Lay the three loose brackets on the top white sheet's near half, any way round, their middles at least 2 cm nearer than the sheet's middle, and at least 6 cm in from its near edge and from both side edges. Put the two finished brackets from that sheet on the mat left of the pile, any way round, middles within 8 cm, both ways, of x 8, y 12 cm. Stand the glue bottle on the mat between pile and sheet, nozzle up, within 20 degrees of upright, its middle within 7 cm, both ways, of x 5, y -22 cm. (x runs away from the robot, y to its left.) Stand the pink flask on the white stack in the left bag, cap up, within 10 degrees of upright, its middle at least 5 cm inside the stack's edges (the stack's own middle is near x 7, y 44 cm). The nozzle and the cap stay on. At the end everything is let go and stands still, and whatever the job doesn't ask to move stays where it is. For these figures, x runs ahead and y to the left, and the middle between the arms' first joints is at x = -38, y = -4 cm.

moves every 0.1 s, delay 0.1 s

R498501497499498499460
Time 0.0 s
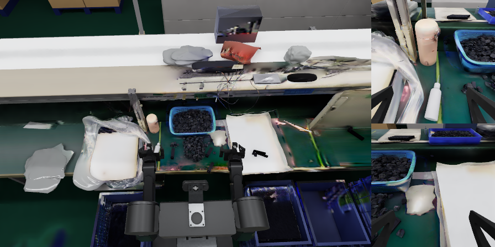C559 R564795394500537593600498501099e578806277 L446794391496537593600501504099e439806275

R497502495498496499460
R494504489495491497460
R491506482492487495468
R489507479492485494483
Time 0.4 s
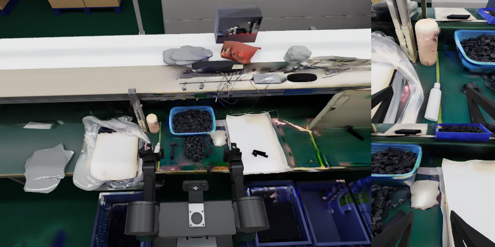C559 R561798390490545589599496513037e583804276 L446794391496537593600501504099e439806275

R488506479492484494495
R487506479491484494500
R488506479492485494500
R487506479492484495500
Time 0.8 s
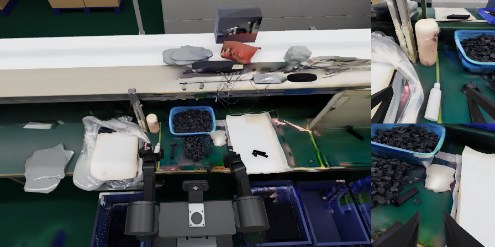C559 R556800382475557578593491537031e594800275 L446794391496537593600501504099e439806275

R487508478491484495500
R489507479492485494500
R487506479492484494500
R486506480492483495500
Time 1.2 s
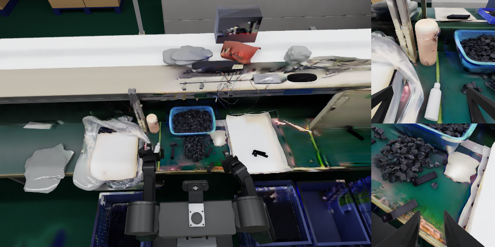C559 R550804372463569562581491559031e603796277 L446794391496537593600501504099e439806275

R487505482492484495500
R488505484492485494500
R486503487493484495500
R487506488493484495500
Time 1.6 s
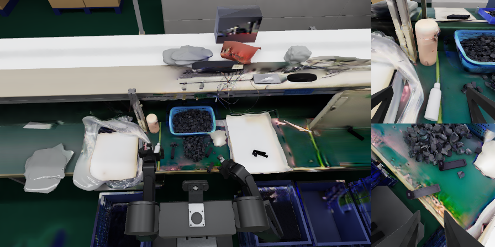C559 R544808362455579541563495577031e610792281 L446794391496537593600501504099e439806275

R490507490494486495500
R494507495495491497500e515488519
R495508499496494497500e515488520
R498510500497494496500
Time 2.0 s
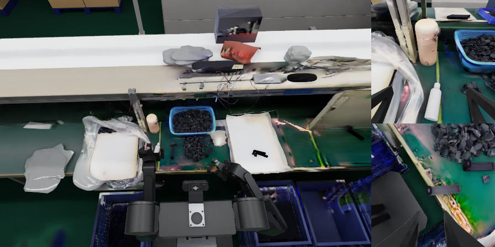C559 R540810357454584528550498587031e613789287 L446794391496537593600501504099e439806275

R495509501497495498500
R496508502497496499500
R496505503498497499500e508491517
R498505505e509490515
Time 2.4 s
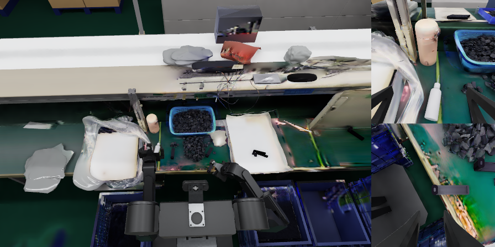C559 R538813356454586522544501590031e616786292 L446794391496537593600501504099e439806275

R501506505
R500507506
R499506506
R500503505e503496507
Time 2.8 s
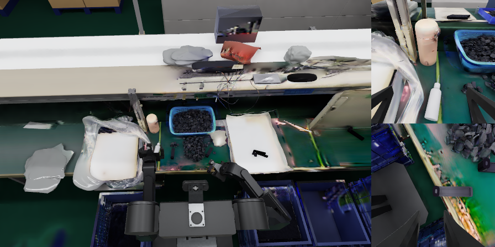C559 R538815356455587521543501590031e617785294 L446794391496537593600501504099e439806275

R500501505e503496507
R502500504
R504499505
R502499505
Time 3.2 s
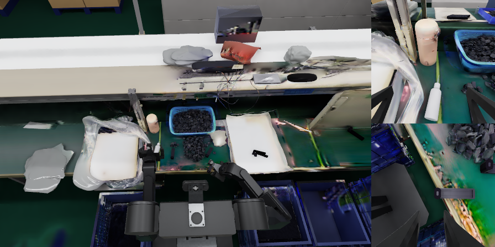C559 R537816356454587521543501590031e617784295 L446794391496537593600501504099e439806275

R502499505
R502500504
R502501502
hold
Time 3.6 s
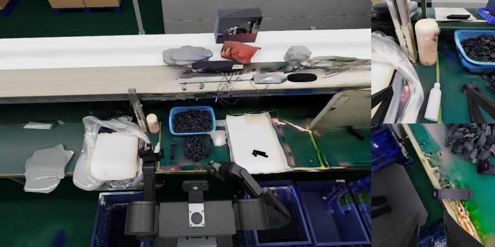C559 R537815358455586521543500590031e617784296 L446794391496537593600501504099e439806275

hold
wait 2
R498503502
R496507504
R491514506
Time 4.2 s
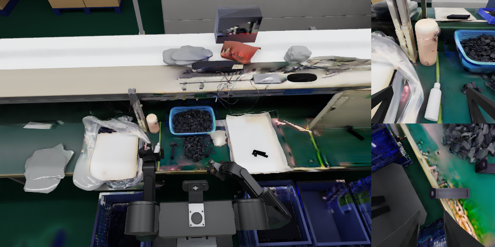C559 R538816359456587523544499590031e617785296 L446794391496537593600501504099e439806275

R487520506
R483522505
R483522503e488508508
R487517502e491506507
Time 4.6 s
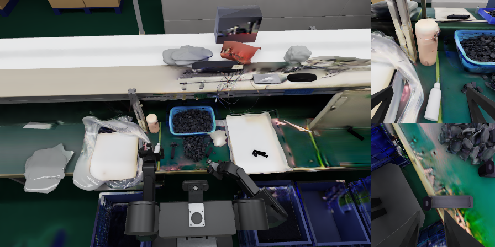C559 R534824362456587523544499590031e614787298 L446794391496537593600501504099e439806275

R490513501
R492506500499499501476
R493502499499499501476
R495501498499499501488
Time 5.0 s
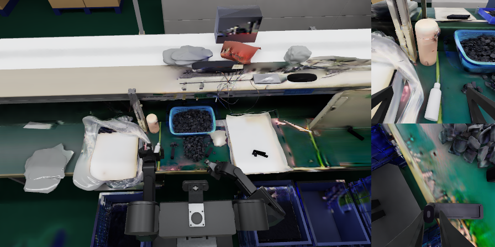C559 R533827363456587523544499590012e612787299 L446794391496537593600501504099e439806275

R495502497
R495502497
R495502497
R495497497499499501488
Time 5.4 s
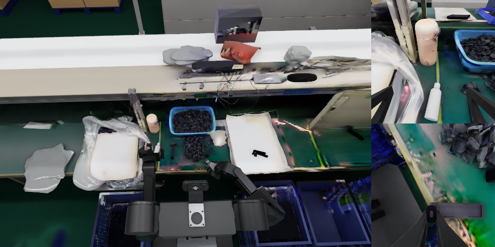C559 R533827363456587523544499590012e612787300 L446794391496537593600501504099e439806275

R495492497
R496481497
R496472498
R497472501
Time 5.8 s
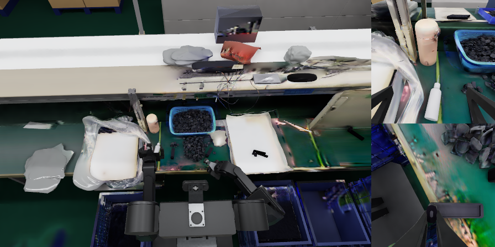C559 R532824361457588518543502590011e612787301 L446794391496537593600501504099e439806275

R498474503503500502490
R500483502
R500489502503500501490
R500492502
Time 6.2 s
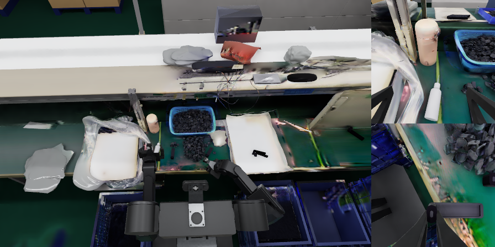C559 R531819361456588519543502590011e612787302 L446794391496537593600501504099e439806275

R501492502
R501492502e504496502
R501492502
R502495502
R500498500
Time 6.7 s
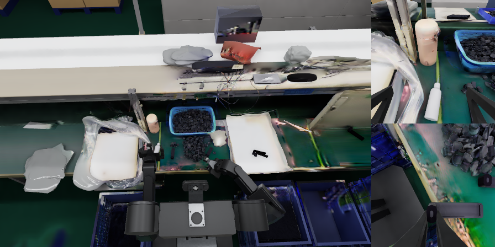C559 R531818362455587521543501590011e613787302 L446794391496537593600501504099e439806275

hold
hold
hold
hold
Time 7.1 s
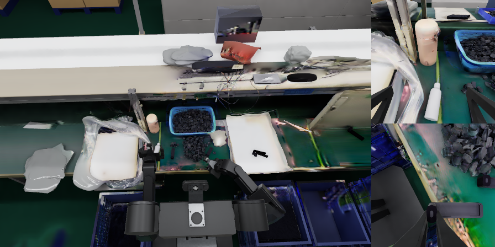C559 R531817362455587521543500590011e613786302 L446794391496537593600501504099e439806275

hold
R504500502500501500490
R508499504500503500490
R518499509500506500490
R524498513500509500490
R531500515499511499490
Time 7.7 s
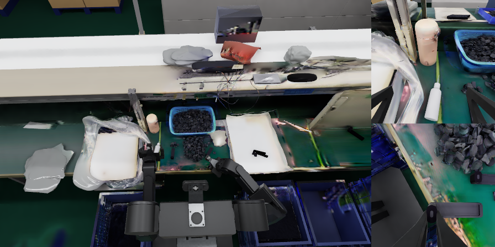C559 R536816366457586526549499587011e615784301 L446794391496537593600501504099e439806275

R531501514498511500490e515488495
R533502515498512500490e515487496
R536505514498512499490
R534502516499512500490
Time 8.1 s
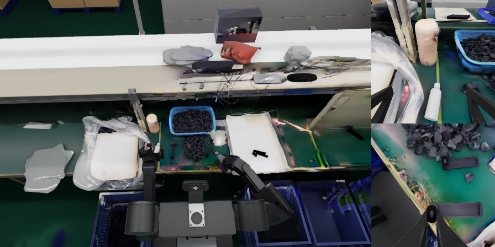C559 R547814372460586532562499579011e620780300 L446794391496537593600501504099e439806275

R533503515498512500490
R534503515498513500490
R535504515498513500490
R534504514498512500490
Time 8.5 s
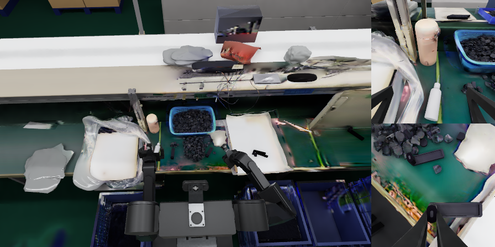C559 R559812380465586538573499568011e623778299 L446794391496537593600501504099e439806275

R535504514498512500490
R535503515498512500490
R535504514498513500490
R535503515498513500490
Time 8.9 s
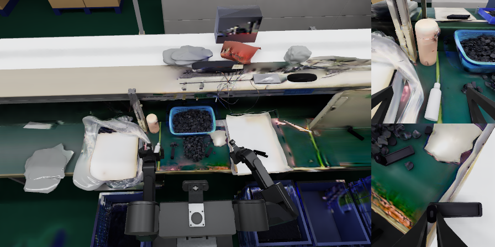C559 R571812386472586542583500556011e624776299 L446794391496537593600501504099e439806275

R534501516499512500490
R535500518499512500490
R535501517499512500490
R524503511499508500490
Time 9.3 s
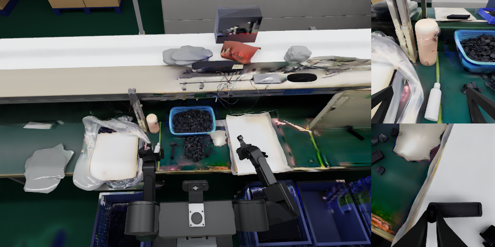C559 R582812393479587545590500543011e625775299 L446794391496537593600501504099e439806275

R520507509499507500490
R520508509499508500490
R521509510499508501490
R515507507499506500490
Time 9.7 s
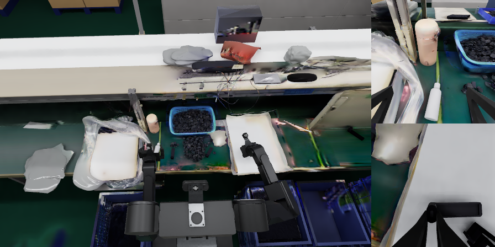C559 R588813396482587547594500535011e625775300 L446794391496537593600501504099e439806275

R510510503499504500490
R505511502500503500490
R505514501499503500490
R502515499498503501490
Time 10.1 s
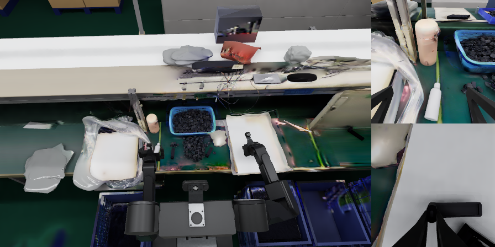C559 R591815398485586548595499531011e625775300 L446794391496537593600501504099e439806275

R501514498498502501490
R500514498
R501516497
R500516496
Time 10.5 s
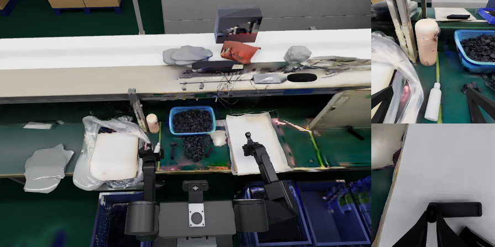C559 R592817399485586549595499530011e625776301 L446794391496537593600501504099e439806275

R500513496497501500524
R499511497498501500524
R499510497498501500519
R498510496
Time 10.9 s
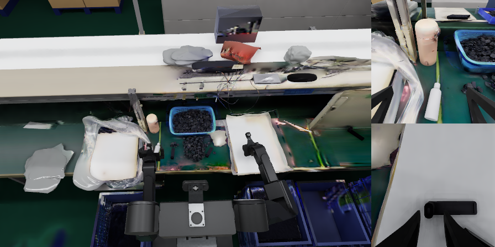C559 R592817399486586549595499530033e624776301 L446794391496537593600501504099e439806275

R499510496
R499510496
R499508497
R499506497
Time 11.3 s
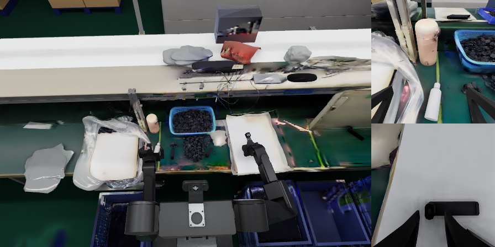C559 R592818399486586549596499529033e624777301 L446794391496537593600501504099e439806275

R500504497
R500504497
R500502498
R500501499
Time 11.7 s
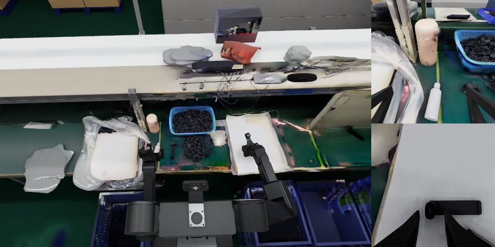C559 R592819398486587548596500529033e624777301 L446794391496537593600501504099e439806275

hold
hold
R500496499 L500501500497501500460
R500491498 L501502501493502501460
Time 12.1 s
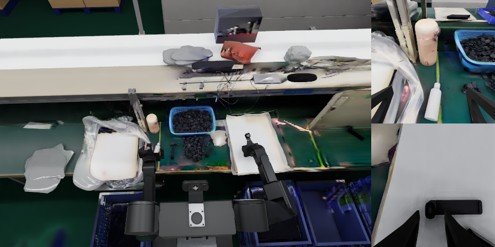C559 R592820398486587547596500529033e624777300 L446795391496539592600501504085e439806276

R496480496501496501500 L501499504490503502463
R492470494502493501500 L500495507489503502483
R484470494503490499500 L502495507487504502500
R475475495503488500500 L502498506485505502500
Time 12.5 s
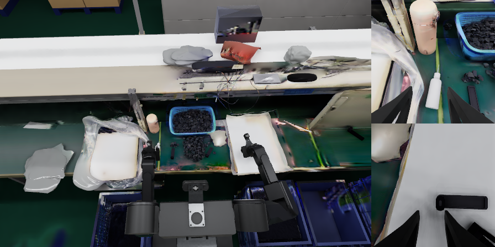C559 R589814395483588545593500536033e625776300 L447797391499558582600502500047e436805283

R466484495502486501500 L502497507485505503500
R463488496502486501500 L500500508483505503500
R463489497502486501500 L502502508483505502500
R460487500503486501500 L499502508483504503500
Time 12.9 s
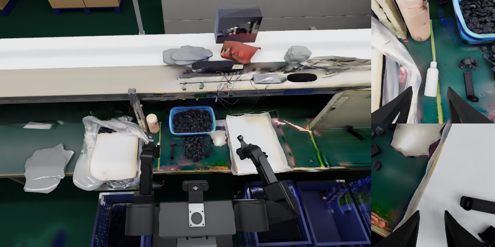C559 R577814390475589539585500552033e625775301 L447798392503577564600503492047e428800295

R459486501503486502500 L501504507482505503500
R459487500503486502500 L500503508483505503500e406434552
R461487500503486501500 L491504506482506509500
R460488500503486501500 L483504505482506513500
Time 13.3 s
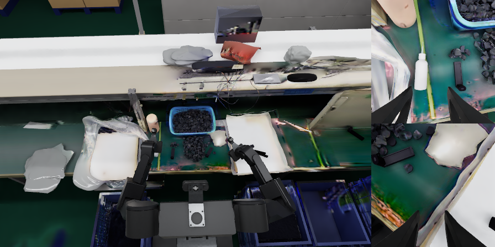C559 R563813387468588534574501567033e622777306 L448799393505591541599501485047e410784312

R460488500503486502500 L501505506481505505500e471433549
R461488499503486502500e494497521 L500506505482506506500e484438545
R464489500503487501500e495495522 L493509514486500511500
R468490500503488501500 L493513520490495513500
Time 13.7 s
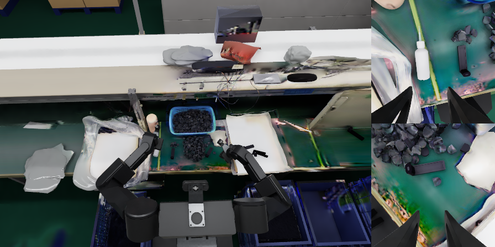C559 R549813384462588528560501580033e618778311 L449801395503599516598501479047e397760329

R475491502502491501500 L502514516493497509500
R480495504502493501500 L505515510494497506500
R485497506502495501500 L500514508494496506500e514486520
R490500507501496501500 L500512507495497506500e513484519
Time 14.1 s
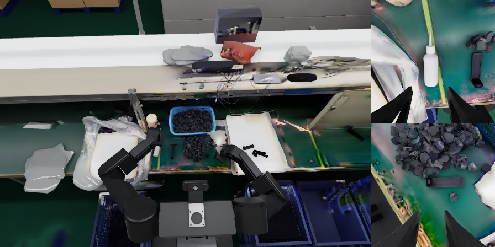C559 R540813383457587524551501586033e616778316 L450807399492600505598508483047e402752340

R492500507501497500500e499495512 L499507509498498506500
R494498508502498500500e500493512 L501507506498499504500
R496496507502498500500 L501507504498498503500
R499498507 L500505503e505485510
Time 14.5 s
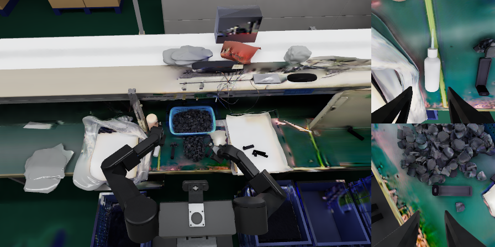C559 R537815383456587522547502588033e614778318 L450811400487599502598513485047e405748344

R500499508 L499504504e503482510
R497499508 L494502505
R497498508 L495503504
R498495507 L496503501
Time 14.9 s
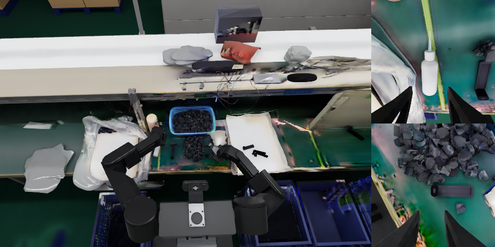C559 R536817383456587522548502588033e614778319 L451812401486599502598514485047e406745347

R500493507 L497502501e500491503
R500493507 L498501500e500491503
R500493507 L496497503
R501493507 L496496504
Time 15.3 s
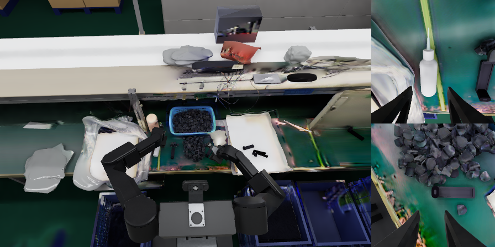C559 R536817384456587522548502588033e613778319 L451813401486599502598514485047e407744348

R500494505 L498498502
R500497502 L498499501
L497499501
hold
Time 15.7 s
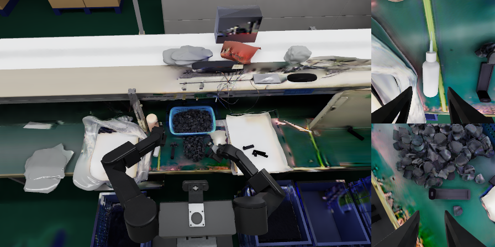C559 R536816385456587523548501588033e613778320 L450812401486599502598514485047e407743348

hold
hold
hold
hold
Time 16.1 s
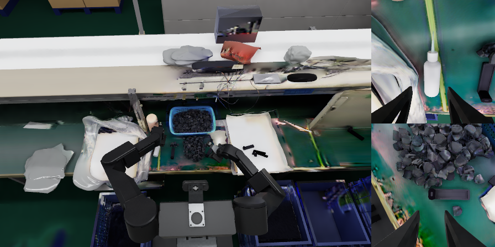C559 R536816385456587523548501588033e613778320 L450813401486599502598514485047e406743348

hold
R498503502 L501505501
R495506503 L501510502
R490514505500501500500 L502520501499501500500
R486521505 L503528499e510503505
R486525504 L504534495e511505505
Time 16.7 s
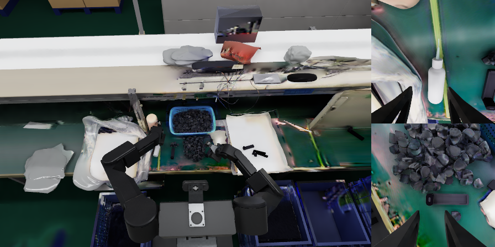C559 R533819387456586525548499588033e611780321 L449818403488599503598513486047e407744348

R490526504 L499529497499502502500
R494520504 L500520500
R495516502 L501520496
R497509501499501499474 L505515495498501500472
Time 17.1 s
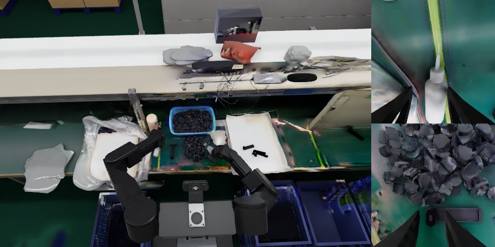C559 R529826389456586525549500587033e607782322 L447825404486599503598515485047e409745349

R499505499499501499474 L505509495498500500472
R500503499499500499487 L505506496499500499485
R500503498 L505506496499501500490
R500503498 L505506496499501500490
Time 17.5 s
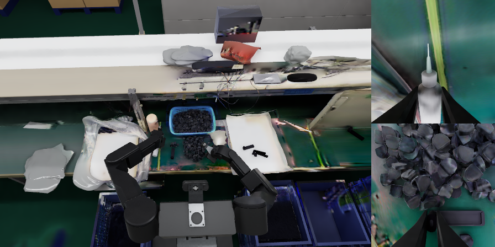C559 R529826389456587525549500587012e606782323 L447826403485599503598515485030e410746349

R500504498 L505506496499501499490
R499499498499500500488 L505502495
R500494498 L505499495
R500483498 L506490495e500489504
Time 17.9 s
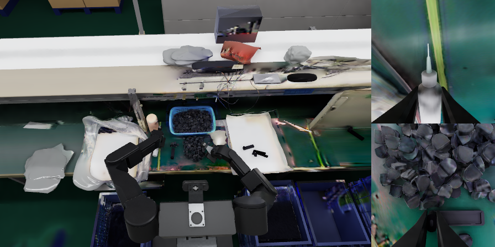C559 R529826389457587524549500587012e606782323 L447826403486599502598515486030e410745349

R500473499 L508481496e498483505
R498474501502499502490 L508477498500503500490
R500479505504500502490 L504480502
R503487503 L500484502
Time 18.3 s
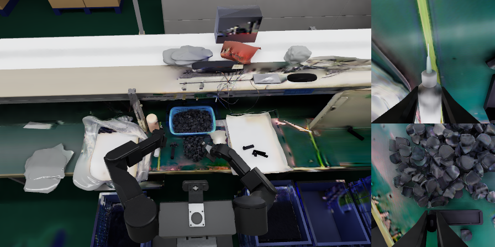C559 R527820388456587523548501588011e606782324 L450821402486599500598513485030e410742350

R504490501 L500486502
R503490502 L501485503e499483504
R503491502 L501487503e500483505
R503492502 L499487503502502501490
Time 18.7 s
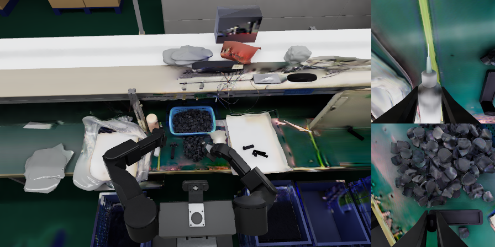C559 R528819388457587523548501588011e606781324 L451818402487599500598513485030e410739351

R503492502 L500489501
R503493502 L500490500
R503493503 L500491502
R503495502 L499493502e499490502
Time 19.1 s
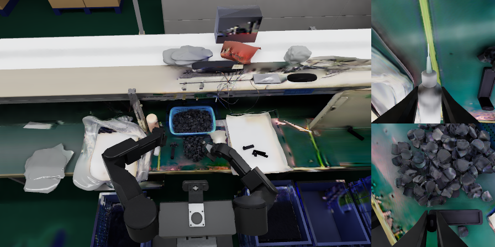C559 R528818388457587524549501587011e606781324 L451817402487599501598513485030e410737352

R501497501 L499494501e499491502
L499493502
L500495501
L500496501
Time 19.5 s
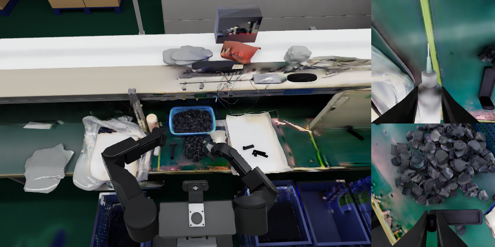C559 R528817388456587524549500587011e607781324 L451817401486599501598514485030e410736352

L499496502
L500497502
hold
hold
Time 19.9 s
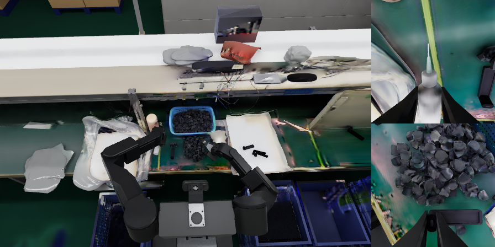C559 R528817388456587524549500587011e607781324 L450815402486599501598514485030e409735352

hold
R504499500500502500490 L505500498502501499490
R509499499500504500490 L509499497504501498490
R519499496499509500490 L520497492507503496490
R526501493499514500490 L528497490510504494490
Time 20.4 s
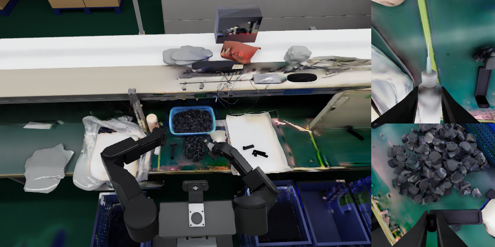C559 R532814391458586529555499583011e609781321 L453813403488599510598514485030e409736352

R530505487498515500490 L536499484510506493490
R531506485498516499490 L537501481510506493490
R532502489499517499490 L538499481511506492490
R531501489500516500490 L540498482511507492490
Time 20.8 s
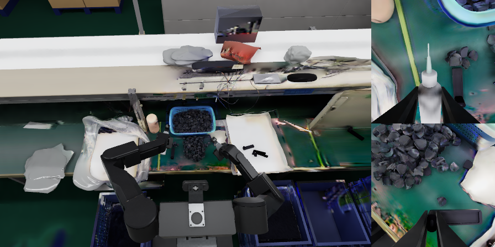C559 R545814389466586537574501567011e614781313 L466810401497595530598509482030e408740350

R532502489500516499490 L540499481510507492490
R533504488499516499490 L542499482511506492490
R532503489499516499490e511497479 L544499481511506492490
R533503489498517499490e510497480 L544500481510507492490
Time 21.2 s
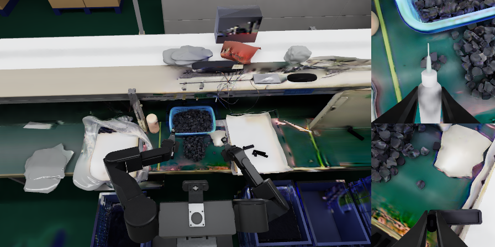C559 R559812388476586545589501546011e617782304 L479808397507587548597505477030e411747349

R533502489499516499490 L543500481510507492490
R531503489499516500490 L541500482511506492490e516532493
R531504488498516499490 L541501481511506492490e518533492
R534503489499517499490 L541505479509505491490
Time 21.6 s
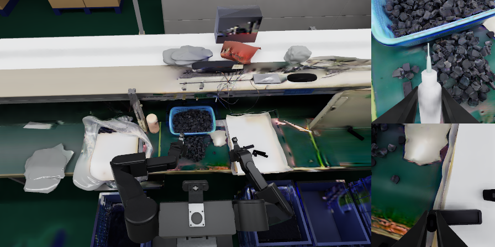C559 R572811386488586549597501523011e620781298 L493806394519575564595501470030e416756348

R533503489499517499490 L540502482510506492490
R533505489498517499490e506497486 L540503482510506493490
R531509490499516499490e505497488 L539504481511505493490
R532513490499516499490 L540506481510505493490
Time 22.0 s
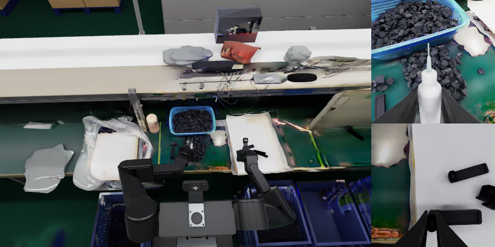C559 R586810385500586551600501497011e621781294 L508803391531557576593499464030e424766346

R520522489498512499490 L538509482509505494490
R510527492497508499490 L536509485510504494490
R502529492496504501490 L535511486510504494490e524530482
R499527493496501501490 L536512485510504495490e525530480
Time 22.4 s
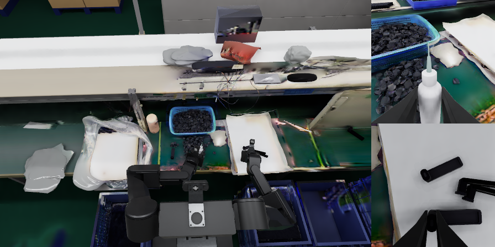C559 R592814385507585552599501485011e621781292 L523801386542538582589498455030e433775342

R500521492496501500490 L534513486510503494490
R499516492497501500490 L534510489511503494490
R498513493 L533512489510502495490
R498513492497500500490 L532514489510502495490
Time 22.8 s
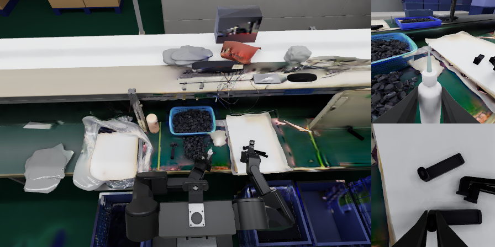C559 R592816385508585552599500485011e620782291 L537802382550517585587498450030e441784337

R498512492497500500490 L521514492505501498490
R498513492497500500490 L514519494503501499490
R499510495 L515515495506502497490
R500505498 L515521494504500498490
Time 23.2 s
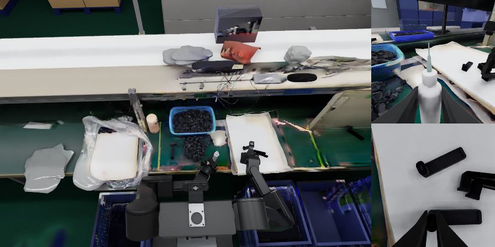C559 R592818383508586550599500485011e620783290 L544804380554504584584499446030e448788333

R500502499 L512517494502500499490
R499502499e503497502 L506515498
R499502499e504496502 L502514500501499500490
L502515498
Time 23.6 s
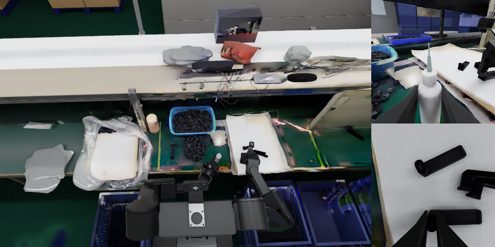C559 R592819383508586551599500484011e620783290 L547807380554499584584500446030e450790331

R498501499 L503516496
R498500499 L504514496
L503514497
R498500500 L502514497
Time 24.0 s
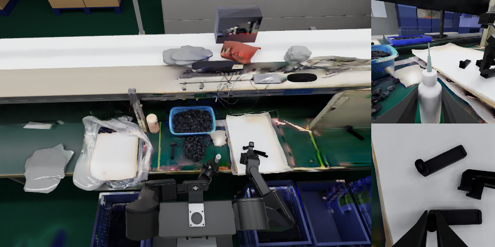C559 R592819383508586550599500485011e621782290 L547810379554499584584501446030e451791330

R498501500499500501524 L502512497498500500534
R499500500499500501524 L502508497498500500534
R501498502501500500519 L502508497498499501524
R503497502 L502508497498499501506
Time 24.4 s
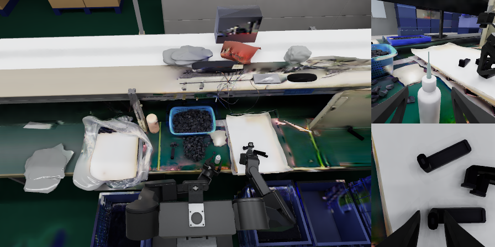C559 R591820382507587549599500486033e621782291 L547811379555498584584501445062e451791329

R502498502 L503507497
R502498501 L503507496
R502499501 L502506496e501505493
R501499501 L501505498
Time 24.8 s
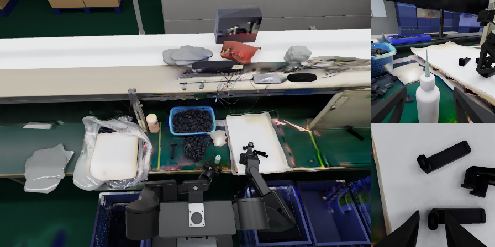C559 R591820383507587549599500486033e621782291 L548813379554501584584500446063e452792328

hold
hold
L500498501
L500498501
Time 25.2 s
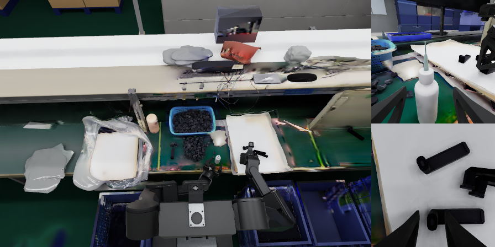C559 R592819383507587549599500485033e621782290 L548814379554501584584500446063e452793327

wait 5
R500495499 L498497497
R500491498 L496493494
R500483497500495500500 L491485487499499499500
R501475497500490499500 L486480481499497499500
R510472499501485497512 L478480485498494498537
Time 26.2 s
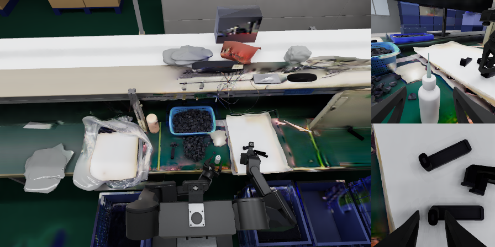C559 R592816381504588547600501491033e624778290 L544808377550501587587501450063e450793327

R513477500501481498512 L474484490496492498537
R521483500500482497507 L470488501497490499522
R525490499498483496500 L469491508497490499505
R527496499497484497500 L468495513497489499500
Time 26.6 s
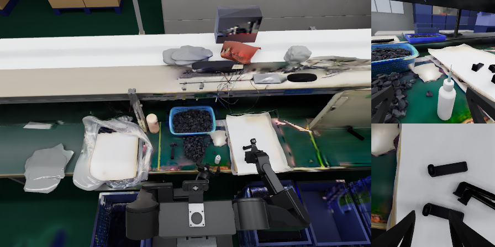C559 R596808382490588547598500521044e634766289 L534803377537505593593498463098e446793326

R528497500497484497500 L468495517498488499500e489503493
R531496503497485496500 L468497518497488499500e491503493
R530496504497485497500 L468500517496488499500
R529493507498484497500 L468499517496488500500
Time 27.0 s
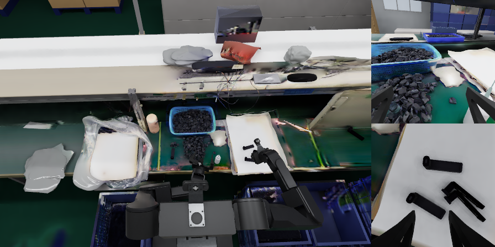C559 R604806383480589540589499546044e640755290 L521801384520507598598497480098e444793324

R528496505497484497500 L468498518497488500500
R528497505497484498500 L469494519498488499500e493501496
R528497505498484498500 L467493522498488499500e494501497
R530498505498485497500 L466497522498487500500
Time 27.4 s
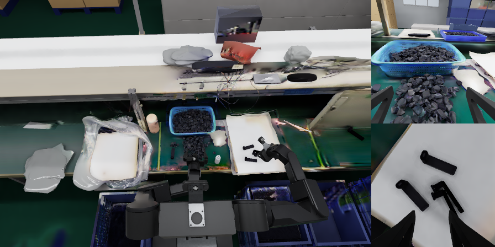C559 R612804384471590531571499570044e642747296 L509798392503510599600495498098e442793324

R530498505497485497500 L468502518496488500500
R530499507497486497500 L468500521497488501500
R529501508498486498500 L466496525498487501500e498499501
R519509508497487499500 L466496525498487501500e499501499
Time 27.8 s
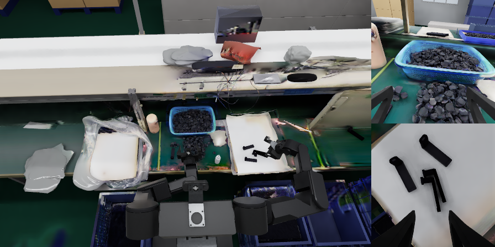C559 R623801385467592521550498587044e641745305 L497798398487515598599495514098e441792325

R511515509497488500500 L464501521496486500500
R501515507498494501500 L472504518495488500500
R495510510501502502500e497501509 L472496522498488501500e504499503
R497504503e502492502 L470492525499487500500e506500502
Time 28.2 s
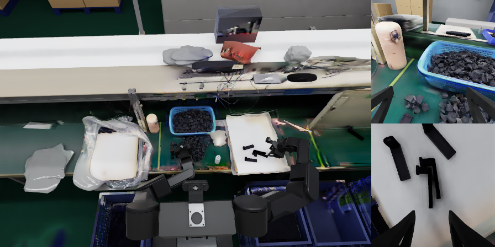C559 R624808389463591517543501590044e638748313 L483797406469518593595497532098e441791326

R503501496498497496500 L469501520496486499500
R502495501 L470502520496488501500
R500496503 L470493524499488501500e507497507
Re504488501 L468494524498487500500e511500503
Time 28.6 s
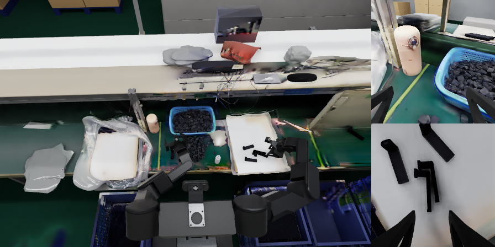C559 R625808388465592515541501591044e638746313 L471795413453521586587498548098e443790329

Re505485501 L470503520496486498500
R505499497499499497500 L472504520496488501500
R501498501 L474498522498489501500
R497500501 L481499517498492500500e514498504
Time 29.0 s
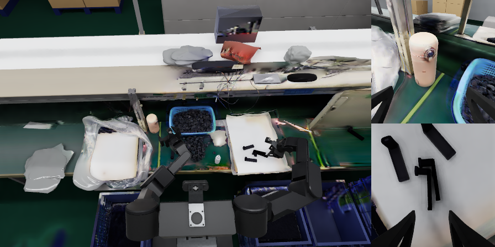C559 R625808387466593514541501591044e639743314 L459796421440525576578499563098e446789331

R497500501 L487503512498493499500e517503499
R498500500e503487502 L489509508497493498500
Re504485502 L490511507496495500500
R504498498 L490503509499496500500
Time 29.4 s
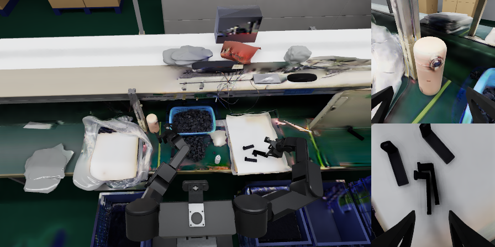C559 R625809387466593513540501591044e639742314 L455798424434527570573501569098e450788333

R500498501 L493498509
R498500502 L496500507499498499500e509499501
R498500501 L496501506e508501500
L496503505
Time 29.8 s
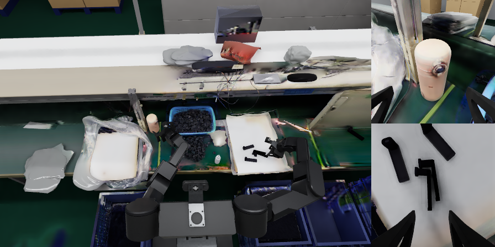C559 R625808388466593515541501591044e640740314 L452797427432527568570500571098e452788334

Re502489503 L495504506
Re502488502 L495501505
R504499498 L498499503
L499498502
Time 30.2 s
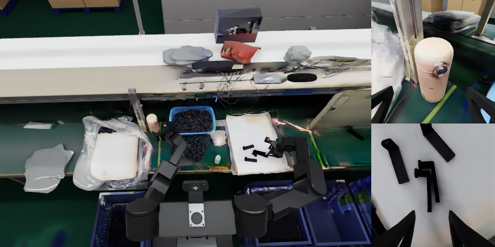C559 R625808388466593514541501591044e640738315 L451798427432527568570501571098e453788334

L499498502
L499498502
L500498502
L499498502
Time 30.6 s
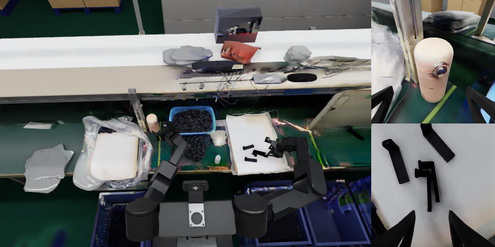C559 R624808388465593514541501591044e640737315 L451798428432528568570501571098e453788334

L499499502
hold
hold
hold
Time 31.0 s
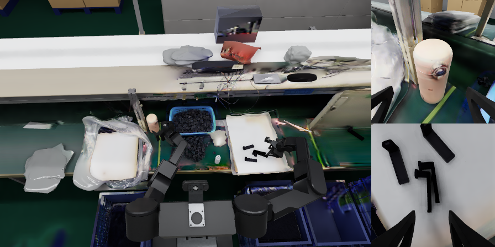C559 R624808388465593514541501591044e640737315 L451798428432527568570501571098e453788334

hold
R498503500 L497501503
R497506501 L495503507
R492514502 L490505512
R490521503 L487508516
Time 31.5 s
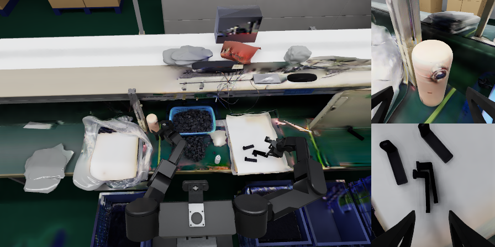C559 R625808389467593516542499591044e640738316 L448799431432527568571500571098e453787335

R484525503 L486509517
R486528501 L487509515
R491530497e494509508 L487509514
R493529497e494507508 L487509515
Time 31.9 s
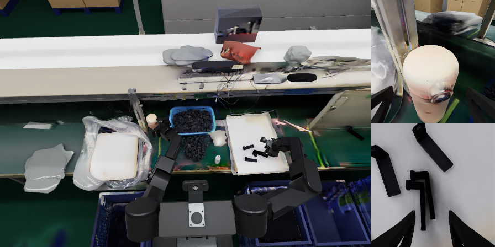C559 R619816392465592518541498591044e637741318 L442802438432527568571500571098e452784339

R495523495497499499500 L489507512
R494516499 L492506508
R497511498499500500464 L498504503499500500460
R499508497498500500464 L500503499499500500460
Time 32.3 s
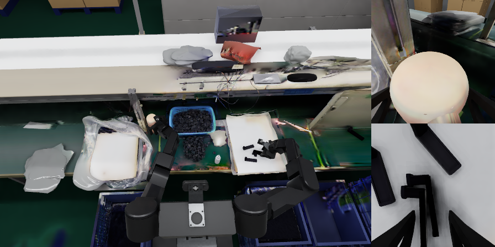C559 R618821392465592516541499591031e636743320 L438803441431527568570501571084e452781341

R499506497499500500477 L502501499500500500473
R500507497 L502501499500500500488
R499507496 L502501499500500500488
R499506497 L502501499500500500488
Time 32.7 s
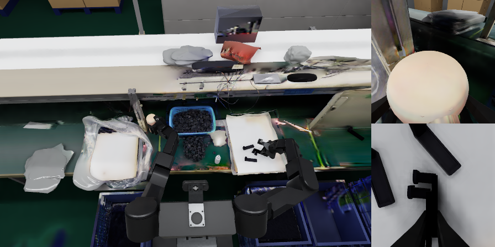C559 R618821392465592516541499591013e636743320 L438803442432527568571501571070e452781341

R499501497499500500487 L502497499
R499496497 L502493498
R499484497 L504482495e489497502
R500474498 L505469494e484496502
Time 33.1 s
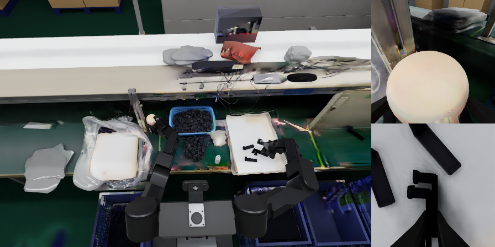C559 R618820392466593515542501591013e636742320 L439803440431532565569501572071e451781342

R501476500 L505465497504503502490
R503483501 L503467498506502503490
R499486504 L504476497505501502490
R498487505 L504482497503501501490
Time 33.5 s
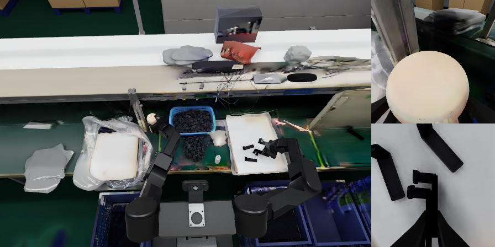C559 R618817390466593513541502591013e638741319 L441795438432531566570501572070e448780342

R499487504 L502484497503501502490
R500487504 L500484498503501502490
R500489504e503490500 L500485498503501501490
R500490503e502490501 L501484498504501502490
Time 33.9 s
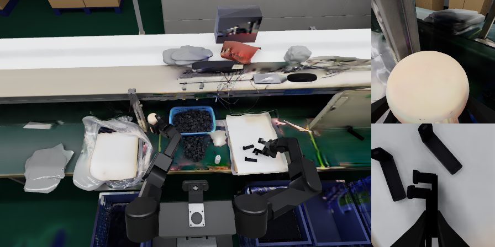C559 R617815391465593514541502591013e638740319 L442793436432531566570501572070e447780342

R501492501 L501483498503501502490
R500493501 L501487499503502502490
R499493502 L499488501504501502490e498502498
R500494502 L498491500
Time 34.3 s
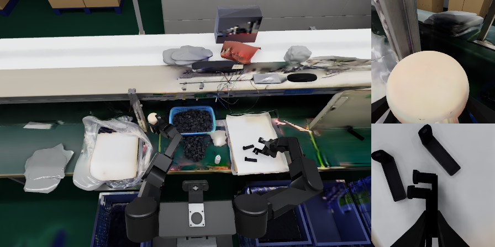C559 R618814390466593514540501591013e638739319 L443791436432529567570501571070e446780342

R501495502 L500494500
R500497501 L501494500
L501493500
L501494501
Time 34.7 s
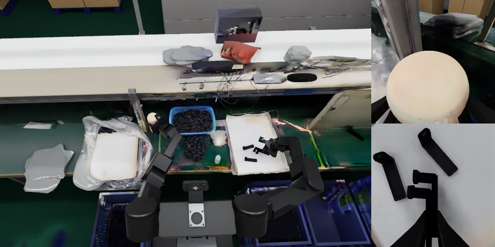C559 R618813391465593515541501591013e638738318 L442790435431529567570501572070e446780341

L501496501
L500498500
hold
hold
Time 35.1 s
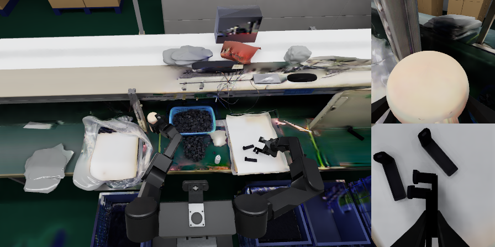C559 R618813391465593515541501591013e638738318 L443789436432528567570500571070e446780341

hold
hold
R495499501 L498498496500501500490
R491498502 L496496492500502500490
R480498502499501500490 L490489484501504501490
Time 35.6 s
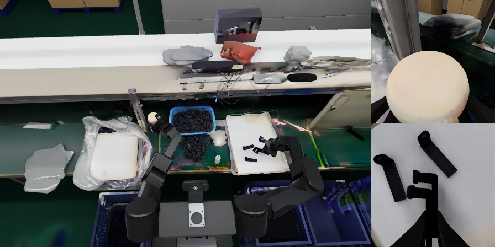C559 R616812391465593515541500591013e638738318 L443789434433529568571500570070e442781340

R472498503 L486485477501505501490
R464500500500499499490 L484481473502506501490
R462500500499501500490 L487480472502506501490e468511475
R458501497 L487480473502507501490e471511473
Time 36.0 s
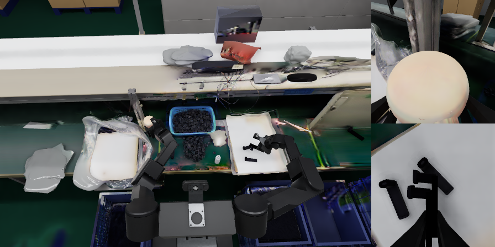C559 R605808395467593519546499589013e638738319 L437783424437527573576503565070e430783332

R460505497498499501490 L484485472501506497490
R458505498498500501490 L478486472501506499490
R455505498498499501490 L475485473502506501490
R454504497499499502490 L476488474501506500490
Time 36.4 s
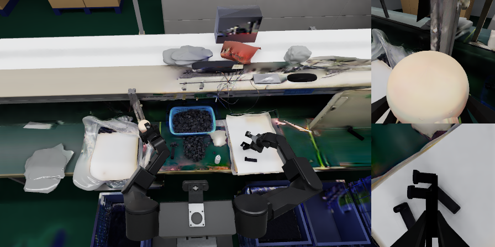C559 R593806396469593520549498587013e637740320 L431778413444528578581501558070e418785321

R456504498 L475490475500506499490
R457504497498499501490 L472491476501506499490
R456503499498500502490 L469492477501505500490e467494465
R456502498498500502490e487521510 L468496479501505500490e469493463
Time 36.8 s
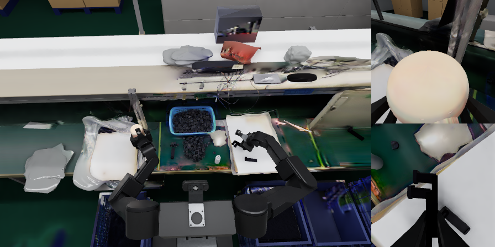C559 R579804397469593521552498585013e634744324 L421776403452529583586501550070e404782309

R457501499e486521511 L467497481501505500490
R456500500500500503490 L464499481500504501490
R458499501500501502490 L462498483501504501490
R460499501500501501490 L463500485501504501490
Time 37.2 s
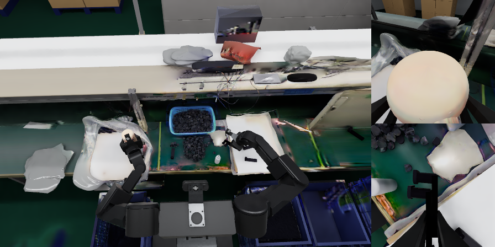C559 R565804398470593520555500584013e628750328 L410777396459528587591500542070e393778294

R458499501500500501490 L462502486500504501490
R458500500500500501490 L461504487500504501490
R459501500500501501490 L460506487500504501490
R459502499 L461513487499503502490
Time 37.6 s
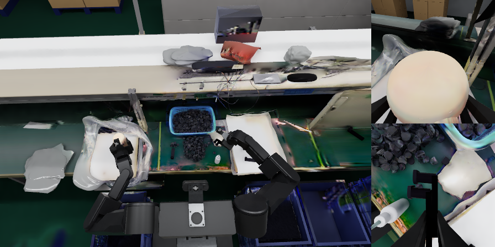C559 R551803398470593521558500581013e621756333 L398778391469527591594498533070e386772280

R458503499500500500490 L460520489498502501490e491488471
R458503499 L469524493e498496480
R457502499500500501490e477507519 L476524495498498501490
R459502499500501501490e477504519 L489521499
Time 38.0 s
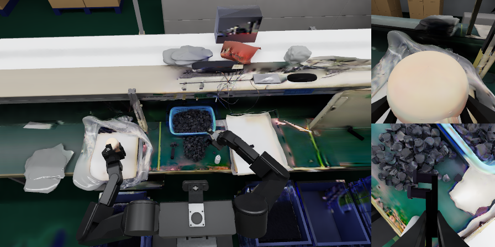C559 R536804398470593521560501580013e613760339 L390785388472527592596501528070e384769271

R461502498501500500490 L492519499
R460504497501500500490 L493518499
R458506495500500501490 L496519499
R458507495500501501490 L495514498
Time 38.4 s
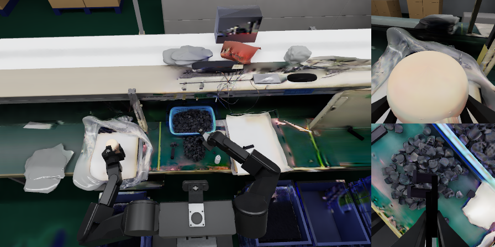C559 R522805398471593524562500578013e604763345 L389789388472526592596501529070e384770270

R461509494e472505516 L495509499
R461512492498501500490e472503515 L495506499
R464511494 L496505499
R462510497499502500490 L496505499
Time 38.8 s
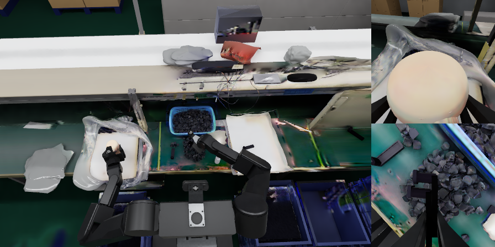C559 R508807395471593524564501577013e593766349 L388790388472527592596501529070e385770270

R463511497 L496505499
R464513496499502499490 L496504499
R465514495499503499490 L497503499
R464515494499503499490e467503509
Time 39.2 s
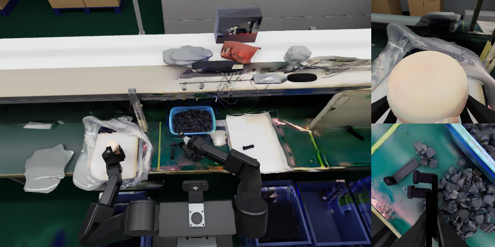C559 R494809394472592526567500574013e580768353 L388792387471528592596501530070e385770270

R464515493e466501509
R465514494498501498490
R465510498499503500490
R464510498
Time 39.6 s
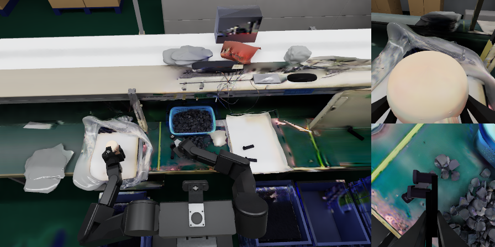C559 R481813391472593526569501572013e568770355 L387792387471528592595501530070e385770270

R465512496499502499490
R466515496499504498490
R465516494499503499490
R478513494
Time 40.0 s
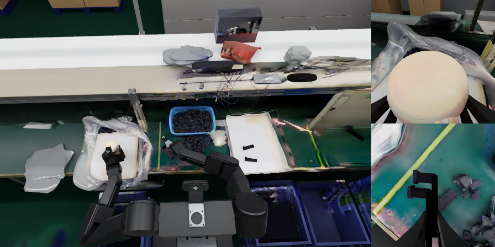C559 R467815390473592527572501570013e555770355 L387792387471528592595501530070e385770270

R485516496499502498490e480499500
R486520497499503498490e480500498
R486521495498502497490
R484510494
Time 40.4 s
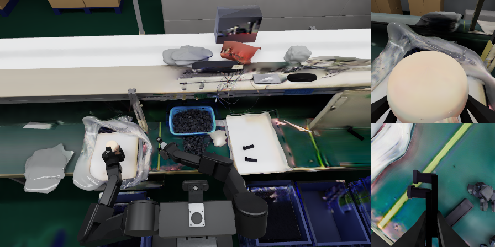C559 R462820390474593528573500568013e548770355 L387792387471528592595501530070e385770270

R490512494
R497516497
R499519496
R497518492
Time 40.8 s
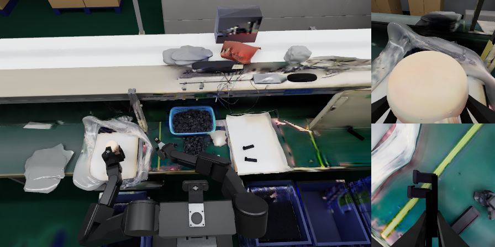C559 R460822391474592529574499567013e545770354 L387792387471528592595501530070e385770270

R495516491
R496515492
R497516492
R497517492
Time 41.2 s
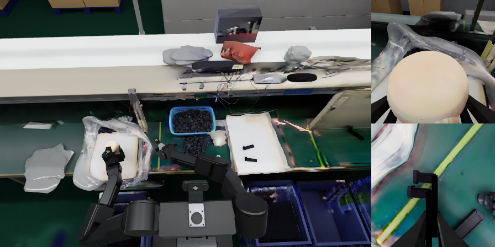C559 R459824391474592530574499568013e544771353 L387792387471528592595501530070e385770270

R497514491497501500532 L500500501500500500530
R497510491497501500532 L500500500500500500530
R496508491498500500526e496500499 L501501500499500499521
R496508492498500500506e496500499 L502503500
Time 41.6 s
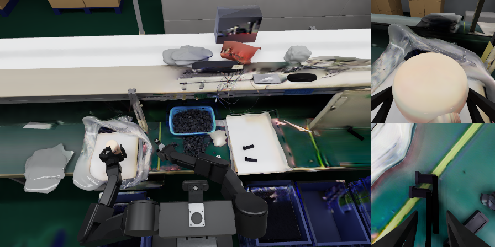C559 R459827389474592528574501567043e544771353 L387791387471527592595501530098e385770270

R497505494 L502501500
R498504496 L502502500
R498502498
R499503498
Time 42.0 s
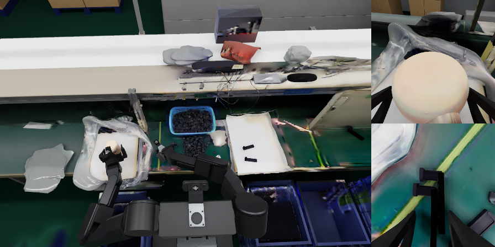C559 R458827388474593528574500568043e543771353 L387791387471528592595500530098e385770270

R499503498
R500502498
R499501498
hold
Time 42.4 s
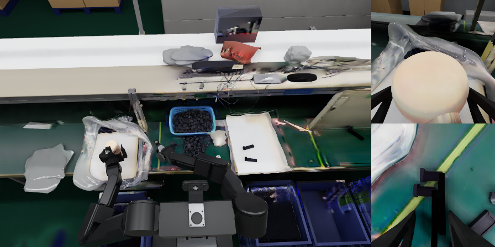C559 R458828388475593528574500567043e543771353 L387792387471528592595500530098e385770269

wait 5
R501496500 L501498497
R502492500 L502497493
R503483500501497501500 L505493485
R503473501502495501500 L505493476
R509470502502489502500 L507491472
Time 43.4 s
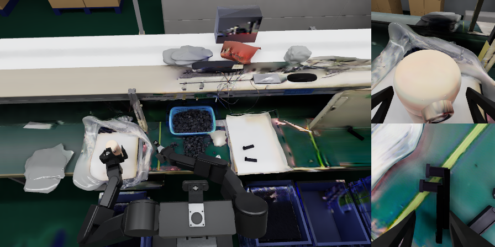C559 R458825385474594524572502569043e545771354 L389791383471528591595499530098e385769266

R514468507504484504500 L507487471
R522473507505483504488 L507485473
R524477504504483503488 L507486475
R524479503504483503494 L505489482
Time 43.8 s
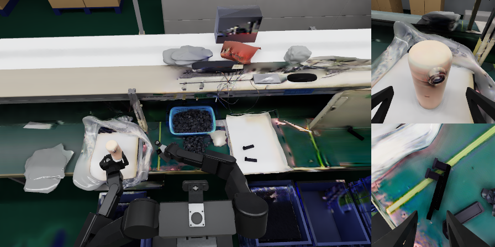C559 R465818384465592518552503585031e557767357 L393787372471529591595499530098e384767258

R523479503504483504500 L503492488
R526483502503484504500 L500494494
R527486503504484503500 L498496497
R526488503504485503500 L497497499
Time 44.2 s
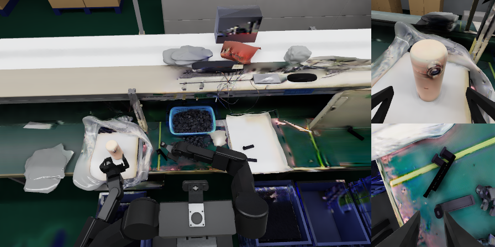C559 R473814382456589510528504596031e569763359 L394786369472529592595498530098e384765254

R522489503503488502500 L497497499
R519491502503490501500 L497498499
R512497502503491501500 L497497499
R508500502502492501500 L498499499
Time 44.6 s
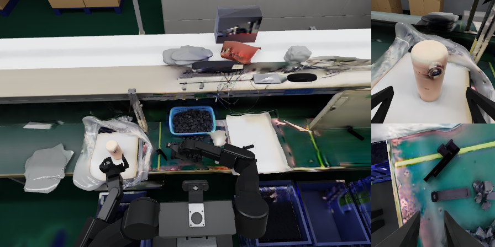C559 R479813382451587504512502599031e576760359 L393785369472528592595499530098e384765254

R507503504502494500500
R509504508502496499500
R508504510
R506504511502501498500
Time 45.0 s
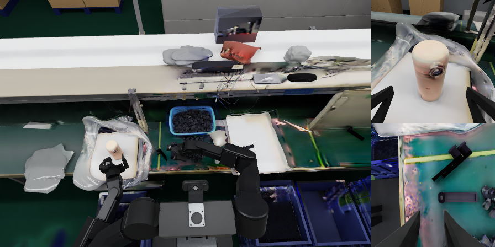C559 R479815380449586500504503600031e577759360 L393785369472529592595499530098e384764254

R504503509e499501500
R503500507
R502498506
R501497504
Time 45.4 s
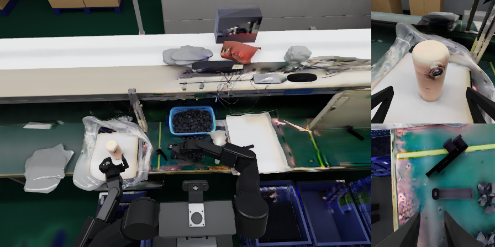C559 R480816382450587501505501600031e577759360 L393785369472529592595499530098e384764254

R501497504
R501497504
R501497504
R501498503
R501498503
R501499502
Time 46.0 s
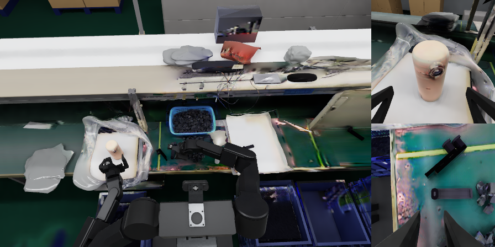C559 R480816383450587502505501600031e577759360 L393785369472529592595499530098e384764254

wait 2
R498503502
R495507502
R489514503500499500500
R484519501
R486523500
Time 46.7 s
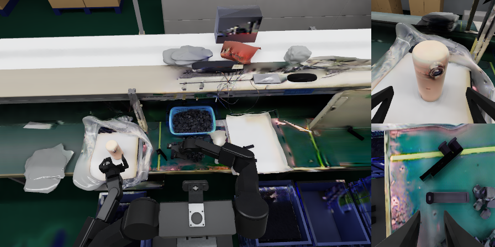C559 R476818386449586503505499600031e573760360 L393785369472529592595499530098e384764254

R489526497
R493525495
R494520494
R497515494499499499476
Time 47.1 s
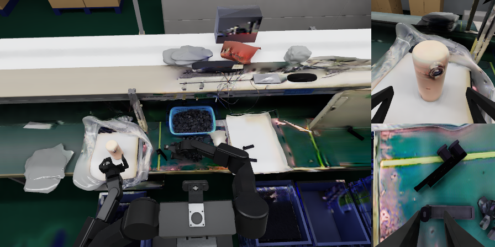C559 R473823386449586503504499600031e568761360 L393785369472529592595499530098e384764254

R500514494498499498476
R503515495499500497488
R505515496499501497500
R505515495498501497500
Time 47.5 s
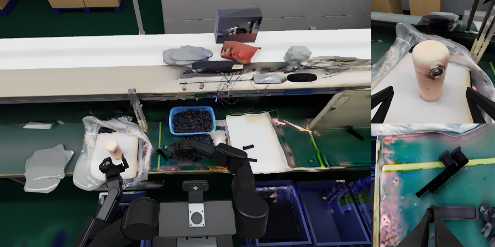C559 R471823386448585503503499600007e567761360 L393785369472529592595499530098e384764254

R505514495498500497500
R505510495498500497493
R505505496498501497493
R505494495498501497495
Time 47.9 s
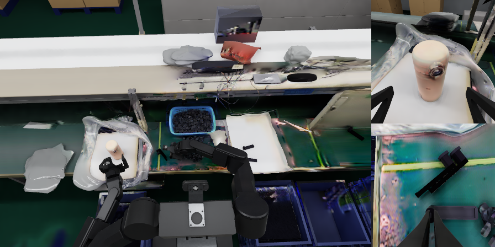C559 R471823386449586503504499600003e567761361 L393785369472529592595499530098e384764254

R502482494
R502480496
R500481498e507498500
R499485501e505499500
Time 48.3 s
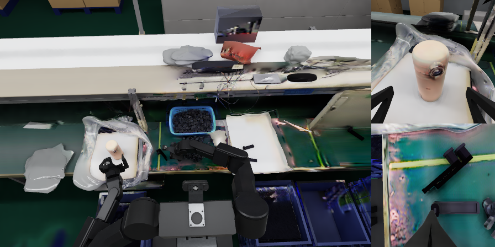C559 R472819384452588501504501600000e568760361 L393785369472529592595499530098e384764254

R499492500
R501498497
R501498498
R500499498
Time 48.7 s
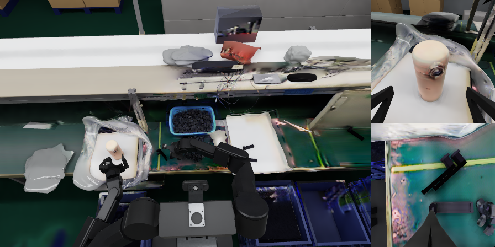C559 R472818384451587501504501600000e568760361 L393785369472529592595499530098e384764254

R500499499
hold
hold
hold
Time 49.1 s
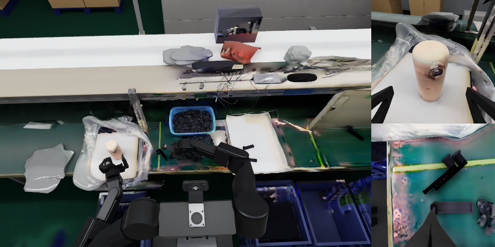C559 R472817384451587501504501600000e569760361 L393785369472529592595499530098e384764254

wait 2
R499502501500499501532
R498505501500499500532
R498511504501500499524
R497515504500500499505
R498518502
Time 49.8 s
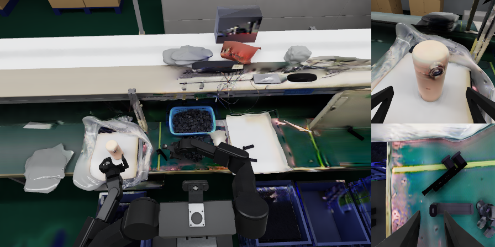C559 R472819385449586501503501600031e568760361 L393785369472529592595499530098e384764254

R496516499
R496514498
R497514498
R497514497
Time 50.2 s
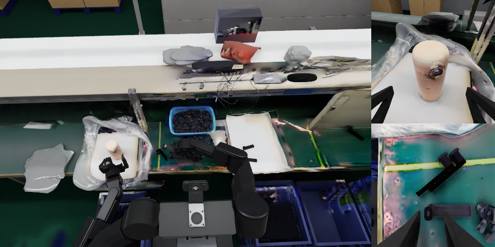C559 R471822386449586502503500600031e567760361 L393785369472529592595499530098e384764254

R497515496
R497516495
R498515494
R498512494
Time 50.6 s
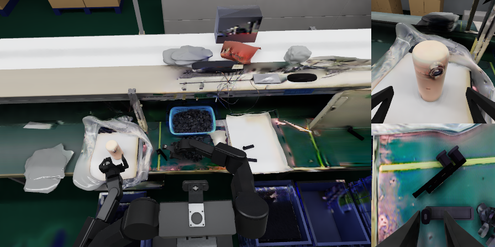C559 R471824386449586502503500600031e565761361 L393785369472529592595499530098e384764254

R498509495
R498508495
R498508495
R498508495
R498507496
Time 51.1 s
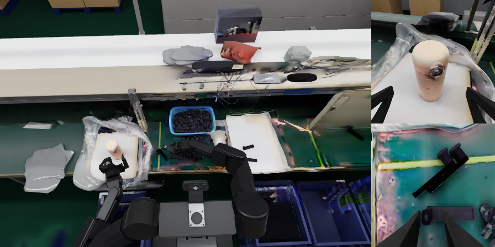C559 R471825386450587501503500600031e565761360 L393785369472529592595499530098e384764254

R499504498
hold
hold
hold
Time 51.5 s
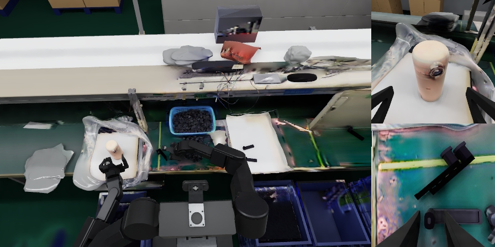C559 R471826385450587501503500600031e564762360 L393785369472528592595499530098e384764254

R500502499
R500502498
R500503497
R500503497
R500501498500500500476
R500500498500500500476
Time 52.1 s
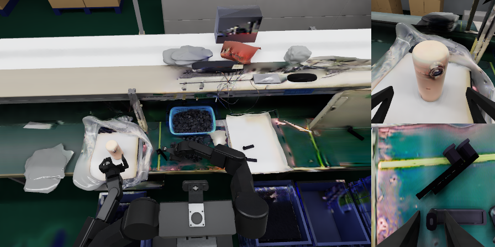C559 R471827385450587501503501600019e564763360 L393785369472528592595499530098e384764254

R499499499500500501489
hold
hold
R501501499
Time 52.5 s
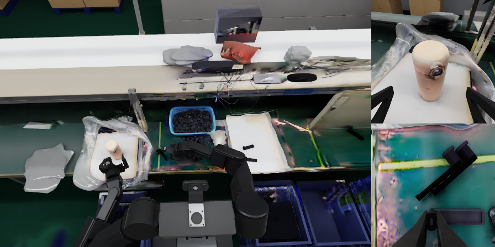C559 R470827385450586501503500600012e564763360 L393785369472528592595499530098e384764254

R501496499500500500488
R501492499
R501481499
R499470500
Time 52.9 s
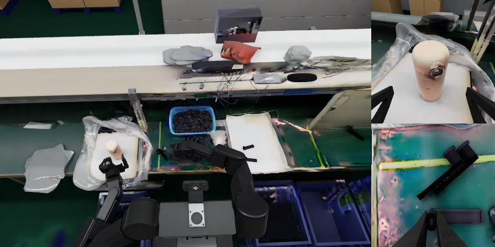C559 R470826384452587501504501600011e565762360 L393785369472528592595499530098e384764254

R499470501
R500472506502500502490
R501480508
R501485507
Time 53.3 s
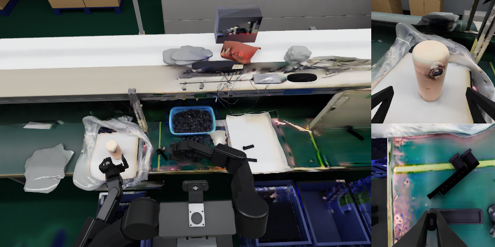C559 R470820382452588500502502600011e566762360 L393785369472528592595499530098e384764254

R501489506
R501489506
R501489506
R501489506
R501491506
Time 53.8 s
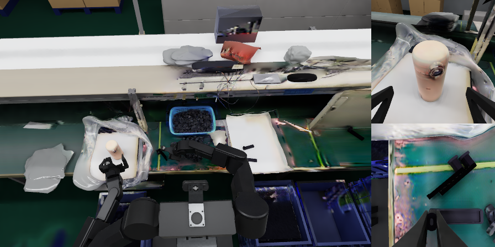C559 R470819383451587500502501600011e566761360 L393785369472528592595499530098e384764254

R501495503
R500498501
hold
hold
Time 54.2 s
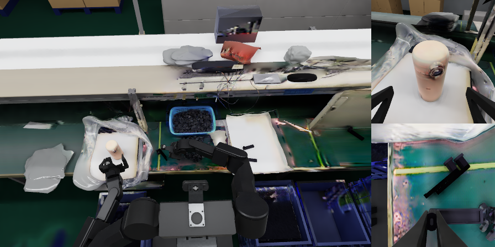C559 R470818383451587501502501600011e568760361 L393785369472528592595499530098e384764254

R505498501500502500490
R509497502500503500490
R520495502500506500490
R527495503500508500490
R531494501499509501490
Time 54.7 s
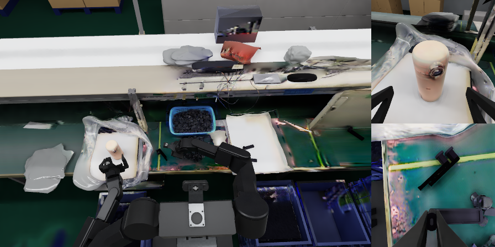C559 R477814387451587507511499599011e574760360 L393785369472528592595499530098e384764254

R532496499499510501490
R531497495499509501490
R531499494498509500490
R530497496498509501490e527510482
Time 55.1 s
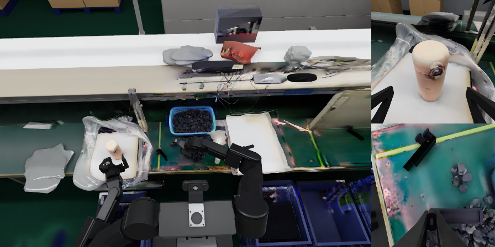C559 R491811390453587514527499596011e586760356 L393785369472528592595499530098e384764254

R530496497499509501490e526510481
R531498498499510501490
R532498499499510500490
R533497499499510500490
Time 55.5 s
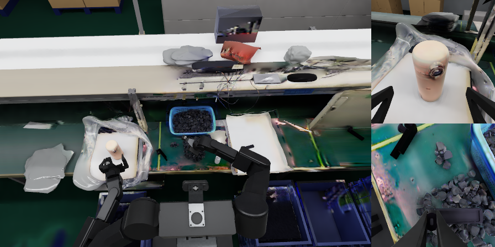C559 R504807393455587521542499591011e597761350 L393785369472528592595499530098e384764254

R532498498499510500490
R532498497499510500490
R531498497498510501490
R531499497498510501490
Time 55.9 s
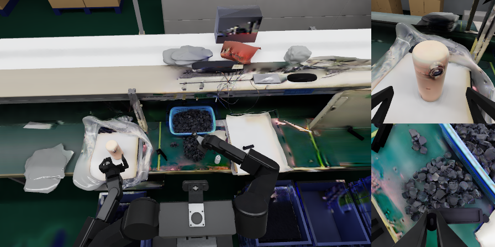C559 R517803395458586528555499583011e607760345 L393785369472528592595499530098e384764254

R533500499499510500490
R533501497499510500490
R533501497498510500490e517505478
R533503495498510500490e516506478
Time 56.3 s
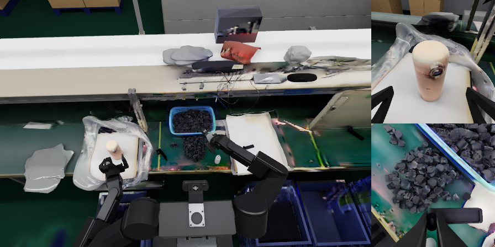C559 R531801398463586534567499574011e615758339 L393785369472528592595499530098e384764254

R533504496499511500490
R535505495499510499490
R535505496499510500490
R534507494498510500490
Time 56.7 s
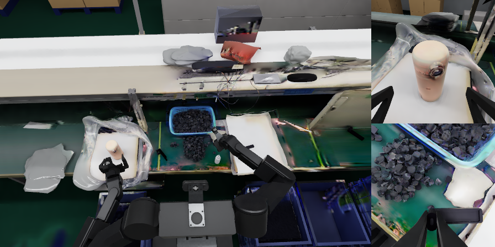C559 R545800399469586540578499562011e622757332 L393785369472528592595499530098e384764254

R534509492498510500490
R534510492498510500490
R534511491498511500490
R534512491499511500490e511503476
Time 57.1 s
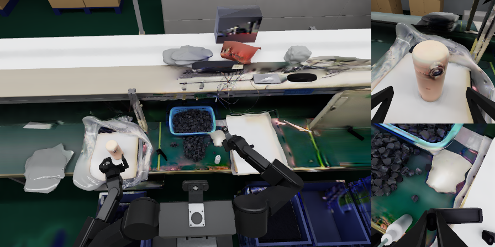C559 R560801399475586544587500549011e628756324 L393785369472528592595499530098e384764254

R533513489498510500490e510504476
R533515489498510500490
R534514490499511499490
R535516489498511499490
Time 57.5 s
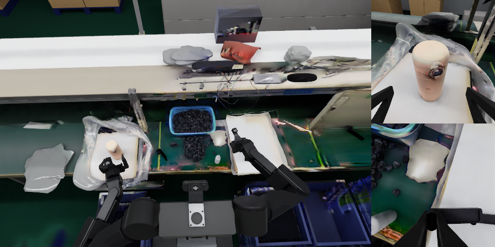C559 R573803398482586548594500535011e633755317 L393785369472528592595499530098e384764254

R533517487497510500490
R534518488498511500490
R536518489498511499490
R523517490497507499490
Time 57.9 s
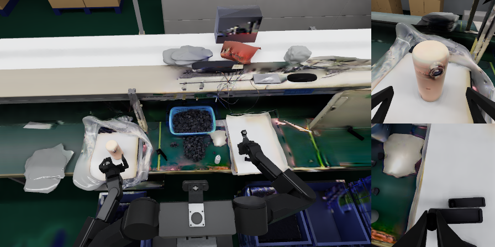C559 R585806395488586550598501522011e636753311 L393785369472528592595499530098e384764254

R521518492497507499490
R520520493498507500490
R522522491497508499490
R518518492497506499490
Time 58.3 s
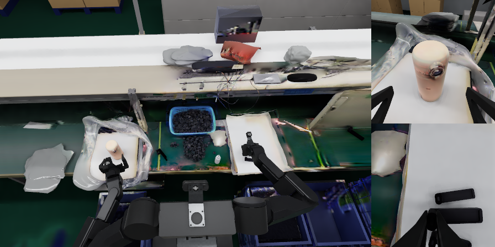C559 R591810394493586551599501513011e637753308 L393785369472528592595499530098e384764254

R510517494498503500490
R508519494497503499490
R508521493497503499490
R505520494497502500490e496511496
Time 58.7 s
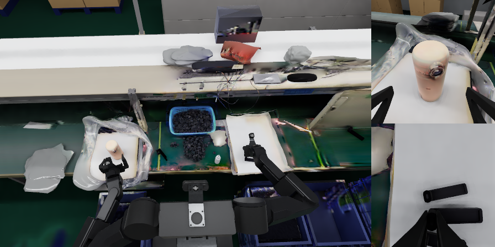C559 R594812395495585552600500510011e637754307 L393785369472528592595499530098e384764254

R503520492497502500490e496511496
R501519495
R500518495
R502519494497501499490
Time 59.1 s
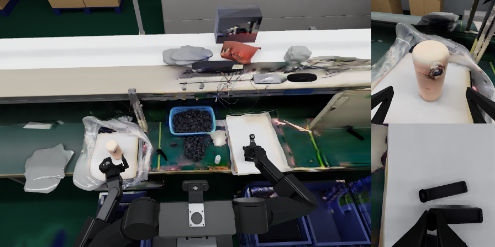C559 R595815394495585552600501508011e637755306 L393785369472528592595499530098e384764254

R501518493497501499524
R500515494497500499524
R500513494498500499519
R501512494
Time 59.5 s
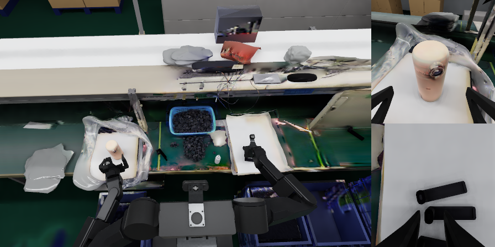C559 R596816395496586552600500508033e636756306 L393785369472528592595499530098e384764254

R500512493
R499513493
R499510495
R499506497
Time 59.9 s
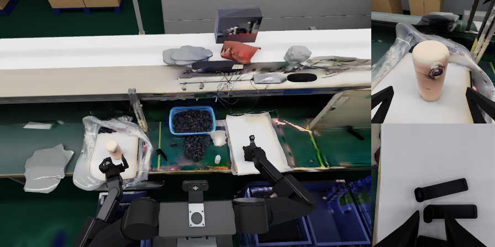C559 R595818393496586550600500508033e636757306 L393785369472528592595499530098e384764254

R501503498
R501502499
hold
hold
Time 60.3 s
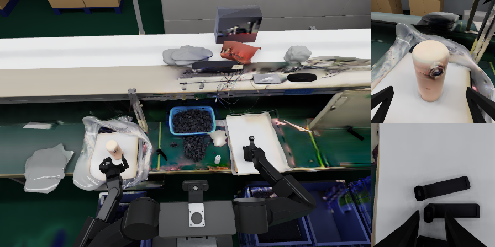C559 R596819393496587550600500507033e636757306 L393785369472528592595499530098e384764254

hold
R500496499
R500492498
R500481496
R498470495
R499461495
R498458497
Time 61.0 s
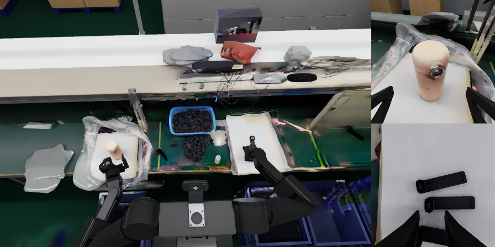C559 R596813390498588548600499507033e638754305 L393785369472528592595499530098e384764254

R496457500503498501500
R496459501503498501500
R498464504503499501500
R498470506504500501500
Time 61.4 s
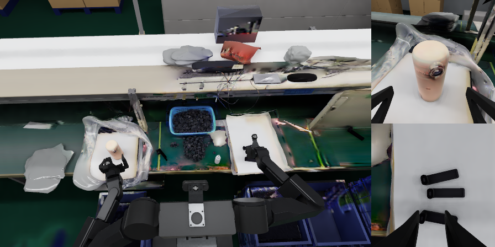C559 R596803387497588547600499508033e640749303 L393785369472528592595499530098e384764254

R498480505503500501500
R497485505503499501500
R499486505
R499486505
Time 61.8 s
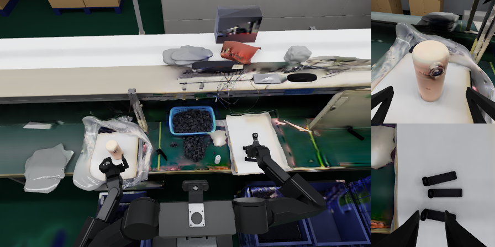C559 R596801387497588547600499507033e641748303 L393785369472528592595499530098e384764254

R499487505
R499487505
R500490504
R500494502
R499498501
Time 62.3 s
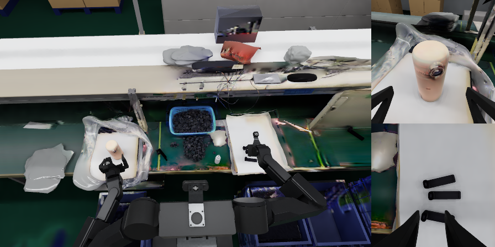C559 R596798388496587549600500508033e641747303 L393785369472528592595499530098e384764254

hold
hold
hold
hold
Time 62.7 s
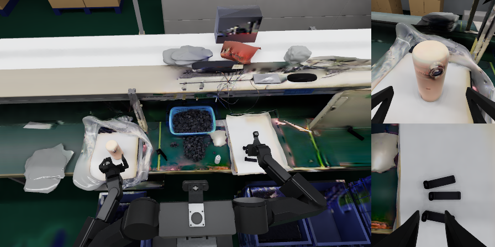C559 R596798389496587549600500508033e641747303 L393785369472528592595499530098e384764254

hold
hold
hold
hold
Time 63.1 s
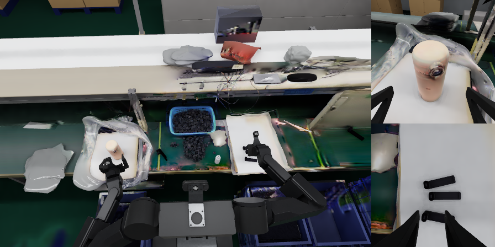C559 R596798389496587549600500508033e641747303 L393785369472528592595499530098e384764254

hold
hold
hold
hold
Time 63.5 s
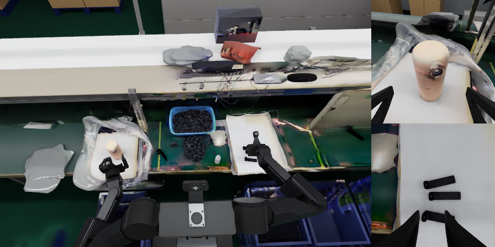C559 R596798389496587549600500508033e641747303 L393785369472528592595499530098e384764254

done
